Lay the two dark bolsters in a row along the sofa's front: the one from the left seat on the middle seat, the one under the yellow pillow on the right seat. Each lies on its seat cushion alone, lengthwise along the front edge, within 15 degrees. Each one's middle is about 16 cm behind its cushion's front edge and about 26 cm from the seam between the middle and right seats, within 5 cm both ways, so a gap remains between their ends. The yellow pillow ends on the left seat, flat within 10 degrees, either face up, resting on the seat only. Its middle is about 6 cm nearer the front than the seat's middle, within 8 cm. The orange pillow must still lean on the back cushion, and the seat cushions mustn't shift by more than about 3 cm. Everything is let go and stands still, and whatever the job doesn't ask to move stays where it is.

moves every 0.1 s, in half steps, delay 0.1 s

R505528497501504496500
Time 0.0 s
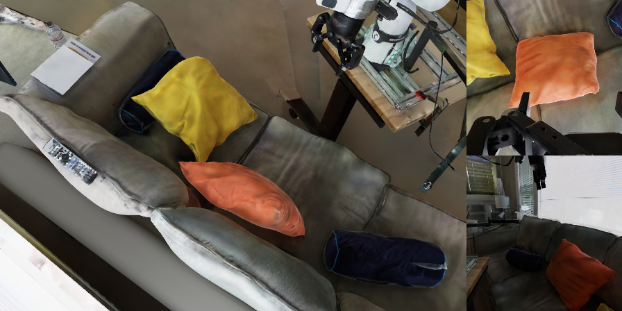C562 R553695422485598491558501418088e644621516

R513556494501508490500
R518582489502512486500
R523596482501514484500
R524602478499516483500
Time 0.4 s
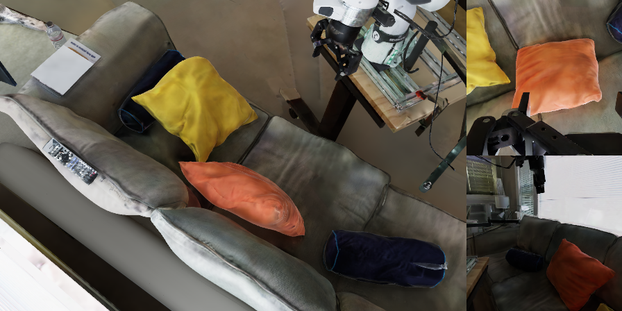C562 R554700423488599493556501417088e642621515

R517574480498512487500
R519572481498512487500
R520572479498514487500
R525584477499516485500
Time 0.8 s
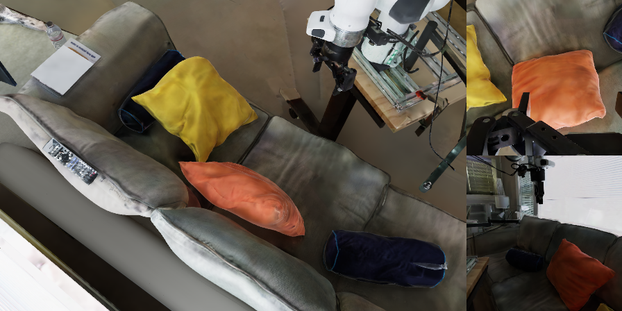C562 R557715421497600495551498414088e637621511

R521572480498514487500
R520576477498514487500
R521580475499516485500
R525588475499518483500
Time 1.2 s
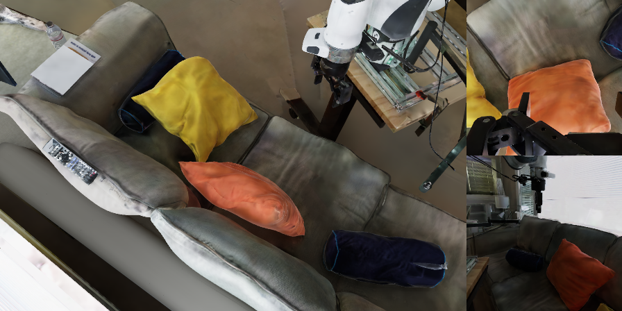C562 R560726419504600496545495411088e632622507

R521574475500514487500
R521576473500514487500
R522578471501516485500
R527586469499518483500
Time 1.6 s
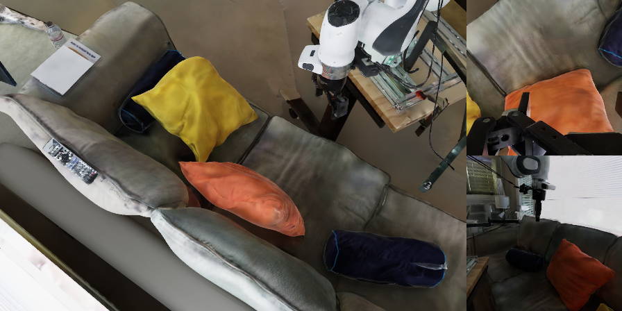C562 R563738417511599497540493408088e625623502

R521572473500514487500
R520574471501514485500
R521576467501516485500
R526582460499518483500
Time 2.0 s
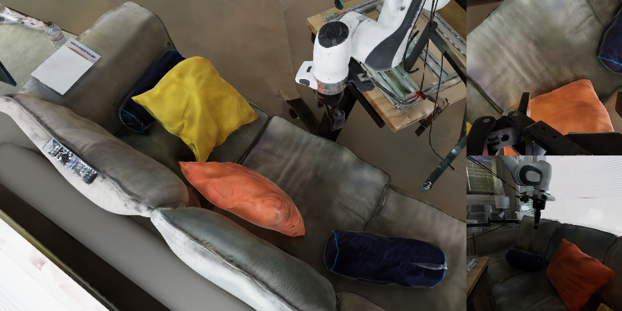C562 R566750415518598498534492406088e619626497

R519568462498514487500
R520570458499514485495
R519574456501516485495
R522580453501518484500
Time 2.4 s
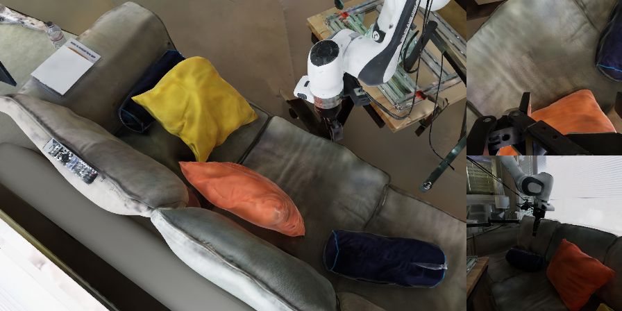C562 R570760412524597498529491405087e613629492

R519568456500516487500
R520570452501516485500
R521572450501516485500
R523578444501516484500
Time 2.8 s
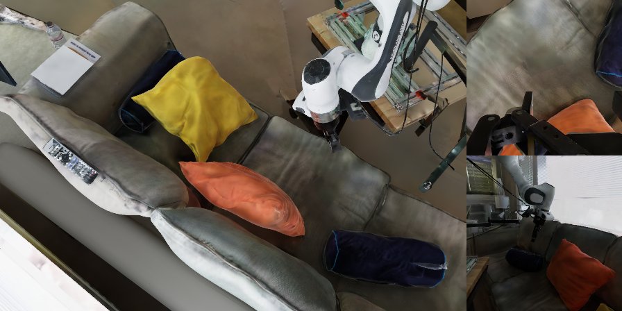C562 R574772408532595497521490403083e604635486

R518566451500514487500
R519570447501516485500
R521572444501516485500
R525576439501518484500
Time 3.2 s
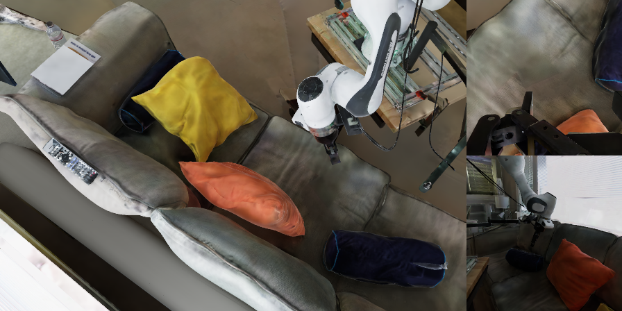C562 R577781404537593497516490402083e599640480

R520564446500514487500
R522566440500514487500
R523568436500516487500
R527572431501516485500
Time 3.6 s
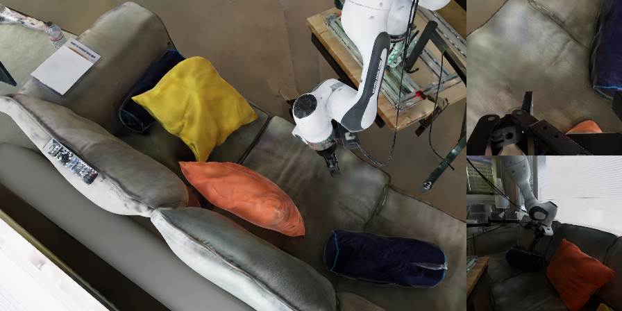C562 R581792398544590496510490401083e592650474

R522560440500514487500
R522562434500514487495
R523562430502516488495
R528566423502516488500
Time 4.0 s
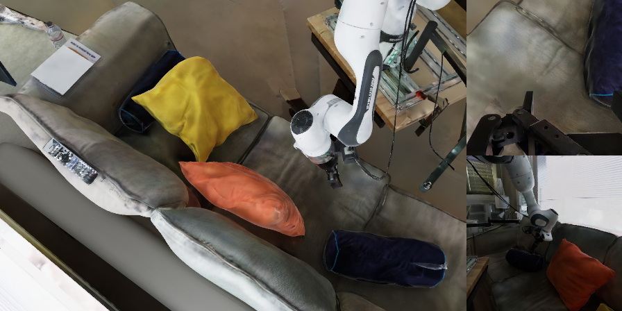C562 R585801391549587494505491401080e588659468

R524556432501514490500
R526556428501512490500
R526556422501512490500
R528558415502514488500
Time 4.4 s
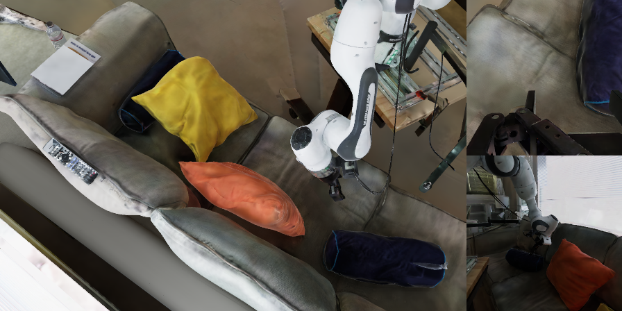C562 R589810383553584493500491400078e586668463

R524546426501512490500
R527546425502510488500
R531542420502510488500
R533542412502510488500
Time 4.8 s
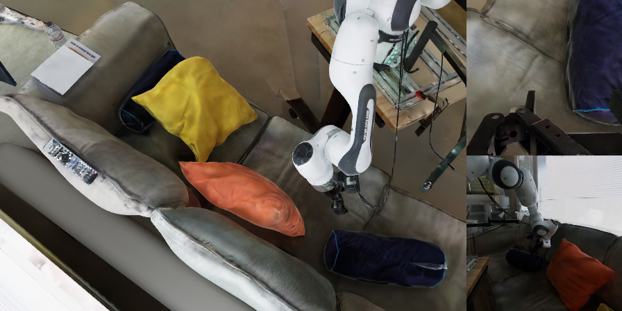C562 R593817373555583491496491400078e586679458

R529534425503508491500
R530534421503508491500
R530532415503508491500
R531530411503508491500
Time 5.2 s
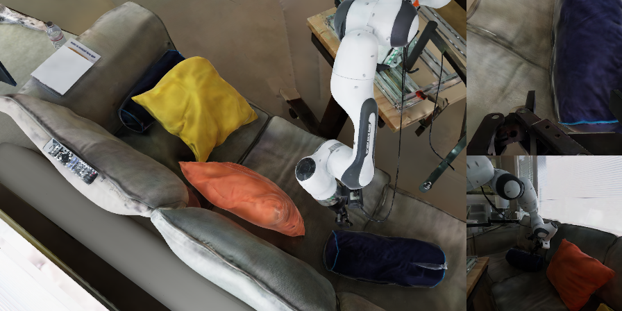C562 R598822363558581489493492401078e589689453

R526526422503506492500
R524524428503504492500
R519520437504504495500
R514516444503504497500
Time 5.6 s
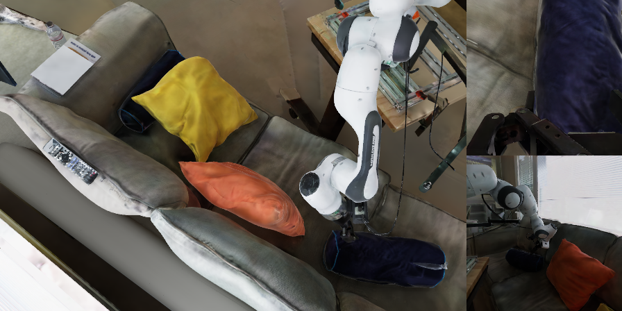C562 R602825353560579488491492401078e592699449

R510514451
R509512461
R506512468
R504510476
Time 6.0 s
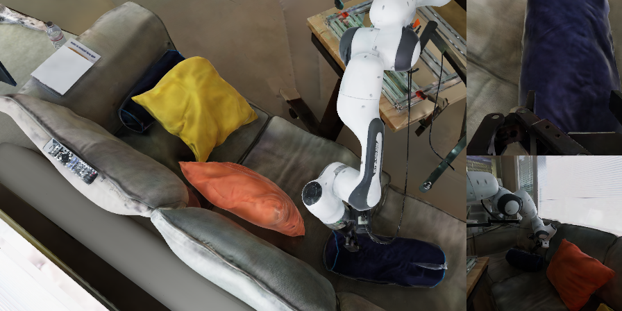C562 R605826346560579487489491401078e596706447

R501510479
R502510482
R501510484
R500510487506500500500
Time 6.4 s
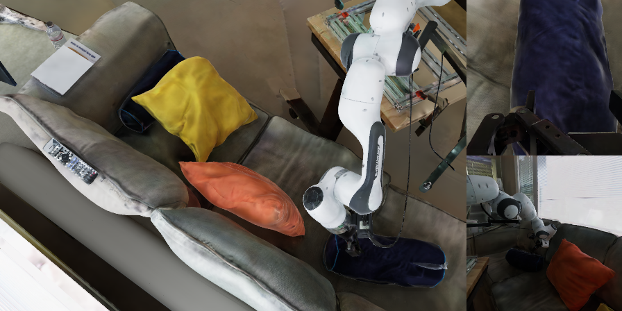C562 R606827342561578486489491401078e598711447

R498508493506500500500
R497508497506500502500
R496506501506500502500
R497504503506500502500
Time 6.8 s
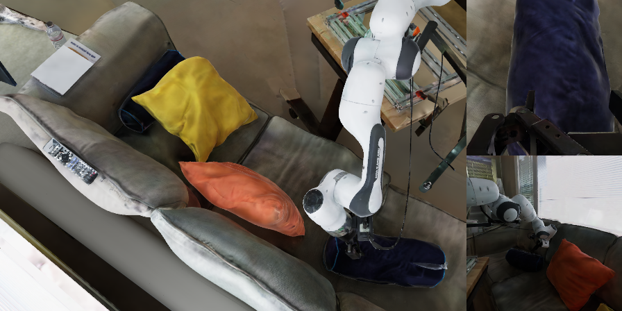C562 R606828340561578486489491401078e599714446

R497504503506500502500
R497504503
R499504504
R499502502
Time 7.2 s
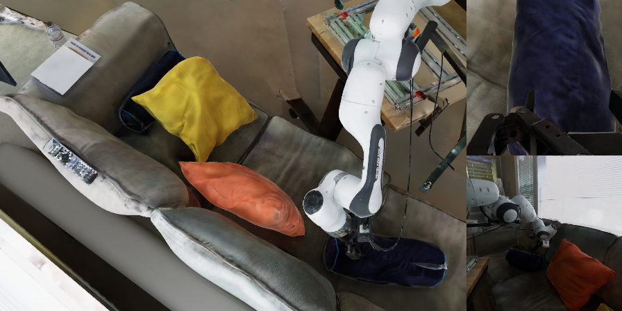C562 R606828341561578487489493401078e600715446

hold
hold
hold
hold
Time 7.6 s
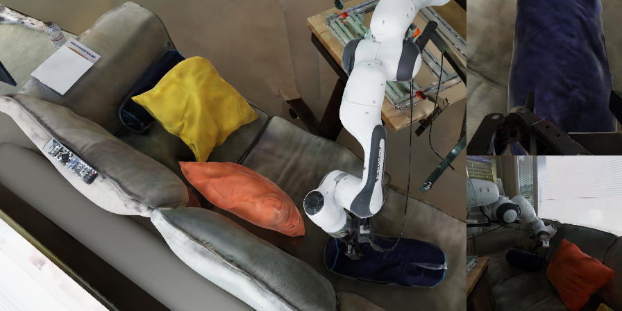C562 R606828341561579488489493401078e600715446

R527506496497500501500
R552514490494500504500
R576526485494500506500
R592532482491500508500
R585528484492502506500
R572528486492502504500
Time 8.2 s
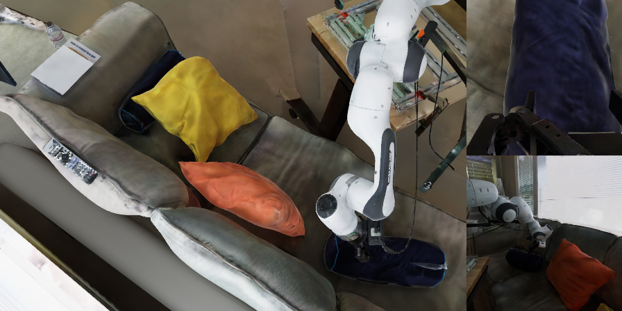C562 R613832339559580488491492401078e603715445

R556528489493504502500
R546528490491506501500
R537524491492506499500
R532522492494506498500
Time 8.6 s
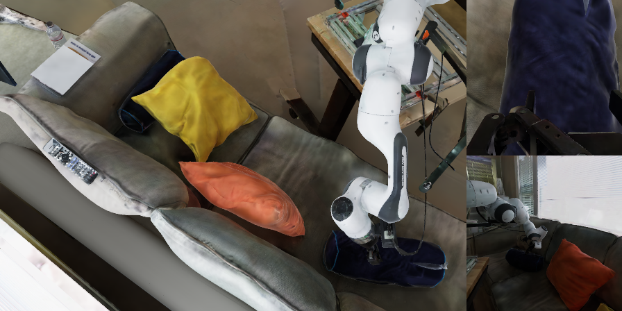C562 R624837338556582487492489401078e608717443

R526520492494504498500
R520516490494506498500
R517514487494506498500
R516514484492506497500
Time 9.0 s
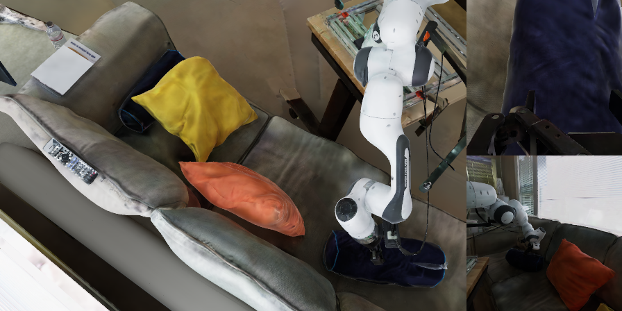C562 R627840339556582487492490401078e609718443

R516514482492506497500
R516516482492506497500
R514512482494506498460
R510506482494506498460e513510498
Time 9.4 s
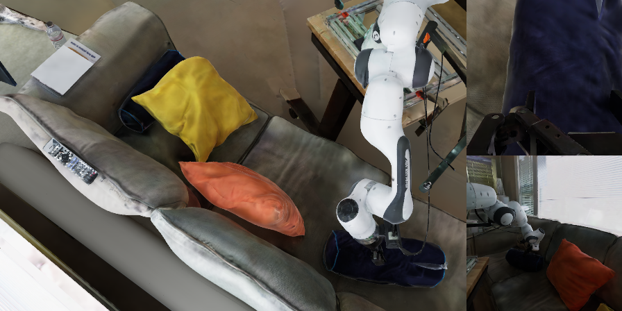C562 R629843339556582487492489401077e611720443

R508502484494506498460
R505500485494506498460
R502500488494504500460
R501502492494504500460
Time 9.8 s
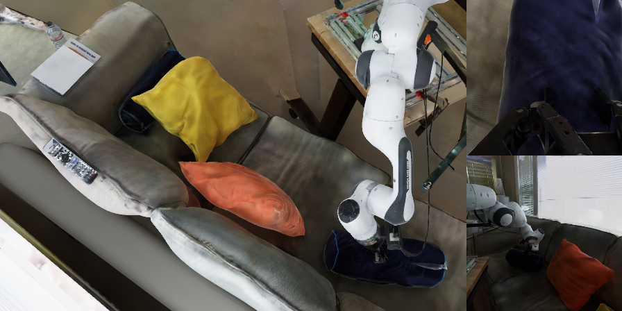C562 R630843337556582486491489401041e612722443

R498502493494502500464
R499504496496500501472
R499504496496500501473
R501504496497500501474
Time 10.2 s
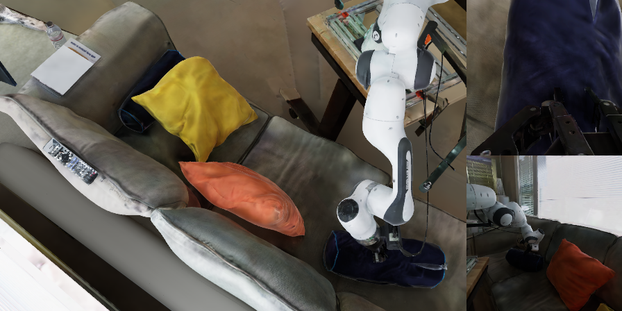C562 R630843337557581484490488401027e612722443

R501502498
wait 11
R496482511
R494462525
R489450553499504502490
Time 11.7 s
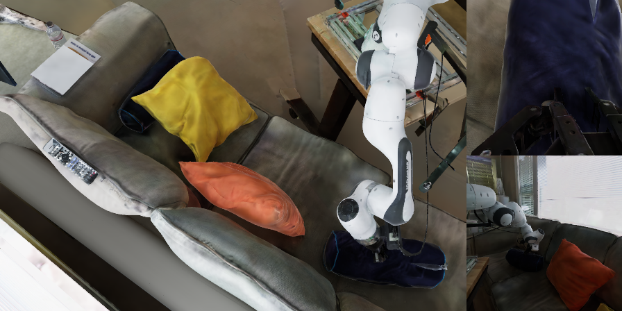C562 R630843337556581484490488401027e612722443

R482438578502506501490
R485438577
R487438597506502494490
R493434605507502492490
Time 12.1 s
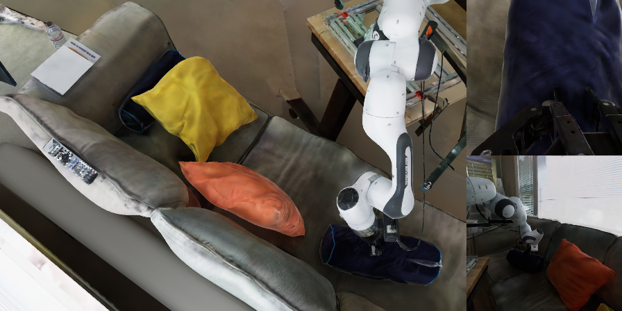C562 R627841341553583480486485402026e608711442

R502434595505502491490
R505434601505504491490
R506434603505506491490
R507436599504506493490
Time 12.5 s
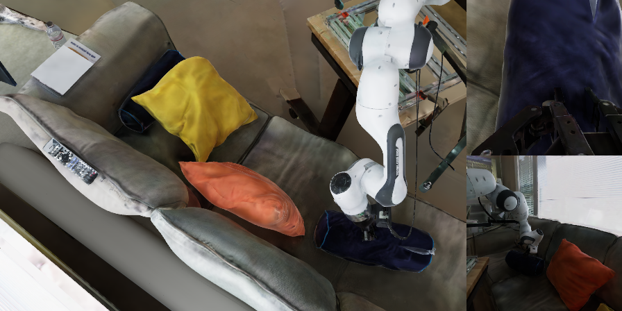C562 R622840354552583480481488402026e600700445

R504438602504506493490
R502438604503506492490
R502438602503506491490
R500438603503508491490
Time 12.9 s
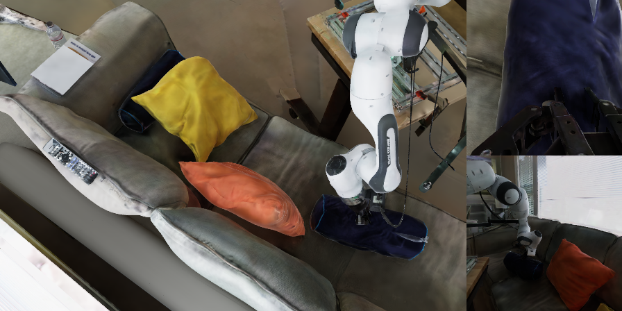C562 R619839366551583479476490403026e595693448

R496438602503508491490
R496438600503510492490
R493438599503510492490
R491438596501510492490
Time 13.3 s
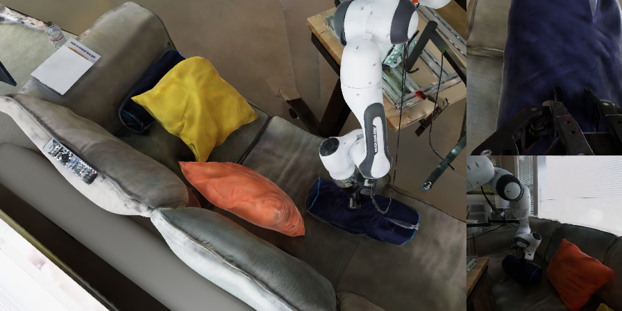C562 R615838381551583478469493405026e588687454

R490440594501510492490
R500440565499506491490
R496442562499506491490
R491444560498506493490
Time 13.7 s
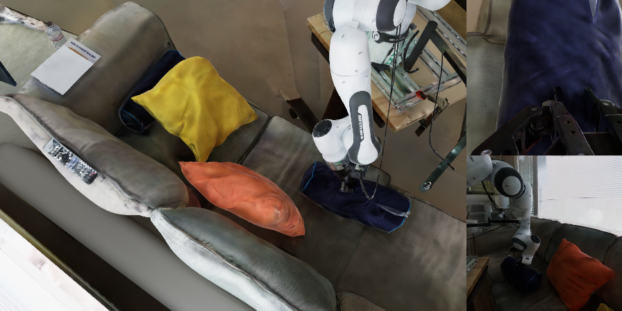C562 R609837397550583476462496408026e580683462

R484444568500508494490
R491446552498504493490
R485446552498504493490
R479446552496504492490
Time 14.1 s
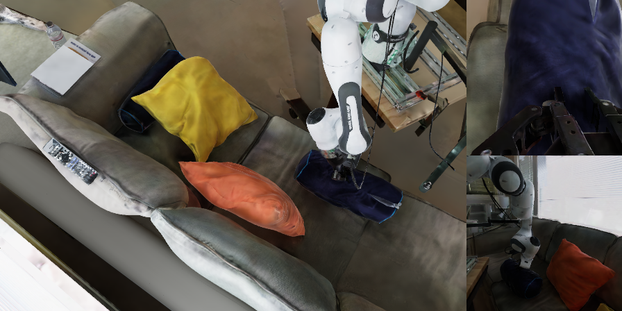C562 R604837407549583475457499410026e575680469

R470448558498506493490
R479450544496504494490
R474452546496502494490
R467454548496502494490
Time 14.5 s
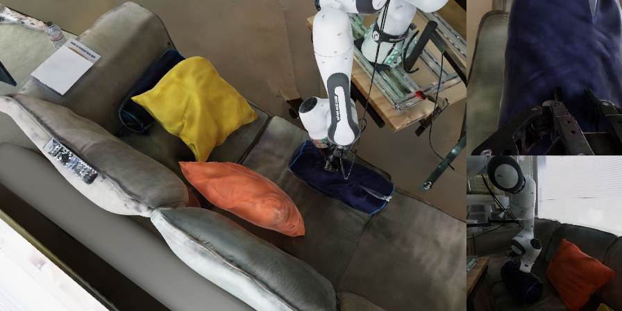C562 R598836416548583473452499412026e571678475

R459456554498502493490
R472456539498500493490
R470458539496498492490
R468458538495496490490
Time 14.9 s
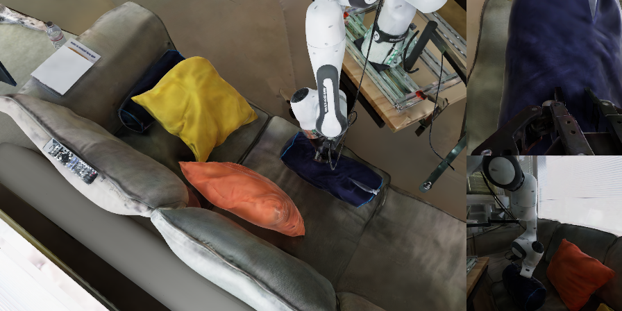C562 R589837425546584473449500414026e568677480

R462462544495496490490
R455470546495494490490
R455476540493494489490
R463478530492494491490
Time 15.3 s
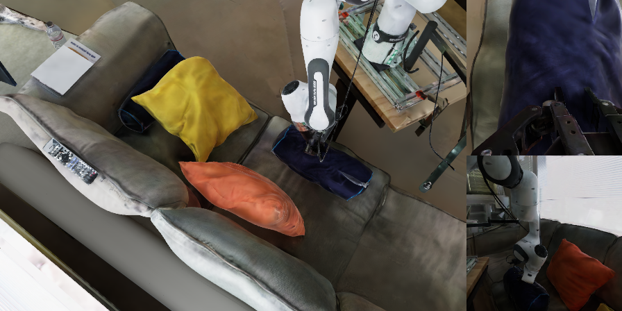C562 R581838433546585473447501415025e566676484

R473478517492494491490
R486486504492492491490
R497492495493492489490
R504496489493492489490
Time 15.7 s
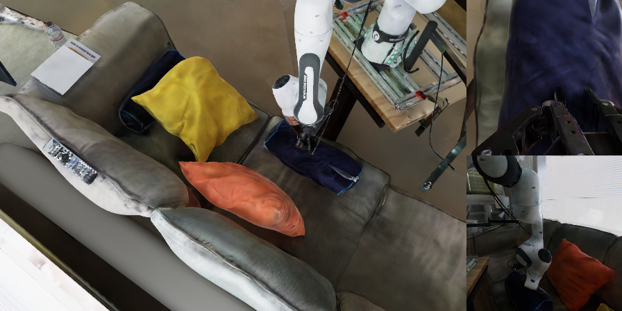C562 R574839439545585473447501415025e565676487

R509498486493492489490
R509496486493492489490
R509496486493494489490
R508496488492494491490
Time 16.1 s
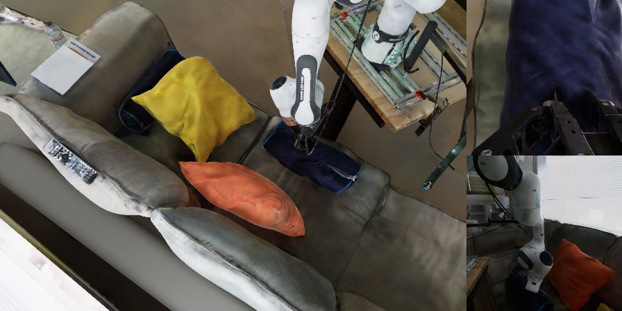C562 R573842440546585473447501415025e564678487

R506500489492494491490
R508500490492494491490
R508498490492494491490
R506498489494494492490
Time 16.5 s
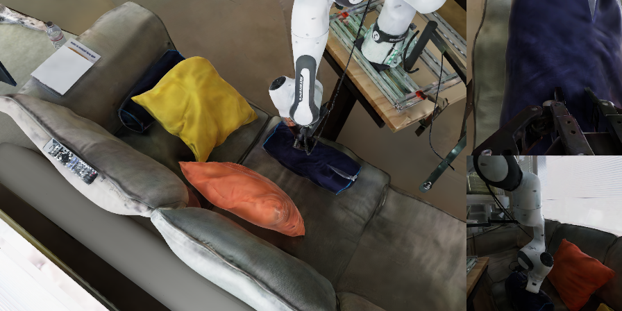C562 R573842440546584472447501415025e564679487

R506498489494494494490
R506498489494494494490
R506498489494494494490
R506498489494494494490
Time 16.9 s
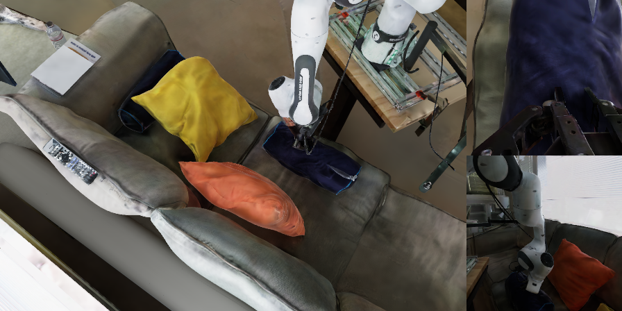C562 R573842440547584472447501415025e564679487

R506498489495496496490
R506498487497496497540
R506498489497496497540
R506498489496496499540
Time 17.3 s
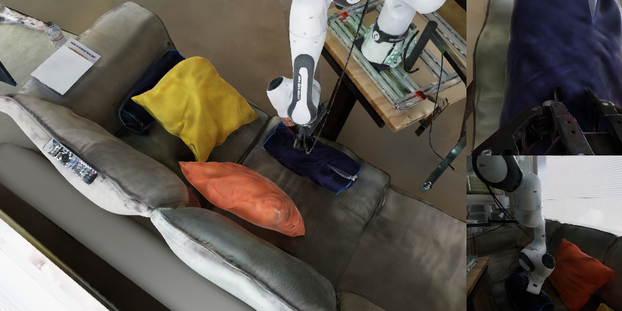C562 R573842440549583472449501414030e563680488

R508496490499498497535
R510494495499500497526
R509494499499500497517
R504492499501502498508
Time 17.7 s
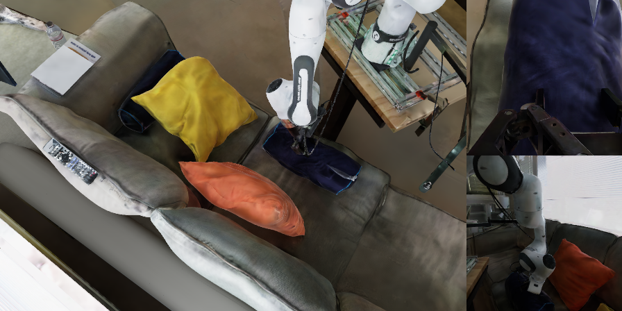C562 R573843439550582472450500413066e563681488

R502492501
R500492500
R500492500
R500492500
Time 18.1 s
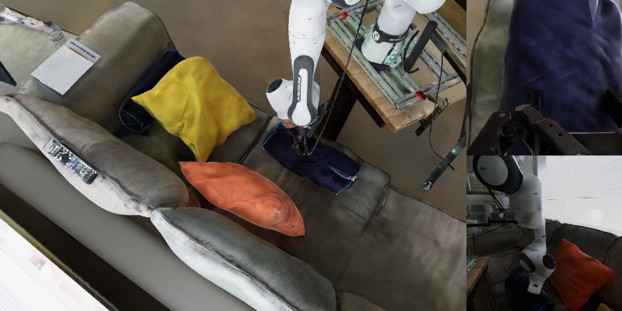C562 R573843439550582471450500413070e563681489

R502494501
R501494503
R501494503
R501494503
R501494503
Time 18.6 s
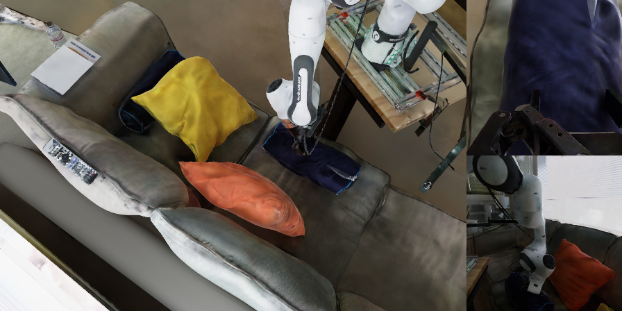C562 R573842438550582471450500414070e563681489

R501496503
hold
hold
hold
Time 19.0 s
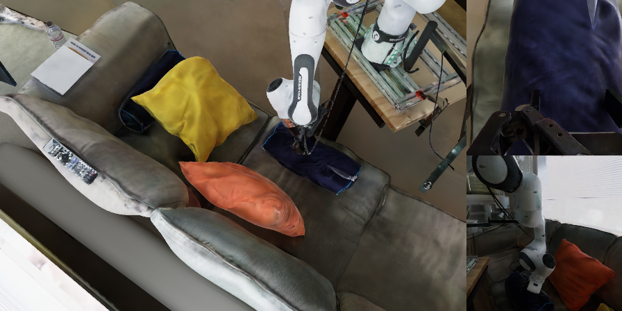C562 R574841439550582471449501414070e563680489

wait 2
R492476504497500503500
R487450506494502506500
R467414523487504513500
R449390540479504518500
R436396559473506523500
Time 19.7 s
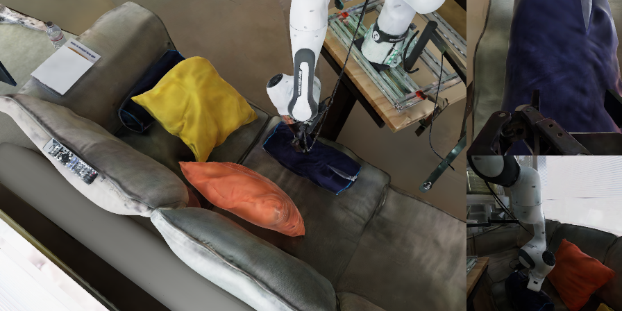C562 R573837439549582470449499414070e563676491

R433412570473506523500
R434432573473506523500
R453458552479504518500
R451472547479504520500
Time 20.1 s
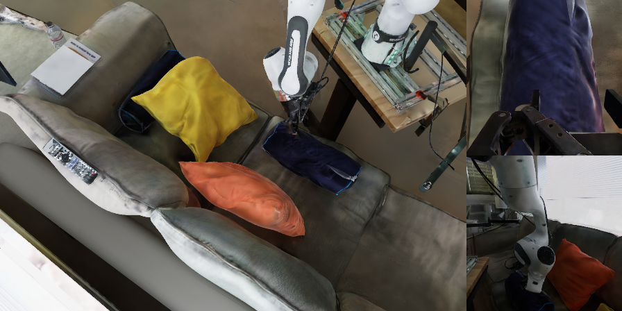C562 R562822449540581457447482417070e564664509

R447478546478504522500
R437480551475504525500
R444484543480504521500
R439488549480506523500
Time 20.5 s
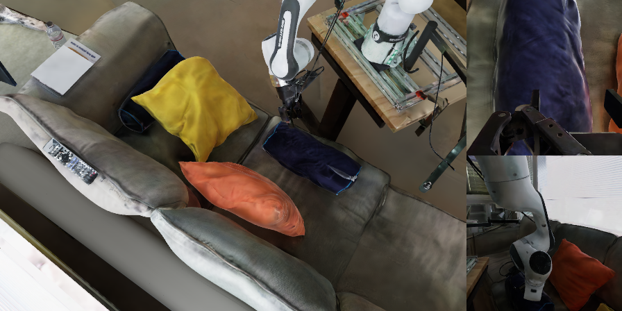C562 R555818456533578447447469421070e565662522

R435492550478506522500
R430492553475506525500
R443498540479506520500
R440500541474506521500
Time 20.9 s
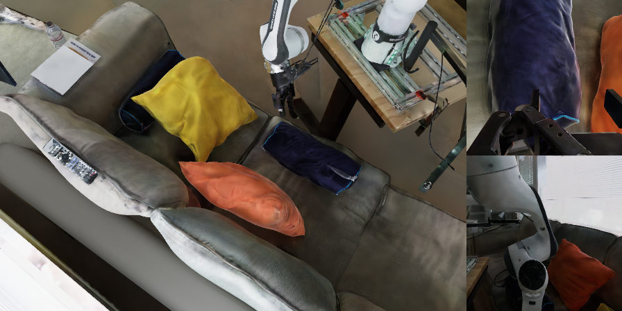C562 R547816466524576440449458425070e567662534

R434504541473506523500
R422504546470508526500
R431506532476508522500
R427508537475508523500
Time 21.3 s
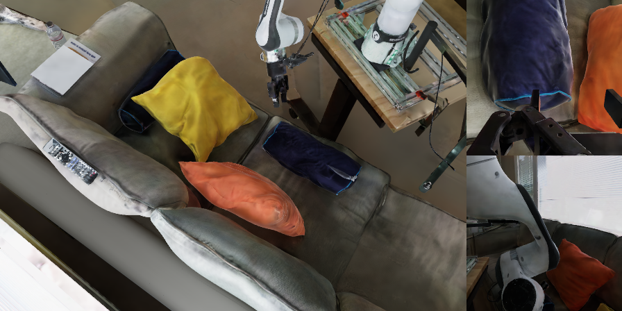C562 R540815475516572432452446431070e569664545

R424510540474508527500
R417510548471510530500
R409514558470512532500
R407516564470514534500
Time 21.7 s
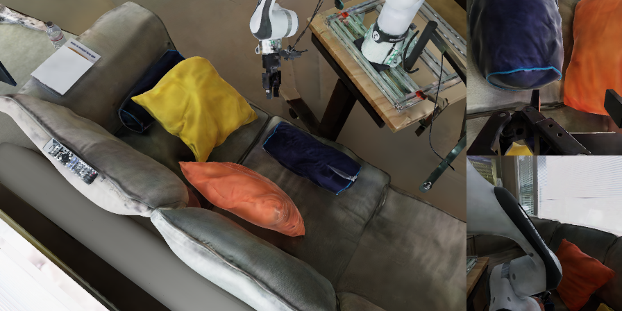C562 R532815482507566425457435438070e572668556

R410518563472512535500
R410522563473512537500
R410526563475512538500
R413528560477512539500
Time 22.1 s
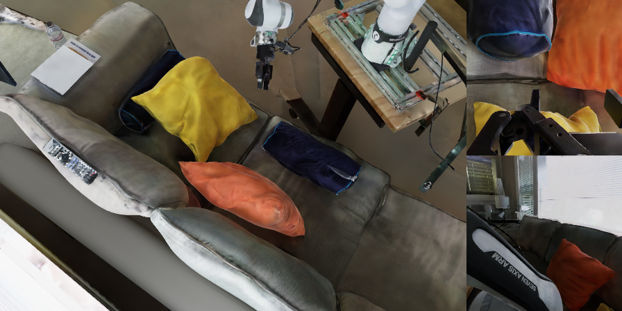C562 R522816493494556418464422449070e576676568

R414532562477514539500
R414536564479514539500
R418538563481514538500
R417542565482516541500
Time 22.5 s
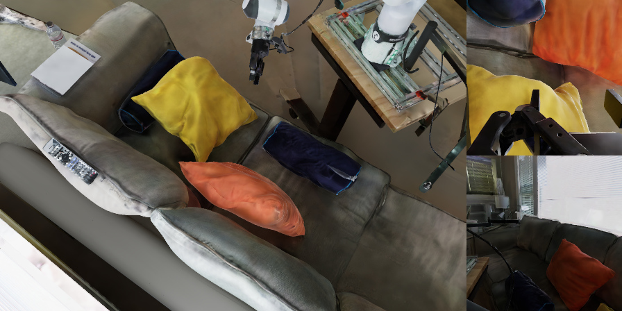C562 R513818503481546413474412459070e581686576

R417548565484516541500
R422548563485516539500
R422556563487518540504
R422562565489520541500
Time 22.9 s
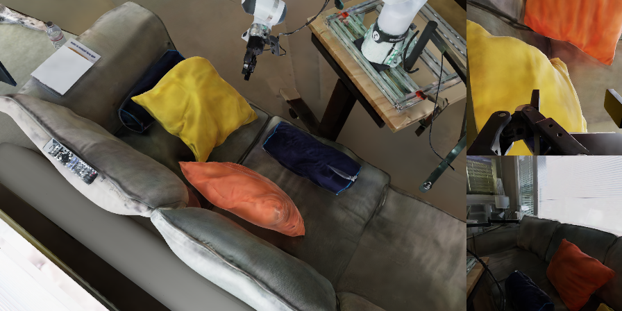C562 R504821513469536412487407467070e585697582

R427562560489520539500e513620504
R429570561491524539500e510624495
R432576560494526538500
R437580557496526537500
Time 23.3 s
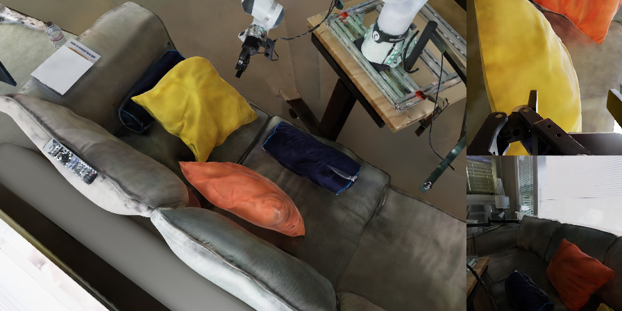C562 R495826521457525413501404472074e588710584

R452568543498522527500
R460566537499520523500e490578472
R465560530499520521500e483564467
R467558529502518520500
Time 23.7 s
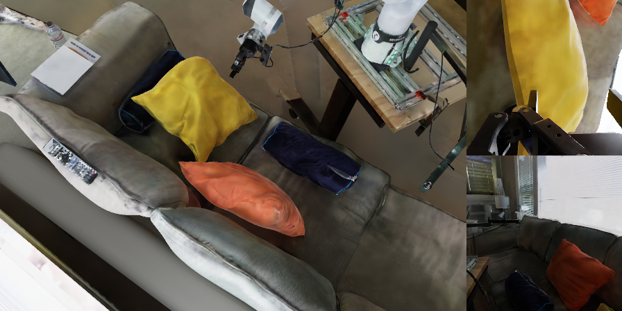C562 R490833527447517417510404474074e589721583

R473558523505514516500
R477556518506512513500
R482554515507512511500e474538464
R485552514505512510500e472532463
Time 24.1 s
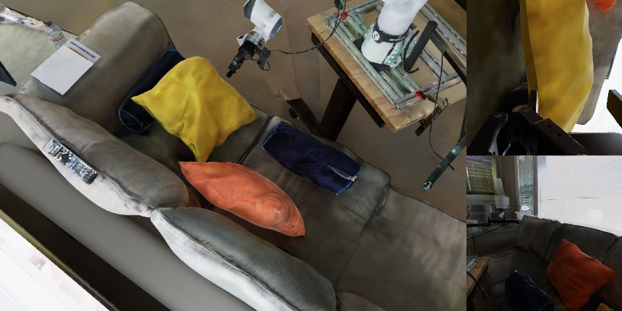C562 R486836530441513420514405474074e588726580

R487550513507510511500
R485550512508508509500
R488546511508508509500
R492542510506506506500e480526470
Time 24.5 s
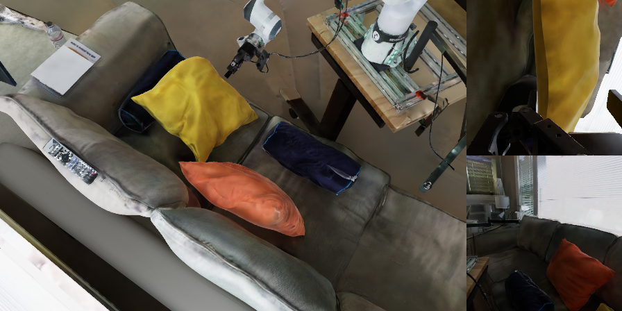C562 R484838531438512422517405473074e585728578

R497538508504506506500e482522473
R501538504505504504500
R499534502508502503500
R499532502508502503500
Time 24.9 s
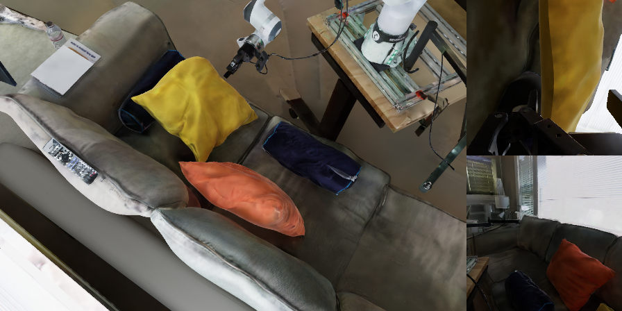C562 R484840532437510423518405473074e584729576

R499526502506502502500
R502520501
R502512501
R502506501
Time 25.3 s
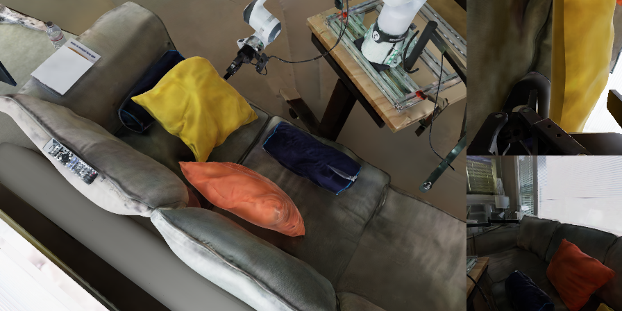C562 R484843532437512424518406470074e583730574

hold
hold
hold
hold
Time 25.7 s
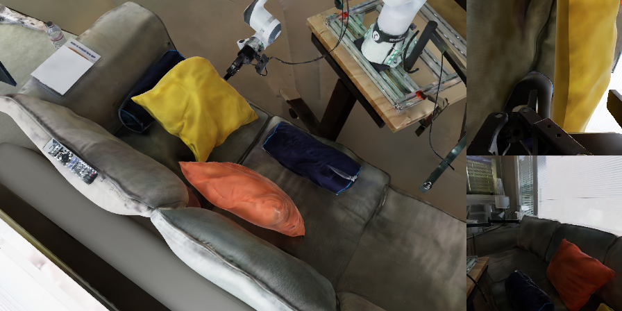C562 R484844532436512424519407470074e583731574

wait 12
R489500488
R478502478
R464500463
R454502453e462504456
R452498448e456494456
R456494448
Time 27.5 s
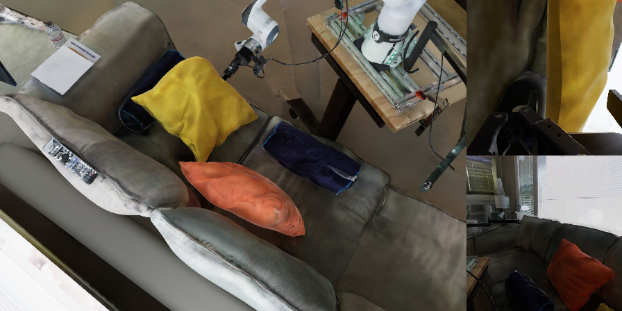C562 R480842527436510424519406472074e581731572

R461492451507498498500
R466492462507498498500
R476500477507500498500e468480470
R488496485504500499493e472478476
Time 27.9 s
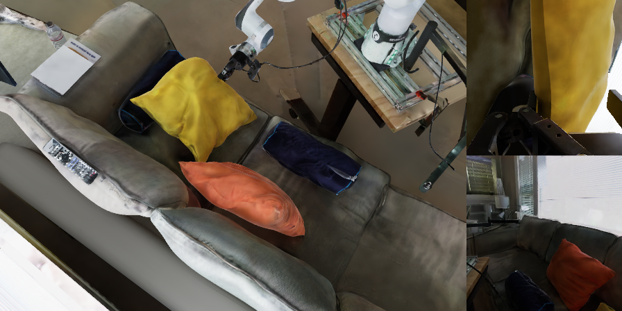C562 R474839520436509424519406473074e576729567

R497494489504500501493
R506482489503498503482
R511474491501498504487
R515470494500496506478
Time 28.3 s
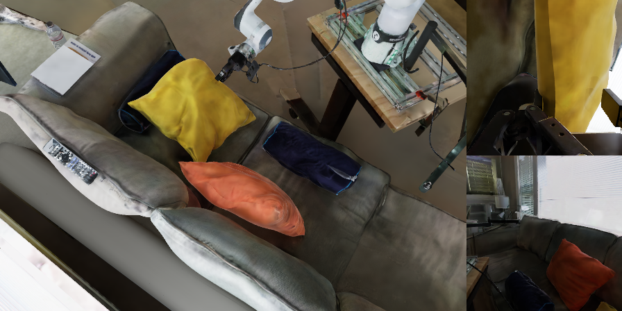C562 R473838518435510425518406472060e573727565

R516468497498498506487e488466498
R515472499498498506479e487468496
R513478498501498504489
R509484497501498503483
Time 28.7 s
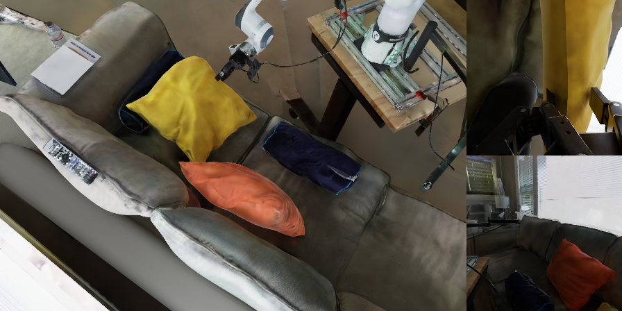C562 R474834518435507424520405475042e573724566

R506486496503498503491
R506488496503498503468
R505492497503498503474
R504496499503496503475
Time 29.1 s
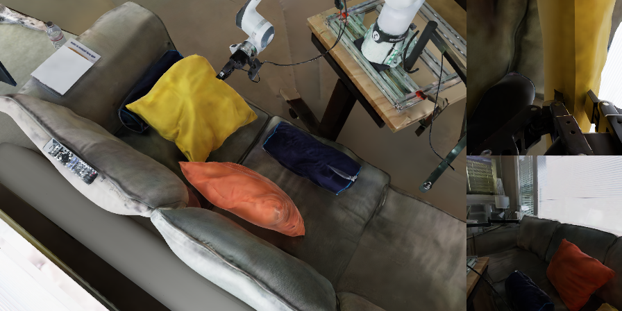C562 R474833517435506424520405475026e572723566

R504496499503498503476e489490490
R504498499
hold
hold
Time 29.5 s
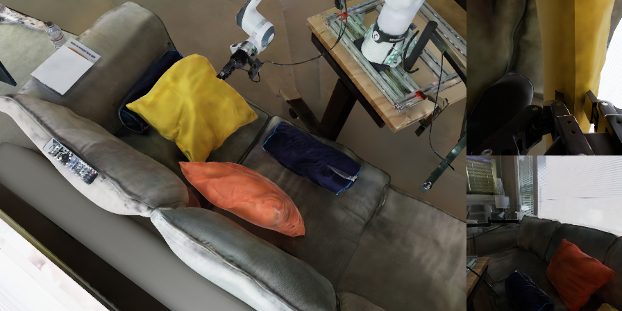C562 R475832518435505424521405475024e572722566

hold
hold
R503504499
R504504501
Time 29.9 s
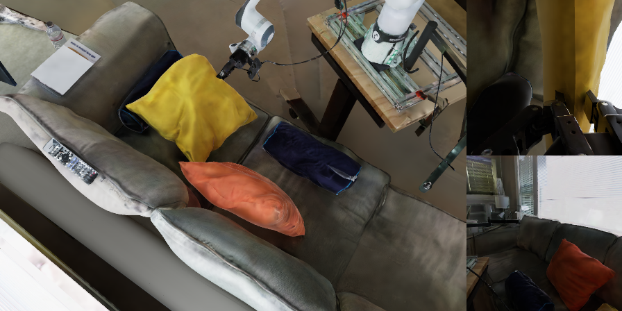C562 R475832517436506424522406474024e571721565

R502504501
R502504501
R502504501
R502504501
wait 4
R504476508496502501490
R508448515491506503490
R511402523484510505490
R513362532477514507490
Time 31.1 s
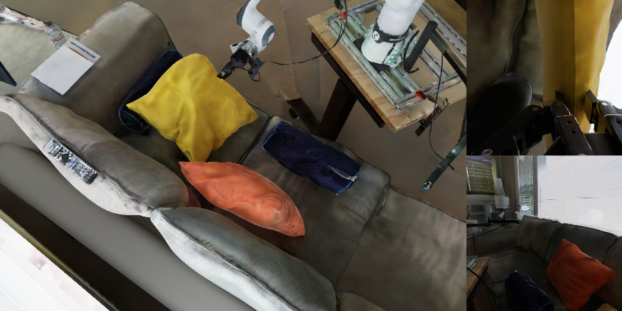C562 R476830518435505424522406475024e571719566

R513328532473516506490
R510358522479512506490e524400542
R510344514477510505490e528392537
R511328499475506506490
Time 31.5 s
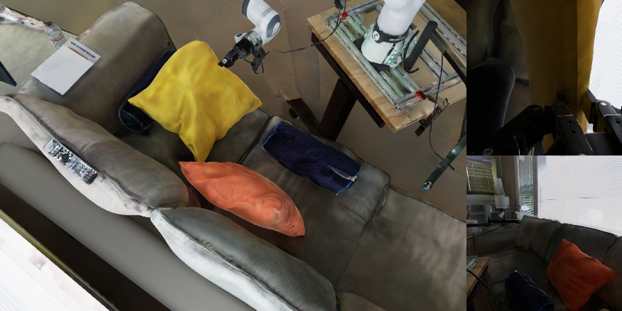C562 R478816523431499428522404480022e574708572

R507356492477504505490
R509340492475502506490
R518330485473498506490
R515356488473498504490
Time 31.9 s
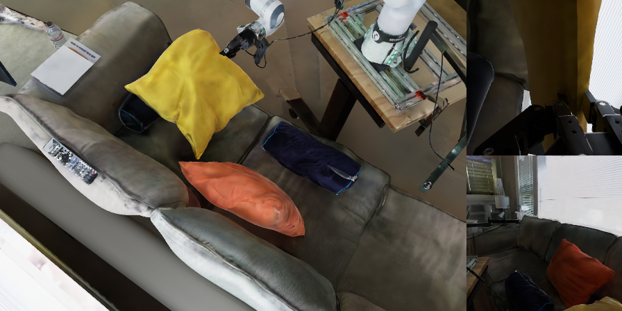C562 R480800523430494429523404485021e577695575

R521344482472494501490
R537340466470484501490
R551328447468474500490
R543360453472476501490
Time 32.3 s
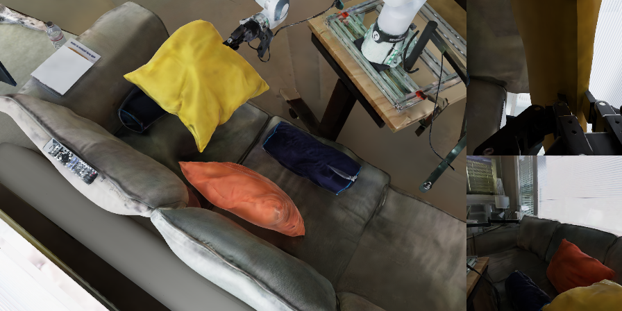C562 R484784521432487428525403494021e580685576

R559372437475466500490
R572380423475460500490
R577392414475456498490
R574402415475458498490e506456483
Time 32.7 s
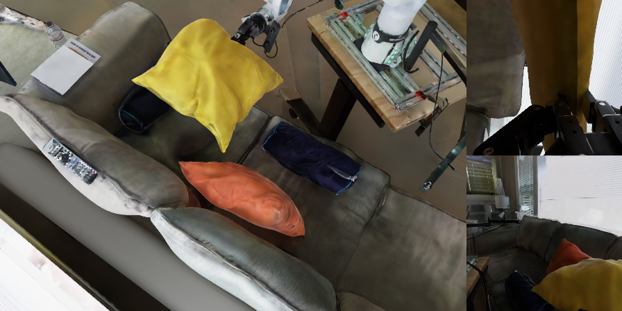C562 R493771512443482420525403505021e583676574

R569414419478460497490
R550428439482468498490
R549438436484468497490
R550442432486468498490
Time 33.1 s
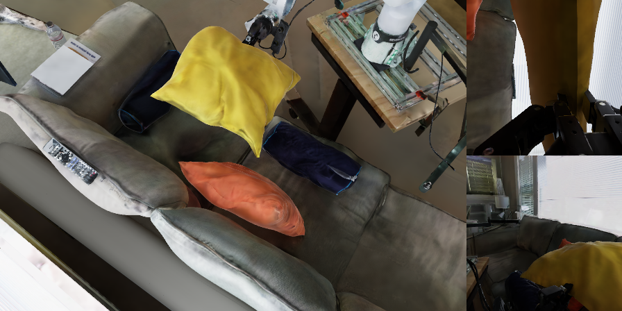C562 R503764501455477413523404514021e582672572

R557442424484464497490
R544444437486470498490
R545446433486468498490
R548448432486468498490
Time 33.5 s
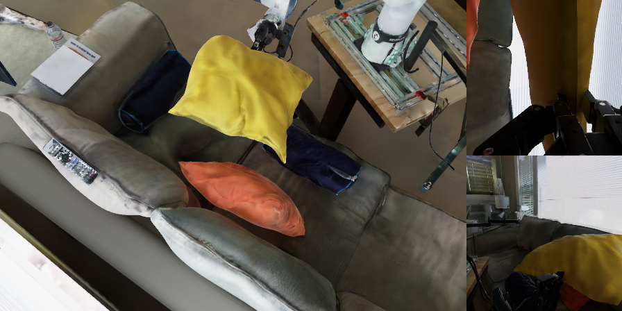C562 R511763492466475409520404519021e581671570

R555448423486466498490
R544450437486470498490
R545454435489470496490
R548456432489468496490
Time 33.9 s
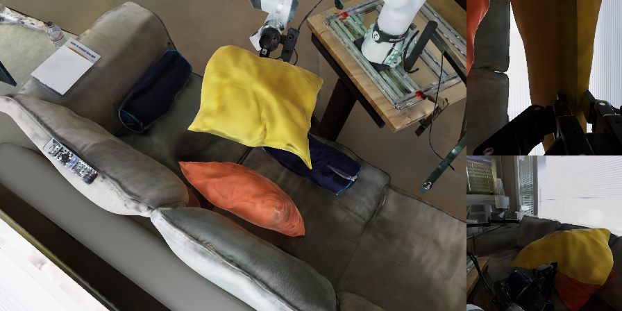C562 R519762482476474406517404523021e579670567

R552458425489466496490
R542458438489472496490
R543462434489472496490
R544464430491472497490
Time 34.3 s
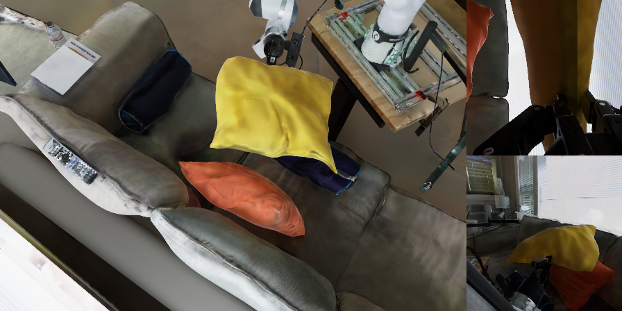C562 R526761473487473405513404525021e576670564

R550468424491470497490
R538470435491474497490
R540476431493474496490
R541482427493474496490
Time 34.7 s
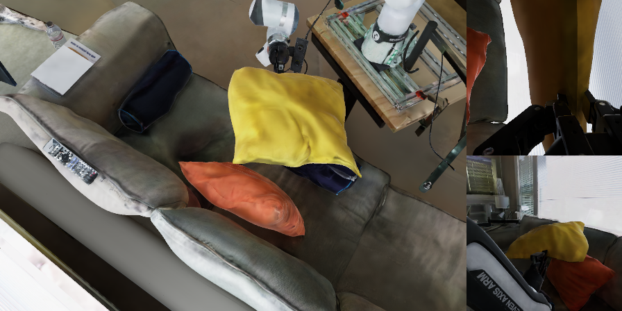C562 R533760464496472404510404528021e574670561

R545486420493472496490
R535484432493476496490e477514473
R536488428493476496490e474518470
R537490426495476496490
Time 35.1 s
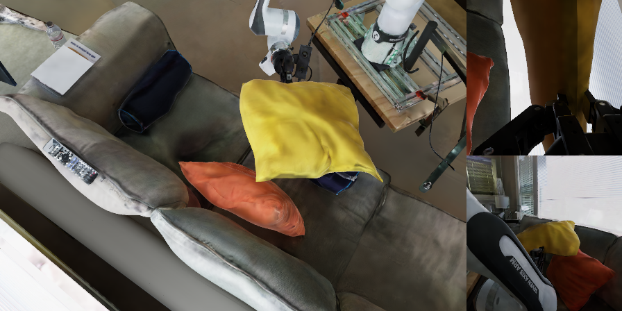C562 R542762454506472404506404528021e570671556

R542492419495476496490
R533488431495478496490
R536490428493478496490
R537492426493478496490
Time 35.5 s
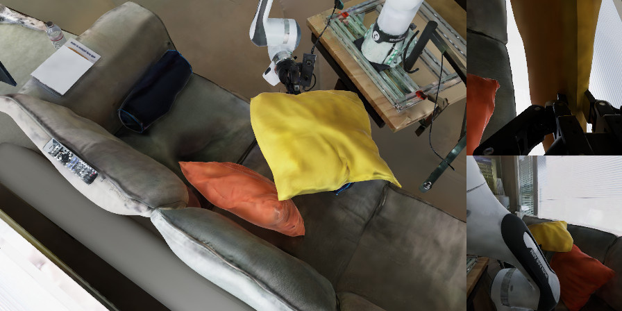C562 R549764444514474405503404527021e566673550

R542496419495478496490
R531492432494480498490
R532494428494480498490
R531494424494480498490
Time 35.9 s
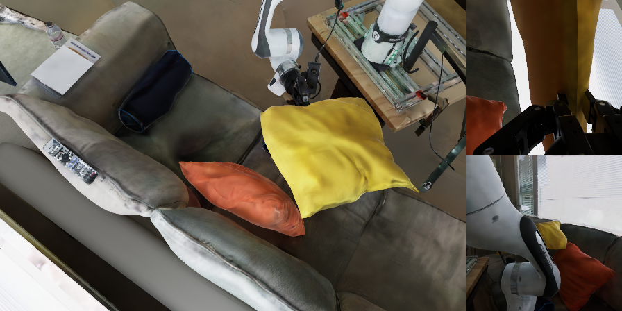C562 R556766436521475406500403526021e563675545

R534498416494480498490
R524494428492482497490
R525496424492482497490
R526500420495482496490
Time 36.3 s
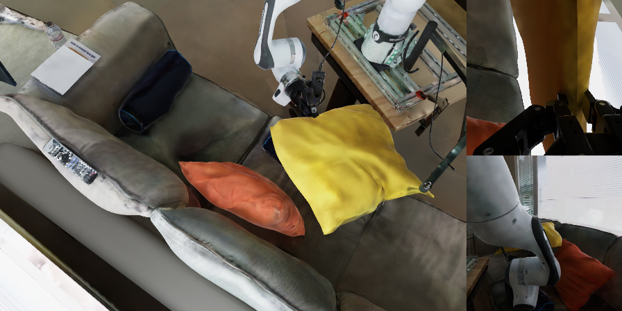C562 R564770426530477407498403524021e560678538

R533502414495482496490
R523498425495484496490
R524498422495484496490
R525500418496484494490
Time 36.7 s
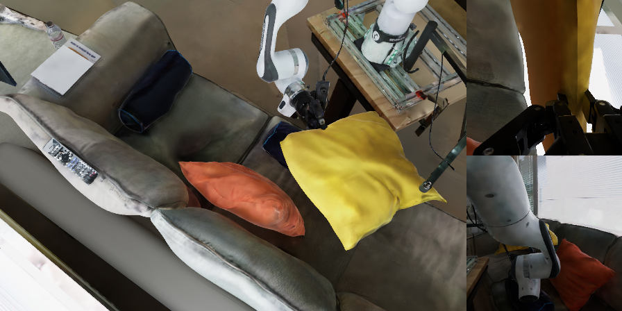C562 R570773418536478409497402522021e558681533

R529502413497484495490
R521498423496486494490
R523500419498486493490
R524502415498486493490
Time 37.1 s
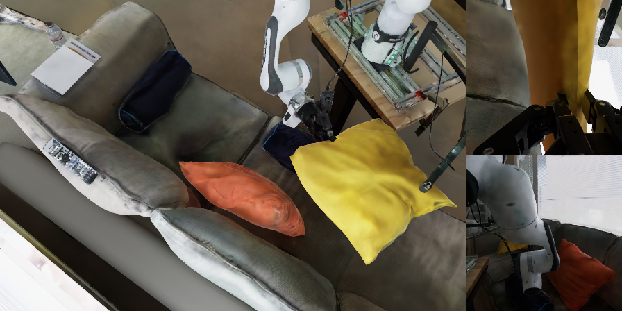C562 R579778409544481412496402519021e556685525

R528504408499486491490
R520498420499488491490
R523500417499488491490
R524502415499488491490
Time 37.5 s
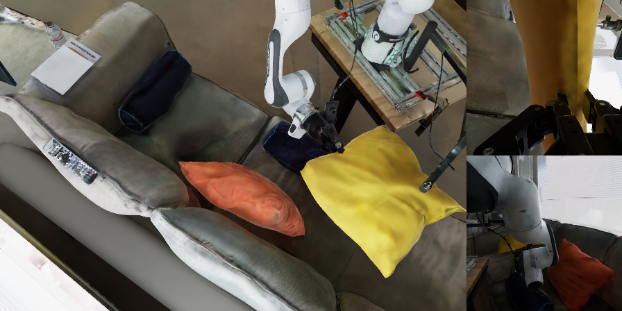C562 R586782401550484415496401516021e555689517

R530506409501488492490
R521500418499490491490
R526502416501490490490
R529504413501490490490
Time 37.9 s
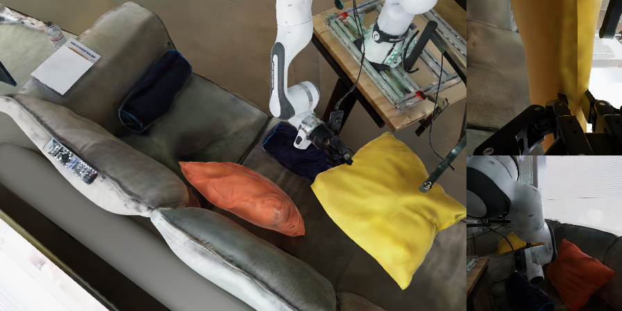C562 R593787393556487418496401513021e555693509

R533508408503490491490
R523500417501492490490
R528502416501492490490
R531504413503492491490
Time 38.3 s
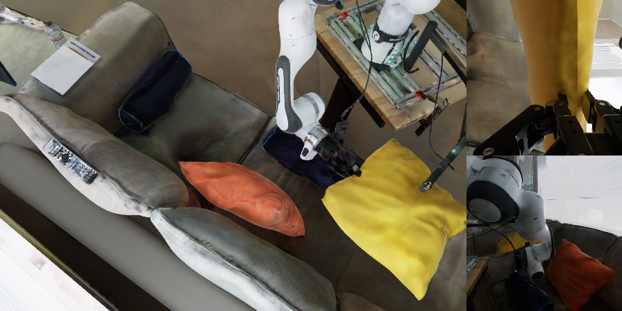C562 R601792385561490421496401509021e556697500

R536510409503492491490
R529502419503494491490
R533504418503494491490e519538441
R536506417503494491490
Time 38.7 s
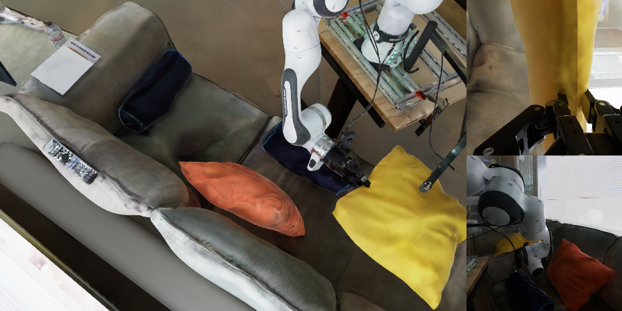C562 R608796379565493424496400506021e558700493

R540510410506494489490
R531506420506496489490
R535508419506496489490
R540510418506496489490
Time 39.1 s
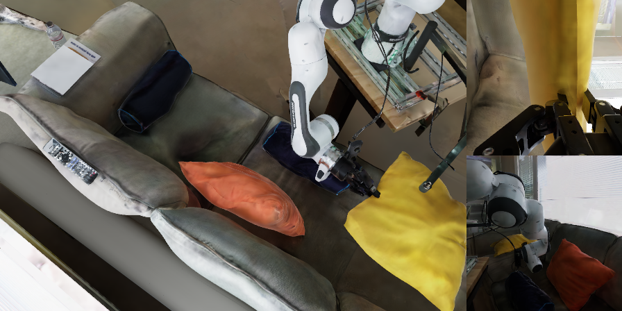C562 R617802372569497428497400502021e562704484

R545514414506496489490
R535506421506498489490e535534444
R539508420506498489490e541532440
R542512419508498490490
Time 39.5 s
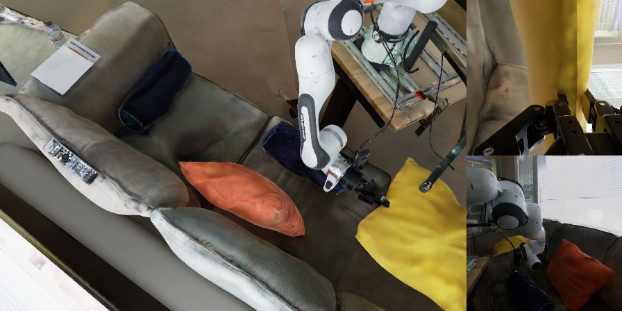C562 R625806366573499431498400499021e565708477

R548520419509496492490
R538514428507496492490
R540520429508498490490
R543526428509498490490
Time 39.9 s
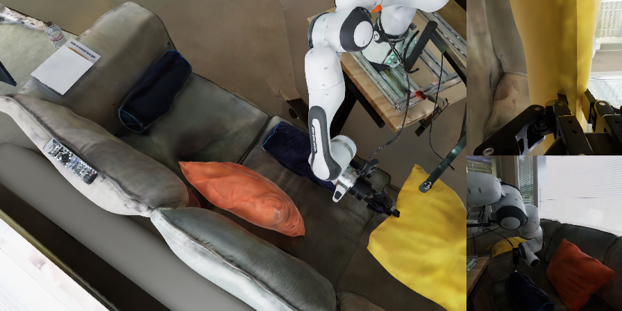C562 R635811359576503435500400495021e572711467

R548532425511498491490e566542440
R537524432509500490490e560532446
R541530433509500492490
R543532432509498492490
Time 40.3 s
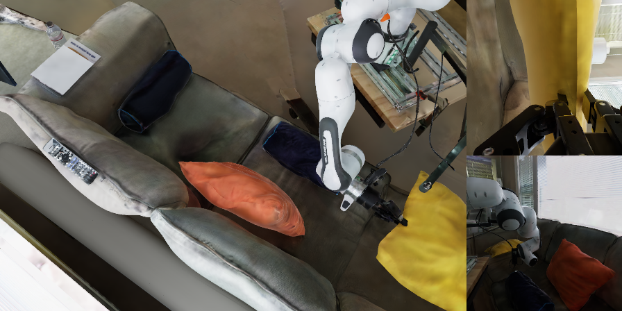C562 R643818354578507437502400490021e580715460

R543536432509500492490
R533532437509502492490
R527534444509504492490e564542464
R517532449509504492490e563538468
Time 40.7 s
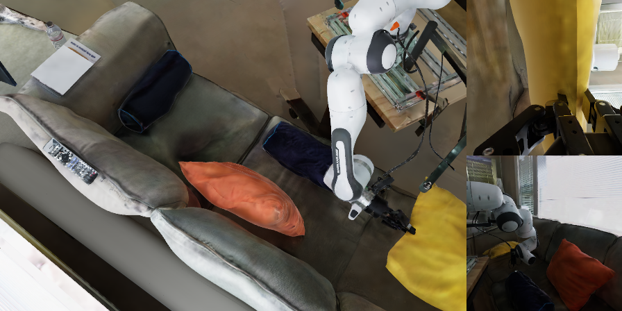C562 R651825349580511441505401487021e588719454

R512528451506504494490
R513516454505504491490
R509514459506504489490
R505516466508506490490
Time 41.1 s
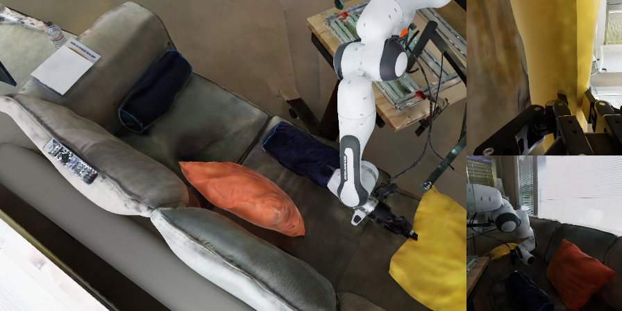C562 R654830346580515441508401486021e595722450

R503520472508506490490e540530488
R504522474509506492490e542526487
R506524475509504492490
R511524474508502494490
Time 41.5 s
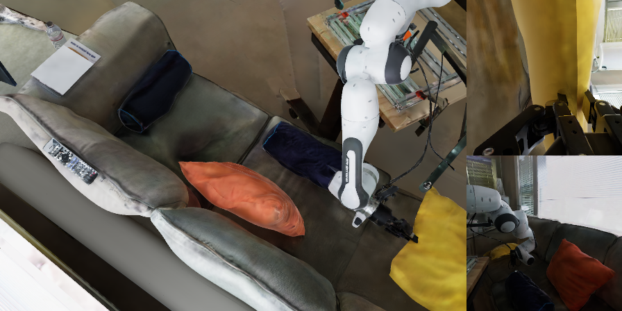C562 R655831344579514440506401485021e598724449

R509524478508502494490
R506522481508502494490
R505522485508504494490e530522493
R502522488508504496490e527518494
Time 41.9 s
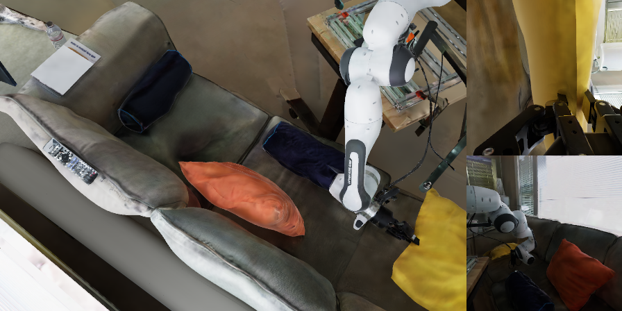C562 R656832343579514441506401485021e601725448

R504520489508504496490
R502518488507502498490
R501516490507502498490
R501516492507502498490
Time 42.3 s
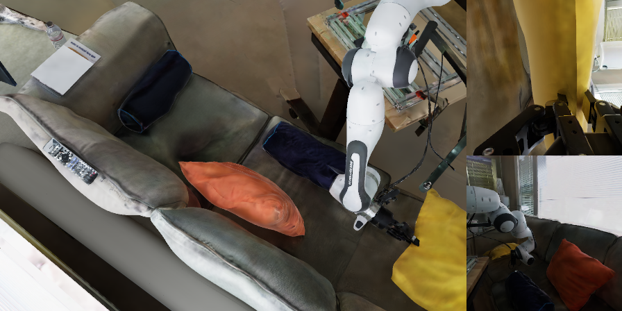C562 R656833342579513440505401485021e602726447

R499514496507502498490
R498512499507502498490
R497510501
R497508501
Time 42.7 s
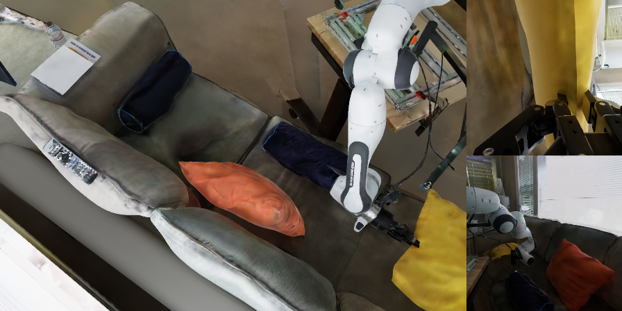C562 R656834341579514440505401483021e604727447

R497506501
R497504501
hold
hold
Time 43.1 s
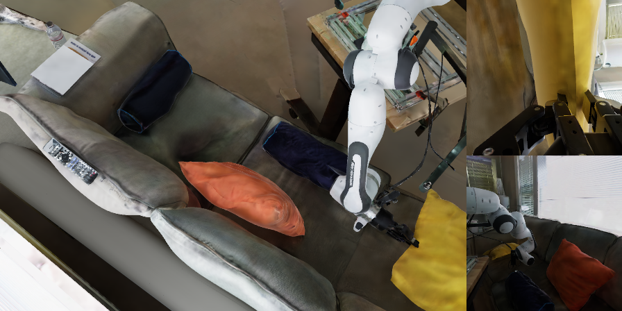C562 R656835341579514440504402482021e604727447

R496518501504500506520
R493536502507500511520
R490552505511500516534
R494548504508498515526
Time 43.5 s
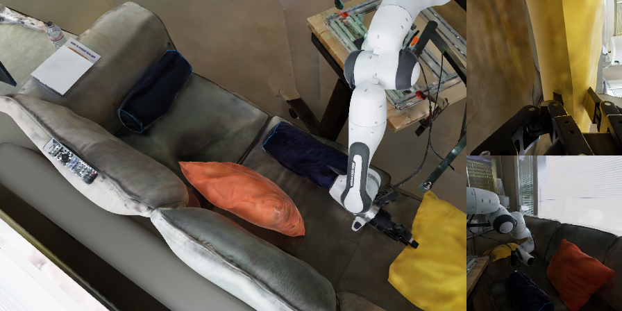C562 R655839342578520441507403477033e605728447

R501522498501498509517
R497514497499498508522e521502492
R495512496497498508513e521498492
R492512497499498510513
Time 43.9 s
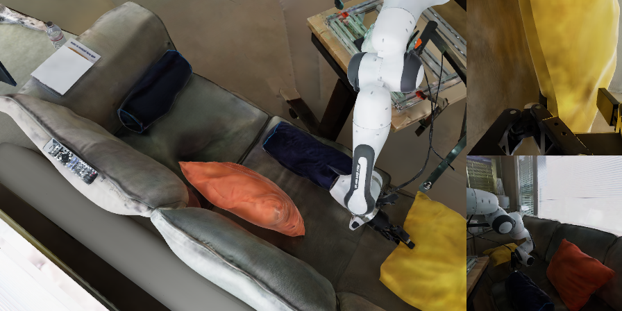C562 R654847343576529442514406470061e608729446

R497500495496498507500
R496496494496498505513
R495494496497498503513
R492494497497498503513
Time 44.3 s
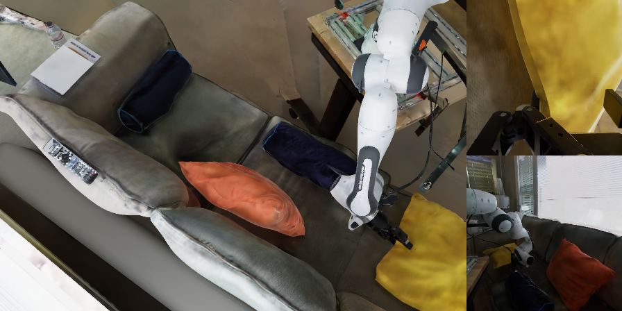C562 R653851344575535443518407467073e611730445

R492498499496498505505
R494500500498498506500
R496500501498496506500e513492494
R498494499497496503500e511492493
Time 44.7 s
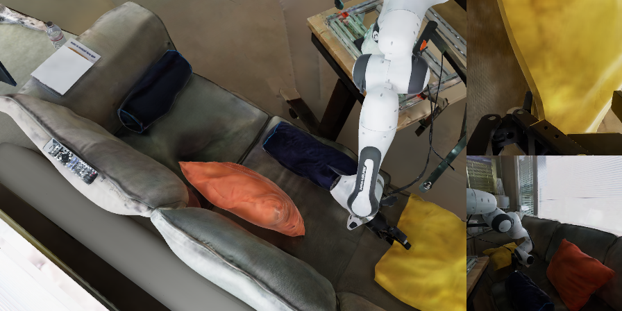C562 R652853344573538444521409465082e612730445

R500490500495496503500
R504482499492496499500
R502480501492496497500
R500478500492496497500
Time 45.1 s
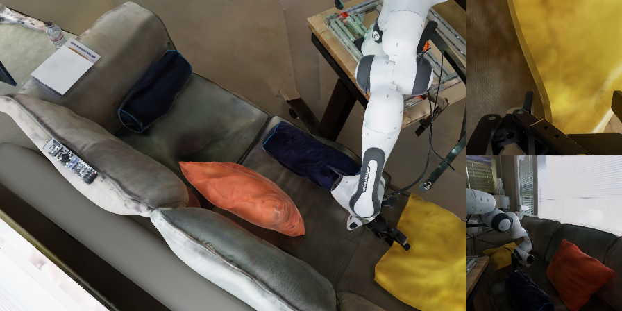C562 R652855344572541444523410464082e614730444

R500478500492496497500
R502480501492496497500
R501484503492498497500
R502490507494498498500
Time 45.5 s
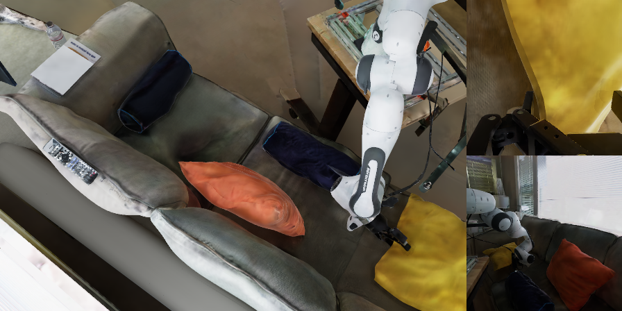C562 R651853343573540444523409465082e614729444

R501494509
R499496508
R499496504
R499496502
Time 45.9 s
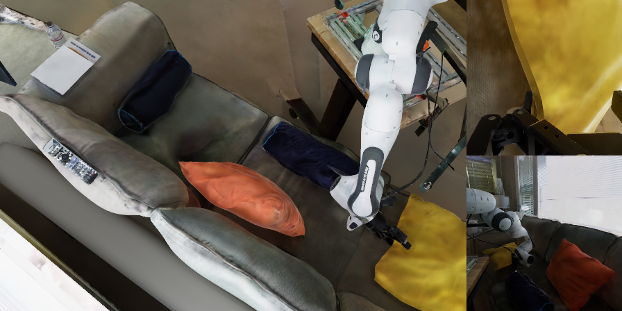C562 R651852344574538444523408467082e614729444

hold
R503498499
R503500497
hold
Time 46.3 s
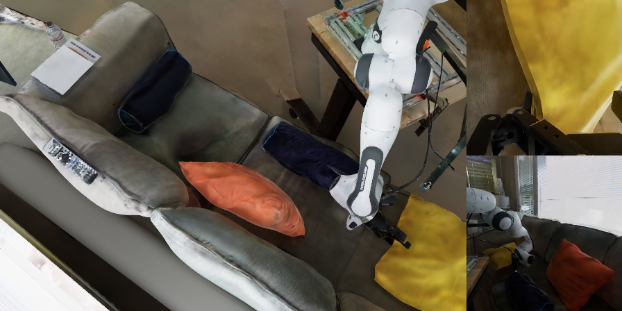C562 R651852344574538444523408468082e613728444

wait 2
R480496510504500506500
R457492522506498513500
R437480536510496522500
R425468547513494530500
R424452559518490533500
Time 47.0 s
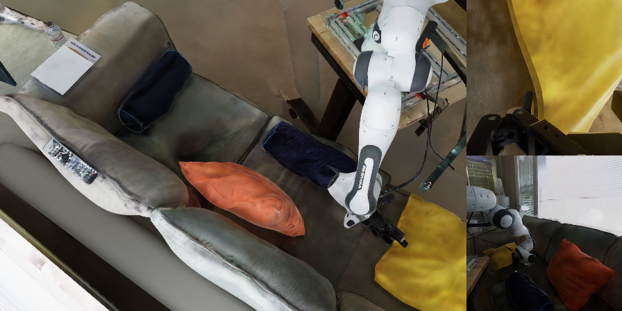C562 R648851345573540444525409467082e611725444

R429440569520490536500
R433430581522488537500
R436422593523488537500
R434418603523488537500
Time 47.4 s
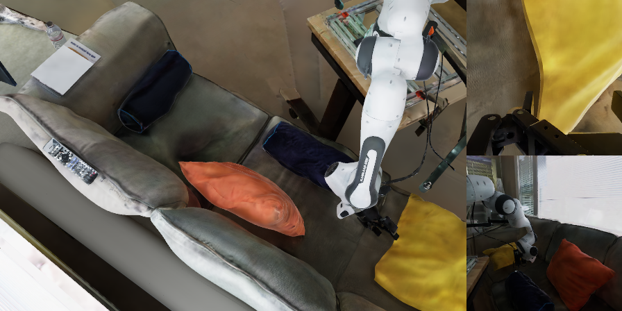C562 R636843352566555449540417461082e608706442

R435416609523488537500
R439422608522488535500
R443430603521488532500
R450440593520490530500
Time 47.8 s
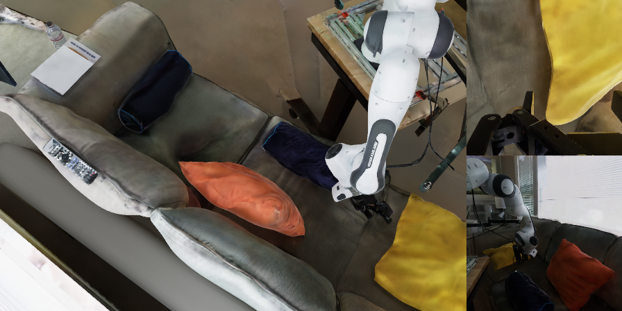C562 R626833365558569457553428455082e608686443

R452448589520492530500
R451454585518492527500
R447454584518494527500
R460464556515496520500
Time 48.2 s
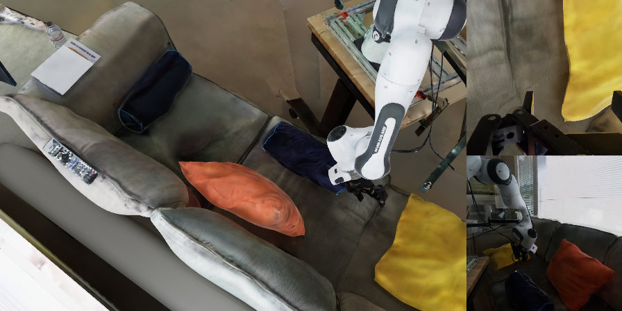C562 R619826378550579464562438452082e610672447

R458466556515496518500
R456468557515496520500
R446470567516496522500
R456474549513498517500e513458519
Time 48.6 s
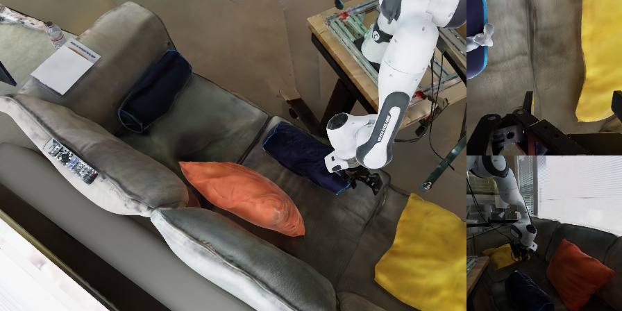C562 R613822388545584470568446450082e612665450

R455472548513498517500e512460521
R450472551513498517500
R440472560515498520500
R449474546511500516500
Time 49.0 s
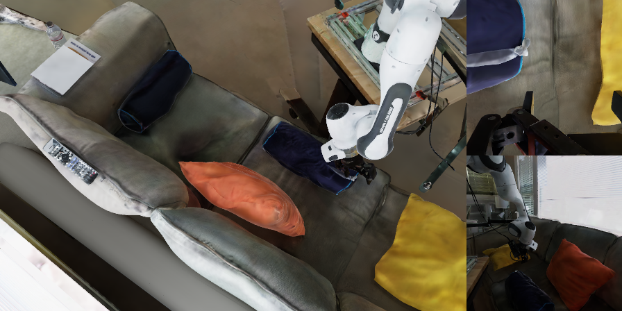C562 R608820397540588475572453449082e613660452

R446474548511500516500
R446474549511498516500
R437474557513498517500
R448478542511498516500
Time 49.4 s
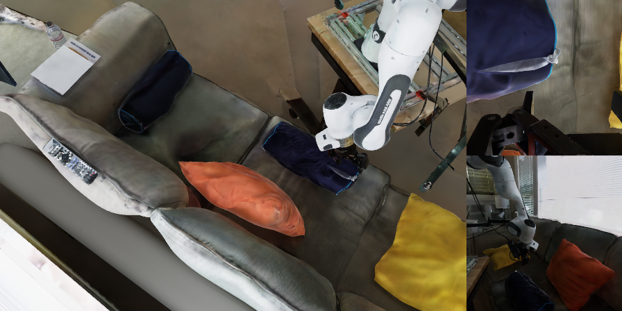C562 R600818409534592480575461447082e613656456

R446478541511498516500
R441478544511498516500
R435478550513498519500
R444480536511500516500
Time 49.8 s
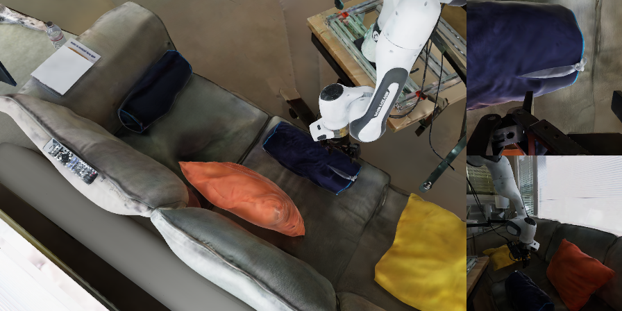C562 R593817419529595486577468445082e613653458

R441480537511500516495
R436480540511498516495
R428480546513498517500
R439482532512498515500
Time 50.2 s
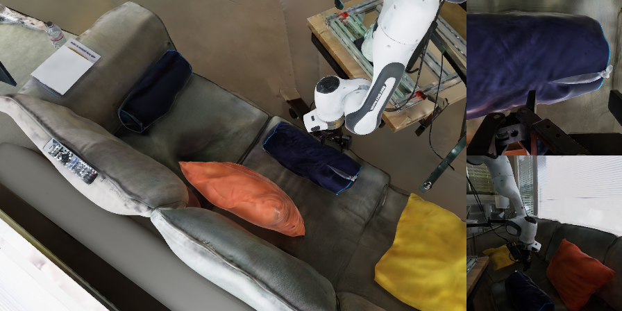C562 R586816428525597492579475444077e613651460

R436482534511498516500e499488510
R432482534511498516500e499490510
R424482540513498517500
R432484528510500514500
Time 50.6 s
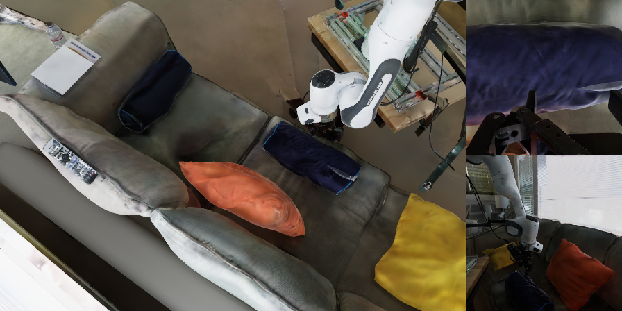C562 R578815438520598499581483444077e612650461

R427484531510500514495
R424484532510500516495
R416484538511498516500
R428486527510498516500
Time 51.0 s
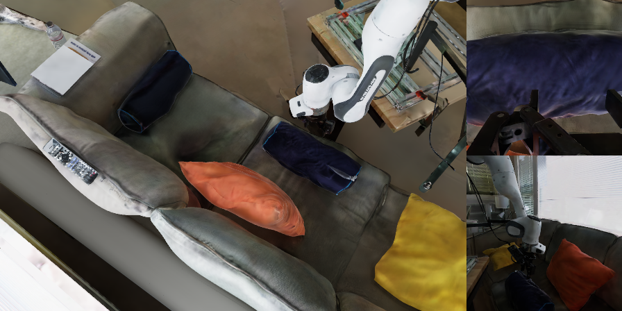C562 R571814445517599503581488443072e611649461

R424488527511498516500
R419490528511498516500
R408492535513498517500
R420496524511498516500
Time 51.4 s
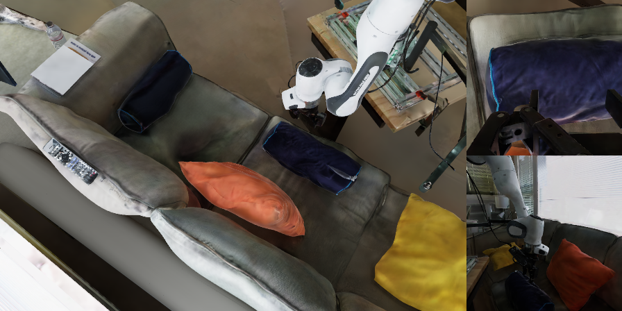C562 R562812455513599509582494443072e610649462

R415498527513498517494
R410500529513496517494
R398500534515496520495e480528485
R407500520511496516500e482526486
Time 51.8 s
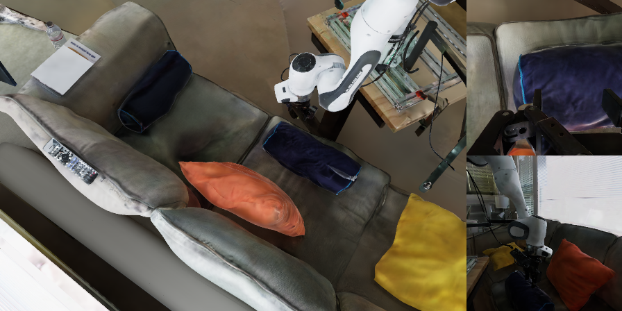C562 R555811464509599514582500443066e608650462

R403502520509496518500
R396502522509496518500
R384502531511496518500
R396502521510496516500
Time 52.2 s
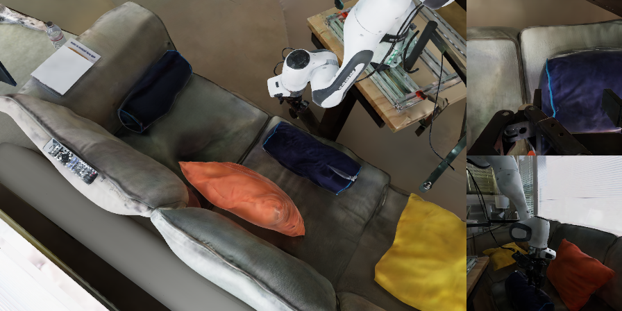C562 R546811471505598519582507443066e606652462

R393502524507494517495
R389502524507492517495
R382500533506492519500
R394500522505492516500
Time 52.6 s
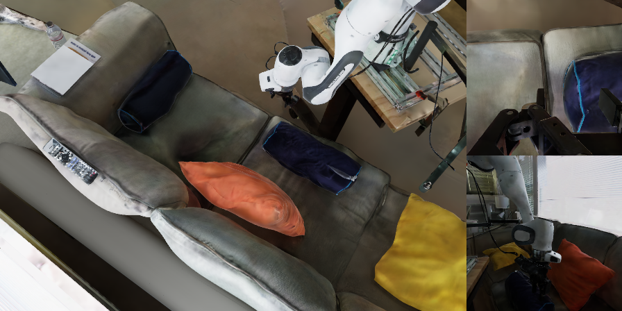C562 R537811479501597522581512443060e602655461

R391500523505490516500
R386500526504490518500
R378498531504490518500e450532511
R392500521505490516500e454528510
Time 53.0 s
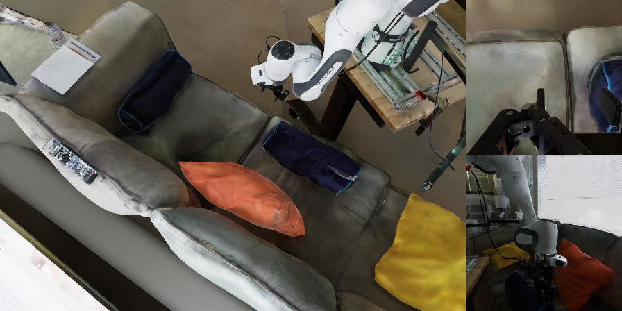C562 R528811486496597524581517444060e597657462

R389500522503490518500
R387500522500490519500
R382502524500490519500
R396502514499490516500
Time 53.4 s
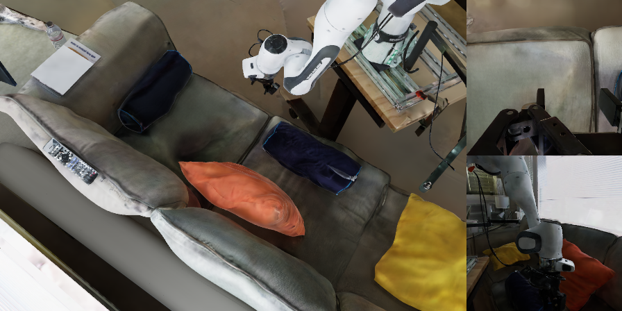C562 R518811494490596526581523445060e591659465

R391504517499490516495
R387504517496488518495
R381504524496488520500
R394504515497488516500
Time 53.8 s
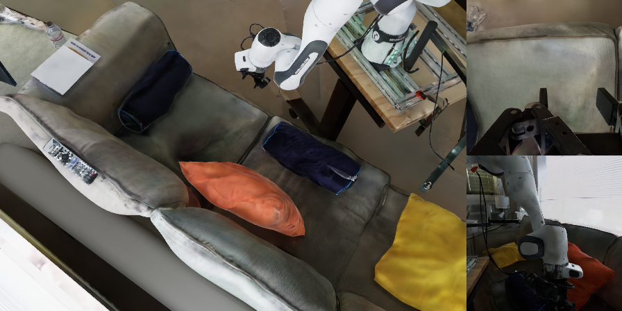C562 R508811501485596525580527446055e585661470

R392502521496490518500
R386502521496488518500
R379504523496488520500
R393504517496488518500
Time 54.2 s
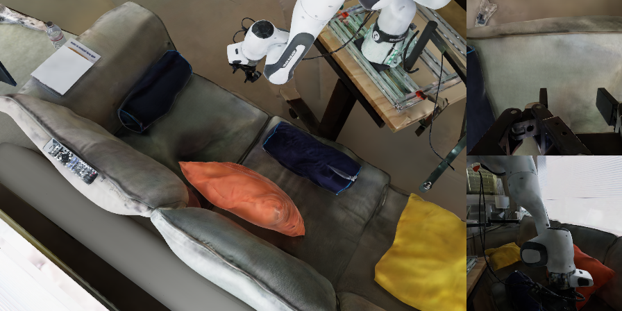C562 R498811508479595523580530447055e578663476

R392506521494488517500
R387506524494488519500
R379506528493488521500
R394504522494490517500
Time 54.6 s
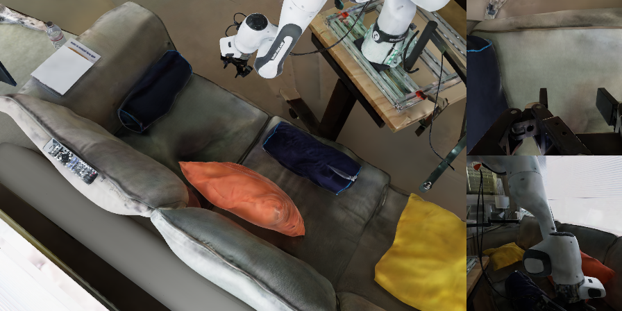C562 R489811514474594519579533448055e571665485

R393506526494490517500
R388506526494490519500
R381508530493488521500
R395510524494490517500
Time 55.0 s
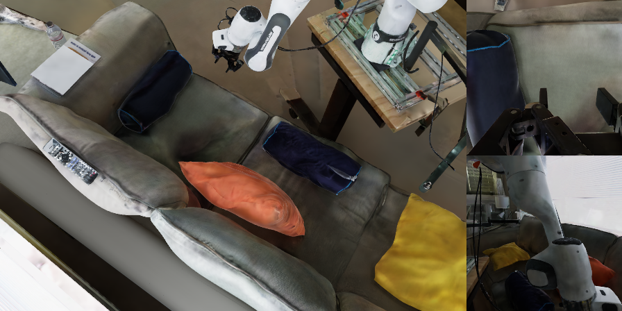C562 R479812521468594516578535449055e566667496

R393512532494490517500
R388512533494490517500
R381514536494490519500
R396512529496492518500
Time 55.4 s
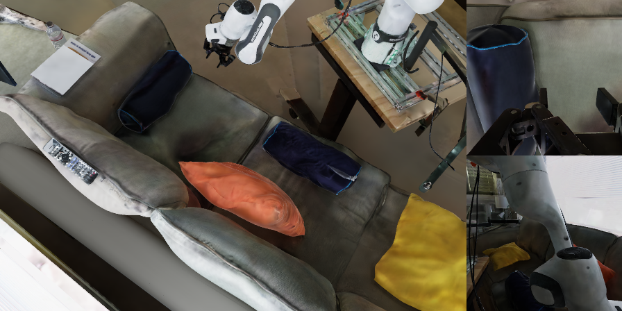C562 R470813528464593512578537450055e561671506

R394516534496492518500
R393518536496492518500
R385520542494492517500
R398518536495494515500
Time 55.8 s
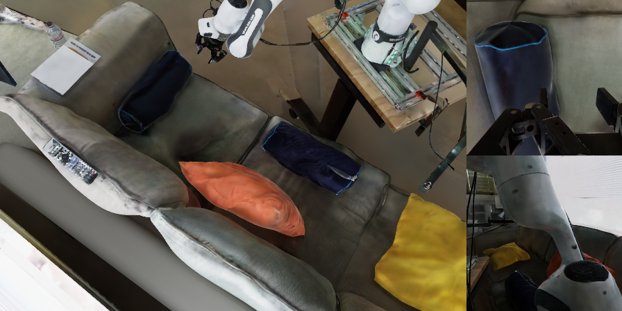C562 R461814534460591509577539450055e559675515

R398522540496494513500
R398526542496494511500
R395530543494492511500
R406526534496492511500e489590553
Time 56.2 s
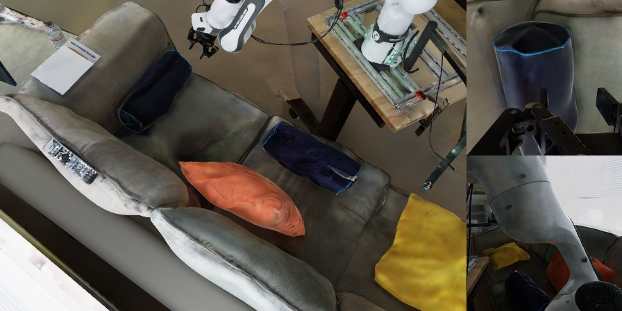C562 R451816543456589506576541450055e556683524

R413528534497494509500
R422526531497496508500
R426524526497498508500
R431520517498498506500
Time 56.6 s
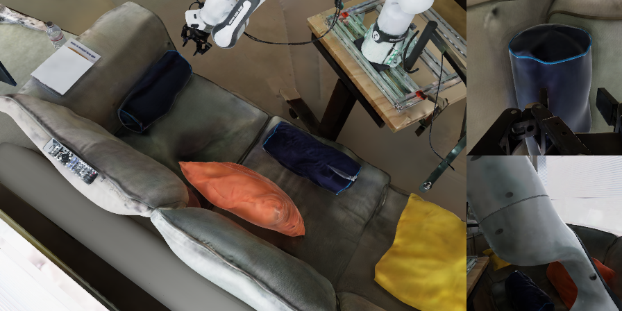C562 R444819549454589504576542451055e555691530

R439518513498498506500
R444516509
R451514509
R453512508
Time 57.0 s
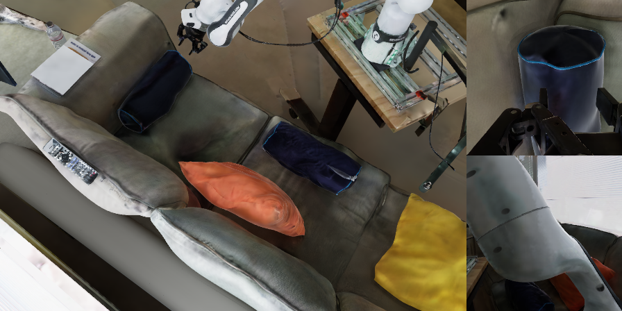C562 R439821552453588503576542451055e555697532

R457512509
R457510509
R462510506
R465508503
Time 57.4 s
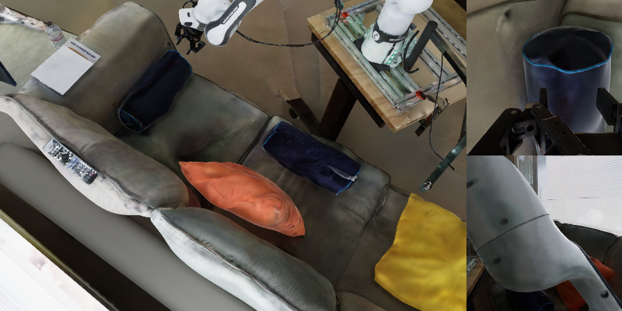C562 R436823554453588503576542451055e555701532

R470506501
R473504498
R476502496
R476502496
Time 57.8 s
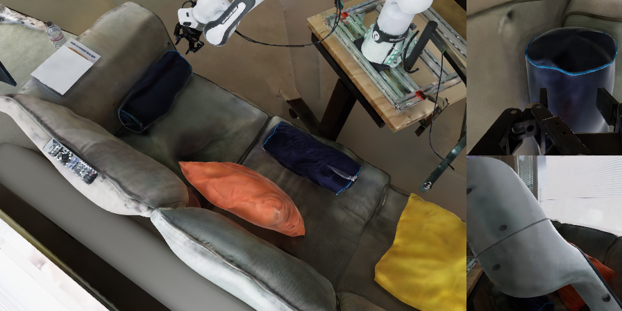C562 R435823555453588503576543451055e555703533

R478500497
R477494499
R483492501
R487490500
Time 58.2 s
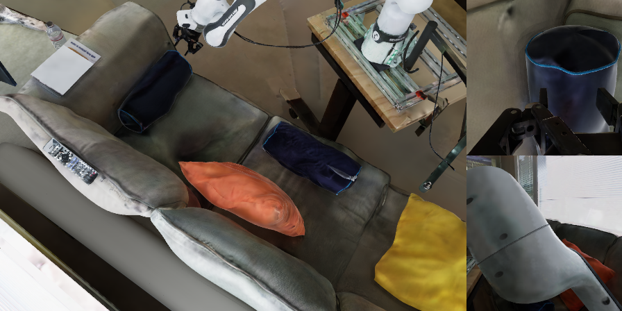C562 R433824554452588503576543452055e555706533

R494492500
R500496500
hold
R504500499
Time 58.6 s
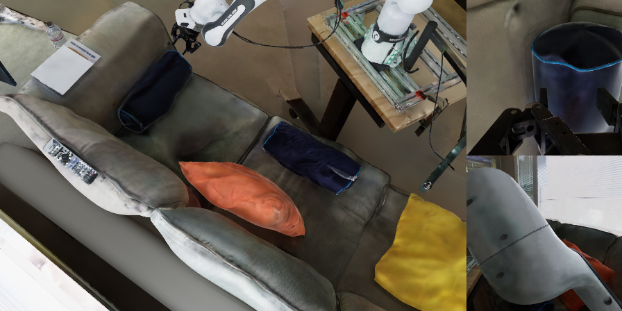C562 R432823554451587503576544451055e555706533

R504500499
R504500499
R504500499
R504500499
R504500499
R504500499
R504500499
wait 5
R489512503500496506500
R480528504500492513500
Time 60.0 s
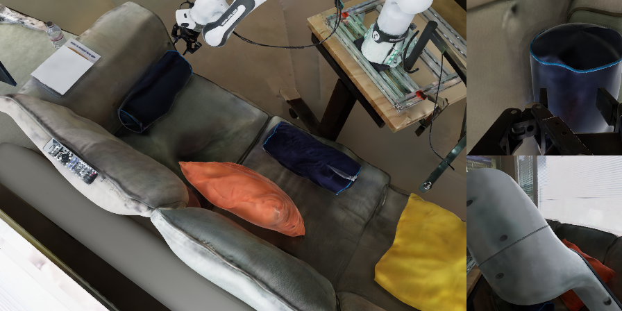C562 R432824554451587503576544451055e555707533

R472544508501490515500
R466556514504490520500
R465560518504492518495
R465560516504494518495
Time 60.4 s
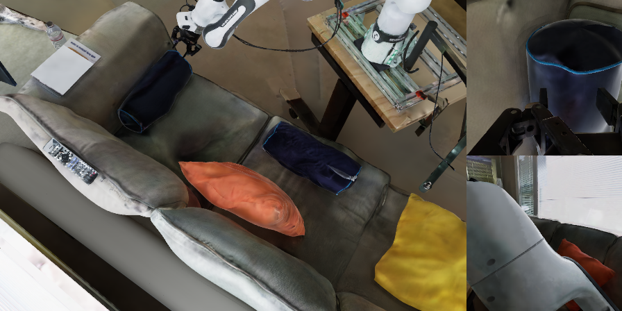C562 R431828554449586499576545454055e556712535

R470552515505496516500
R473546512506496513500
R480536510508500509500
R485528506511502506500
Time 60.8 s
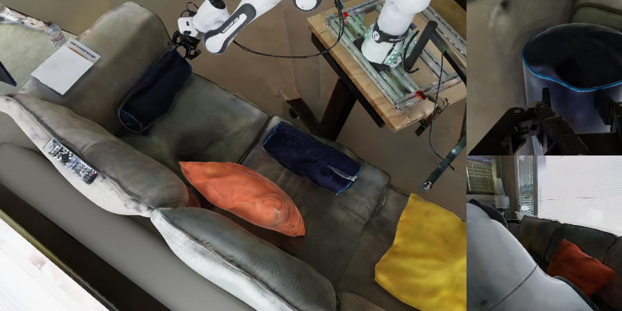C562 R429835554446584499575548455050e558723535

R497526497509506492500
R508532490506508483500
R515530486506510477500
R520530484504510476500
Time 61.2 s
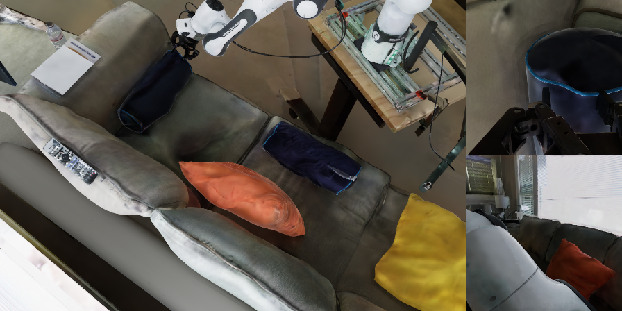C562 R428836556448585503575547453050e559728533

R525530481504510476500
R526530479502510475500
R523526480502506480500
R523524480502506482500
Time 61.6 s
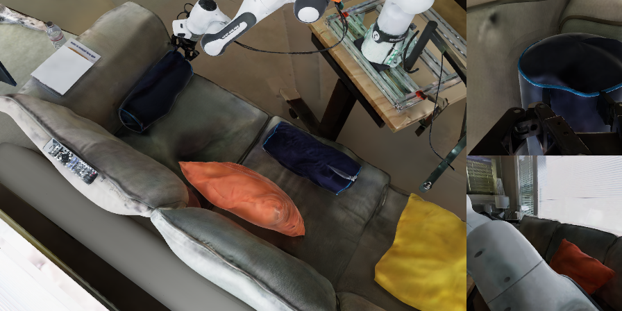C562 R430837555457590506577539450050e559728531

R526526479501506484500
R524526478501504484500
R524524478502502488487
R522524478503500491487
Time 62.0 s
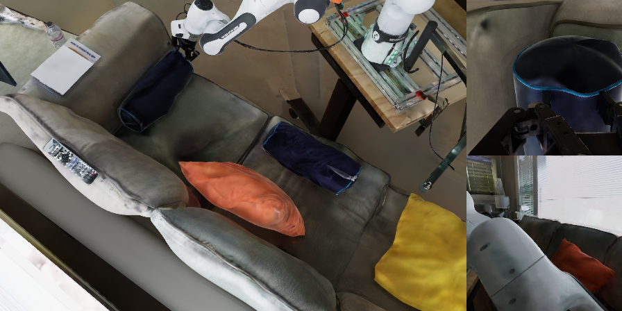C562 R432838555462592507577535447050e559728530

R520524479503500492460
R520526479503500492463
R518524478502500494464
R518526477502498494469
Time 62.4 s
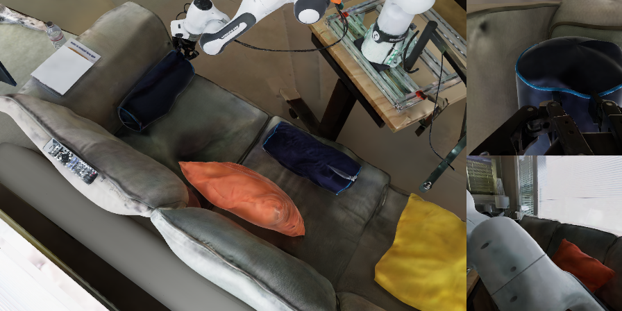C562 R432838555464593507577534447031e559727530

R518524477502498494470
R516524476502498494470
R516524476502498494490
R516524478502498494490
R516524478502498494490
R516524478502498494490
R516524478502498494490
R516524478502498494490
R516524478502498494490
R516524478502498494490
R516524478502498494490
R516524478502498494490
R516524478502498494490
R516524478502498494490
R535514471497506489490
R554502465495514484490
R579498452492522480490
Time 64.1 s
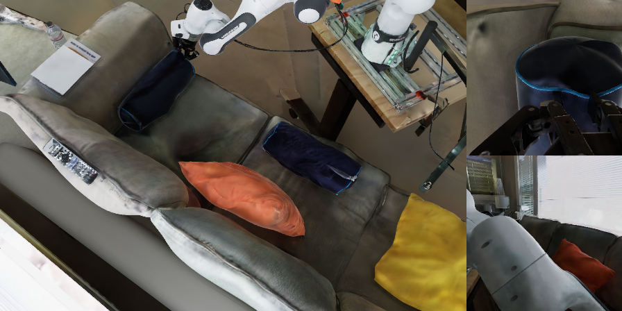C562 R433837554465593507577533445030e558725529

R597496442488528479490
R610498435489532482490
R617496431489534482490
R601498443492528485490
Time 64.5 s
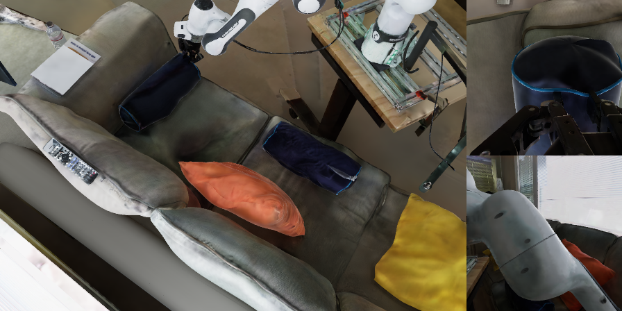C562 R440837549471596506572526436029e555714527

R601498443494528487490
R600498445495528490490
R592498452496526492490
R590496452496528492490
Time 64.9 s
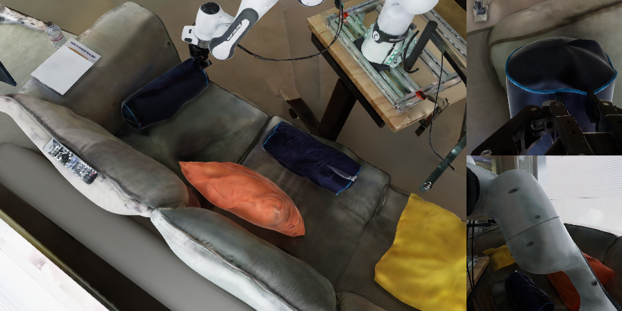C562 R454837539479598504562517424026e554701521

R590492450496530492490
R583490454496528494490
R582488449496530494490
R581486447495532496490
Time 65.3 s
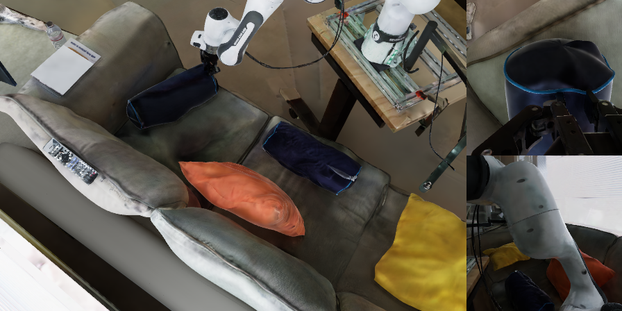C562 R466838532483599503552511415025e554693516

R571484452497530497490
R568484447496532499490
R567482444496536499490
R556482453497532501490
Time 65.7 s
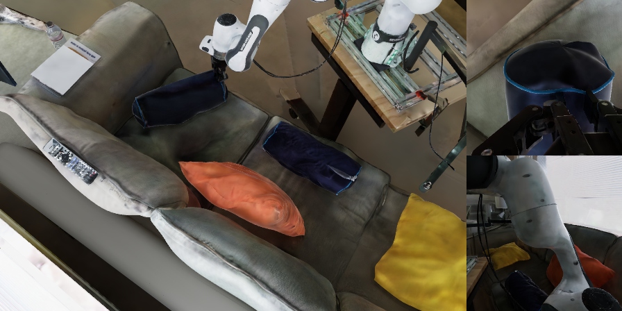C562 R475839524486599502541507409024e556688511

R555482449499534502490
R554482444499538502490
R540482454499532504490e515470461
R540480450501534504490e518472453
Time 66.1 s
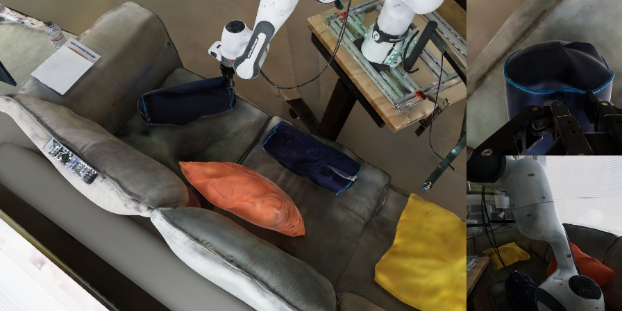C562 R486839514489599501524504403024e558684504

R539480446501540504490
R539480439501546504490
R537480434501550504490
R530482434503550505490
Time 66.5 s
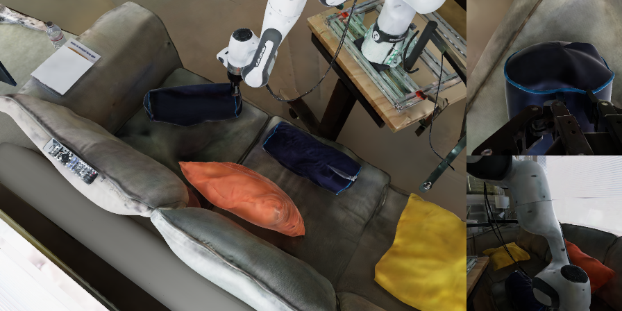C562 R494839504491600502506503400024e560681497

R523482438504550506490
R515484442504550506490
R508486444504550506490
R500486462503538505490
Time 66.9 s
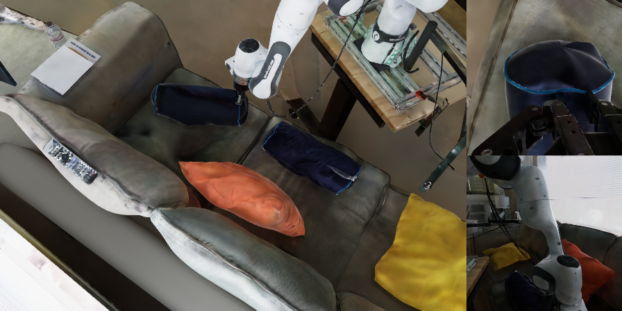C562 R499838495491600504486503401024e564680487

R492490466503536503490
R488492473503534503490
R483494475503534505490
R479496480503526505490
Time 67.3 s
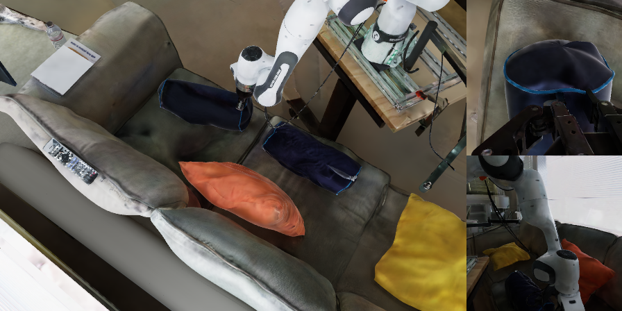C562 R503837487493599507467504406024e569680478

R475502481503522505490
R470506484501520504490
R467508485501520504490
R465510484500520506490
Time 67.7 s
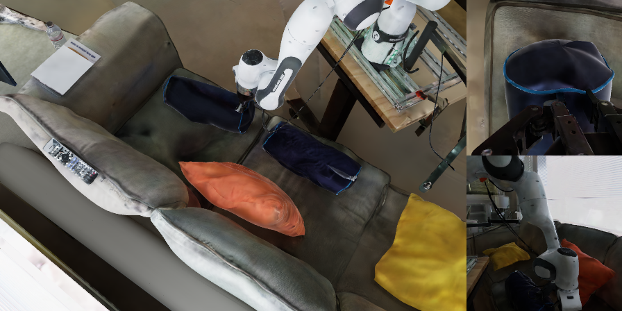C562 R504837484493599508458505409024e571680474

R466510482502520507490
R466512480503518505490
R467508485503514505490
R468508487501510504490
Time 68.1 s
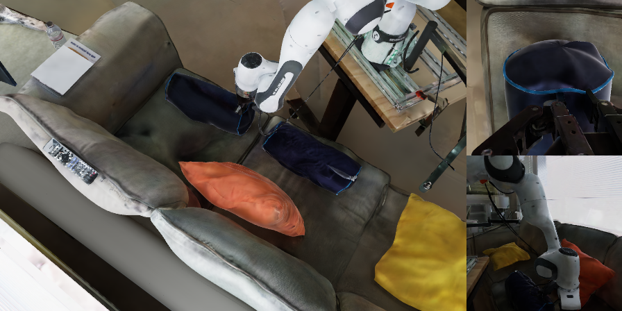C562 R503838482494599509452505413024e572682472

R471508492501508504490
R470508494501506504490
R470506494501506504490
R472506495501506504490
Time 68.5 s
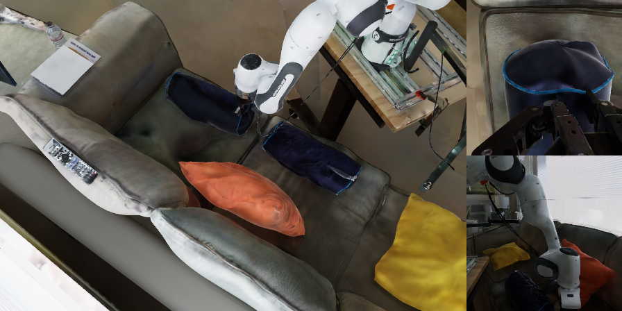C562 R503838481494599509450505414024e572683470

R474508496501504504490
R478508497
R483506501
R485506501
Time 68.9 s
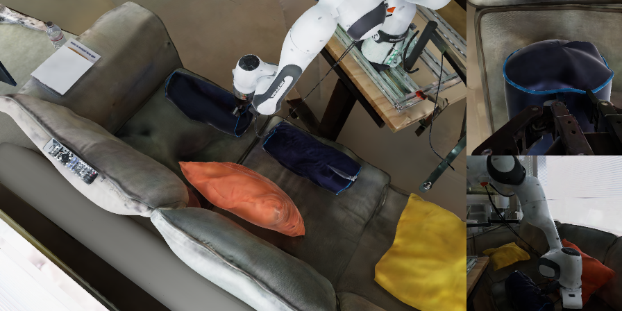C562 R501838481494599510448505415024e573684469

R487504502
R489504503
R489504503501498504533
R489504503501498504533
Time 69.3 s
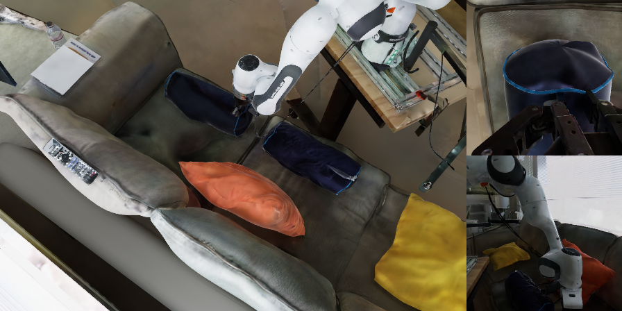C562 R501839481493599510448505415024e573685469

R489504501501498504533
R492502499501498503524
R497500497499498502515
R499496497499498502506
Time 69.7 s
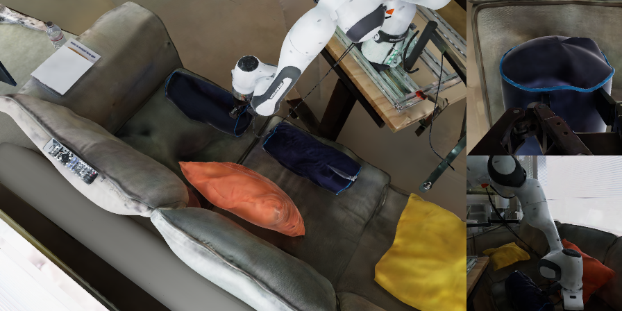C562 R499840481493599510447505415055e573686469

R501496498
R503496497
R505498497
R507498498
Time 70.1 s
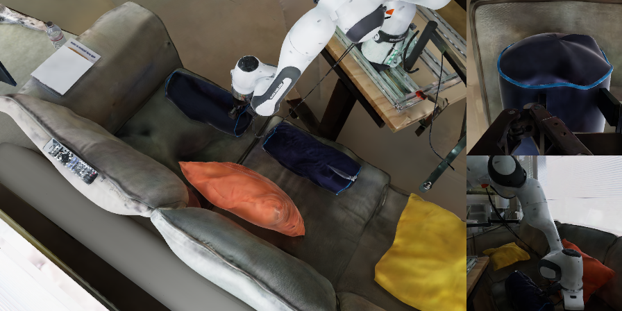C562 R499839481491599510448504415058e573686469

R507498498
R507498498
R506496500
R506474502
R506450502
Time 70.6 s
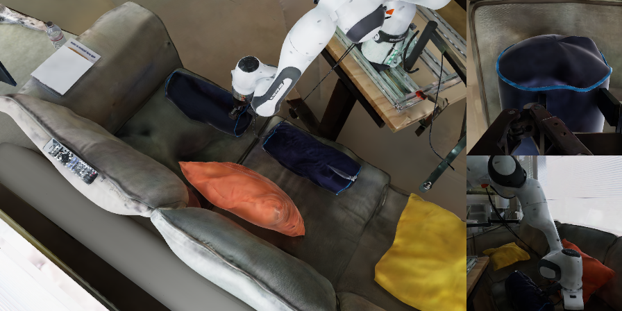C562 R499840481491599510448504415058e573685469

R507416504498500499512
R509386505499500497512
R517362512501500498518
R529350514502500494509
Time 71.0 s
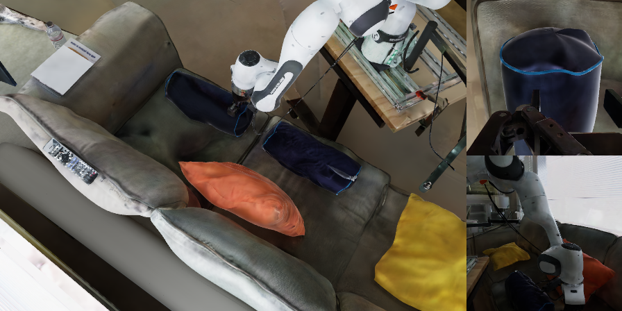C562 R497831481489599509448502415070e575679469

R541346518501500492518
R548346520501500492510
R545388517501502492509
R541430511501502492500
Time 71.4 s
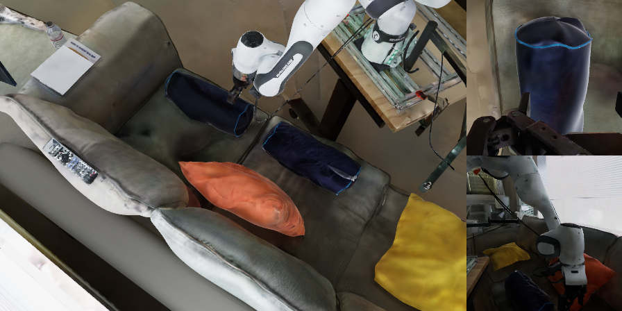C562 R498811483488599509449502414088e582664470

R534466507501502492500
R523486508503502492500
R516492508504502493500
R511492506504502495500
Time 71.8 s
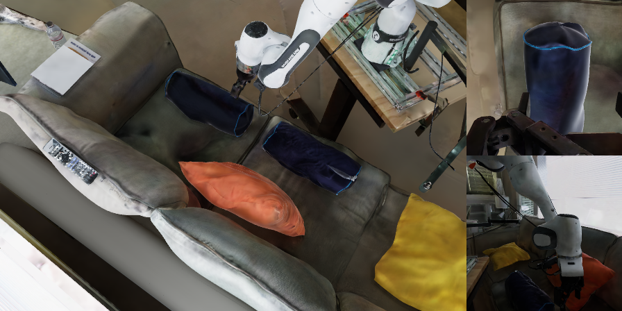C562 R502805484490599509449502414089e586657472

R506492502
R503492499
R503494499
R500496500
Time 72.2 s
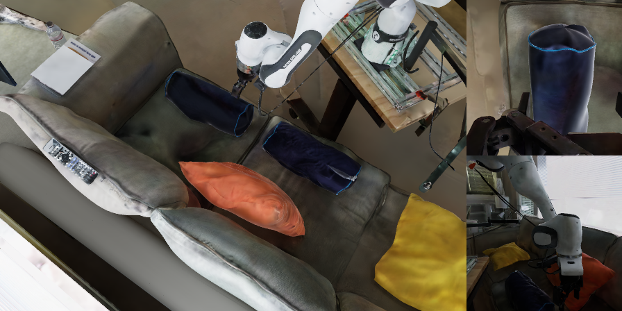C562 R503804484491599510448504414089e587657471

hold
hold
hold
hold
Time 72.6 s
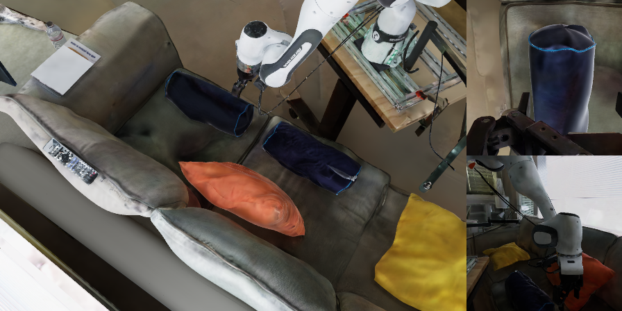C562 R503804484492599510448504415089e587657471

hold
hold
hold
hold
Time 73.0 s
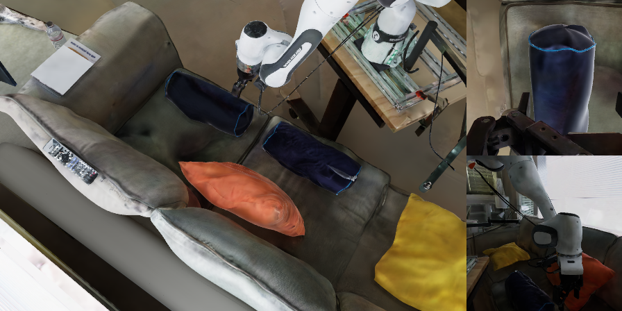C562 R503804484492599510448504415089e587657471

hold
hold
hold
hold
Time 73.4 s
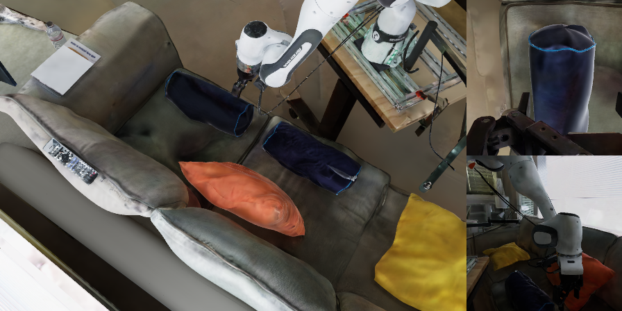C562 R503804484492599510448504415089e587657471

hold
hold
hold
hold
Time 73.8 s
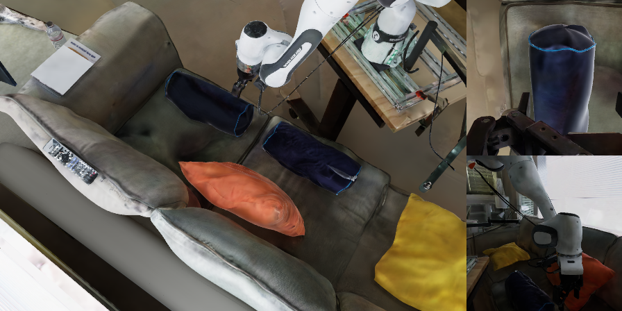C562 R503804484492599510448504415089e587657471

done
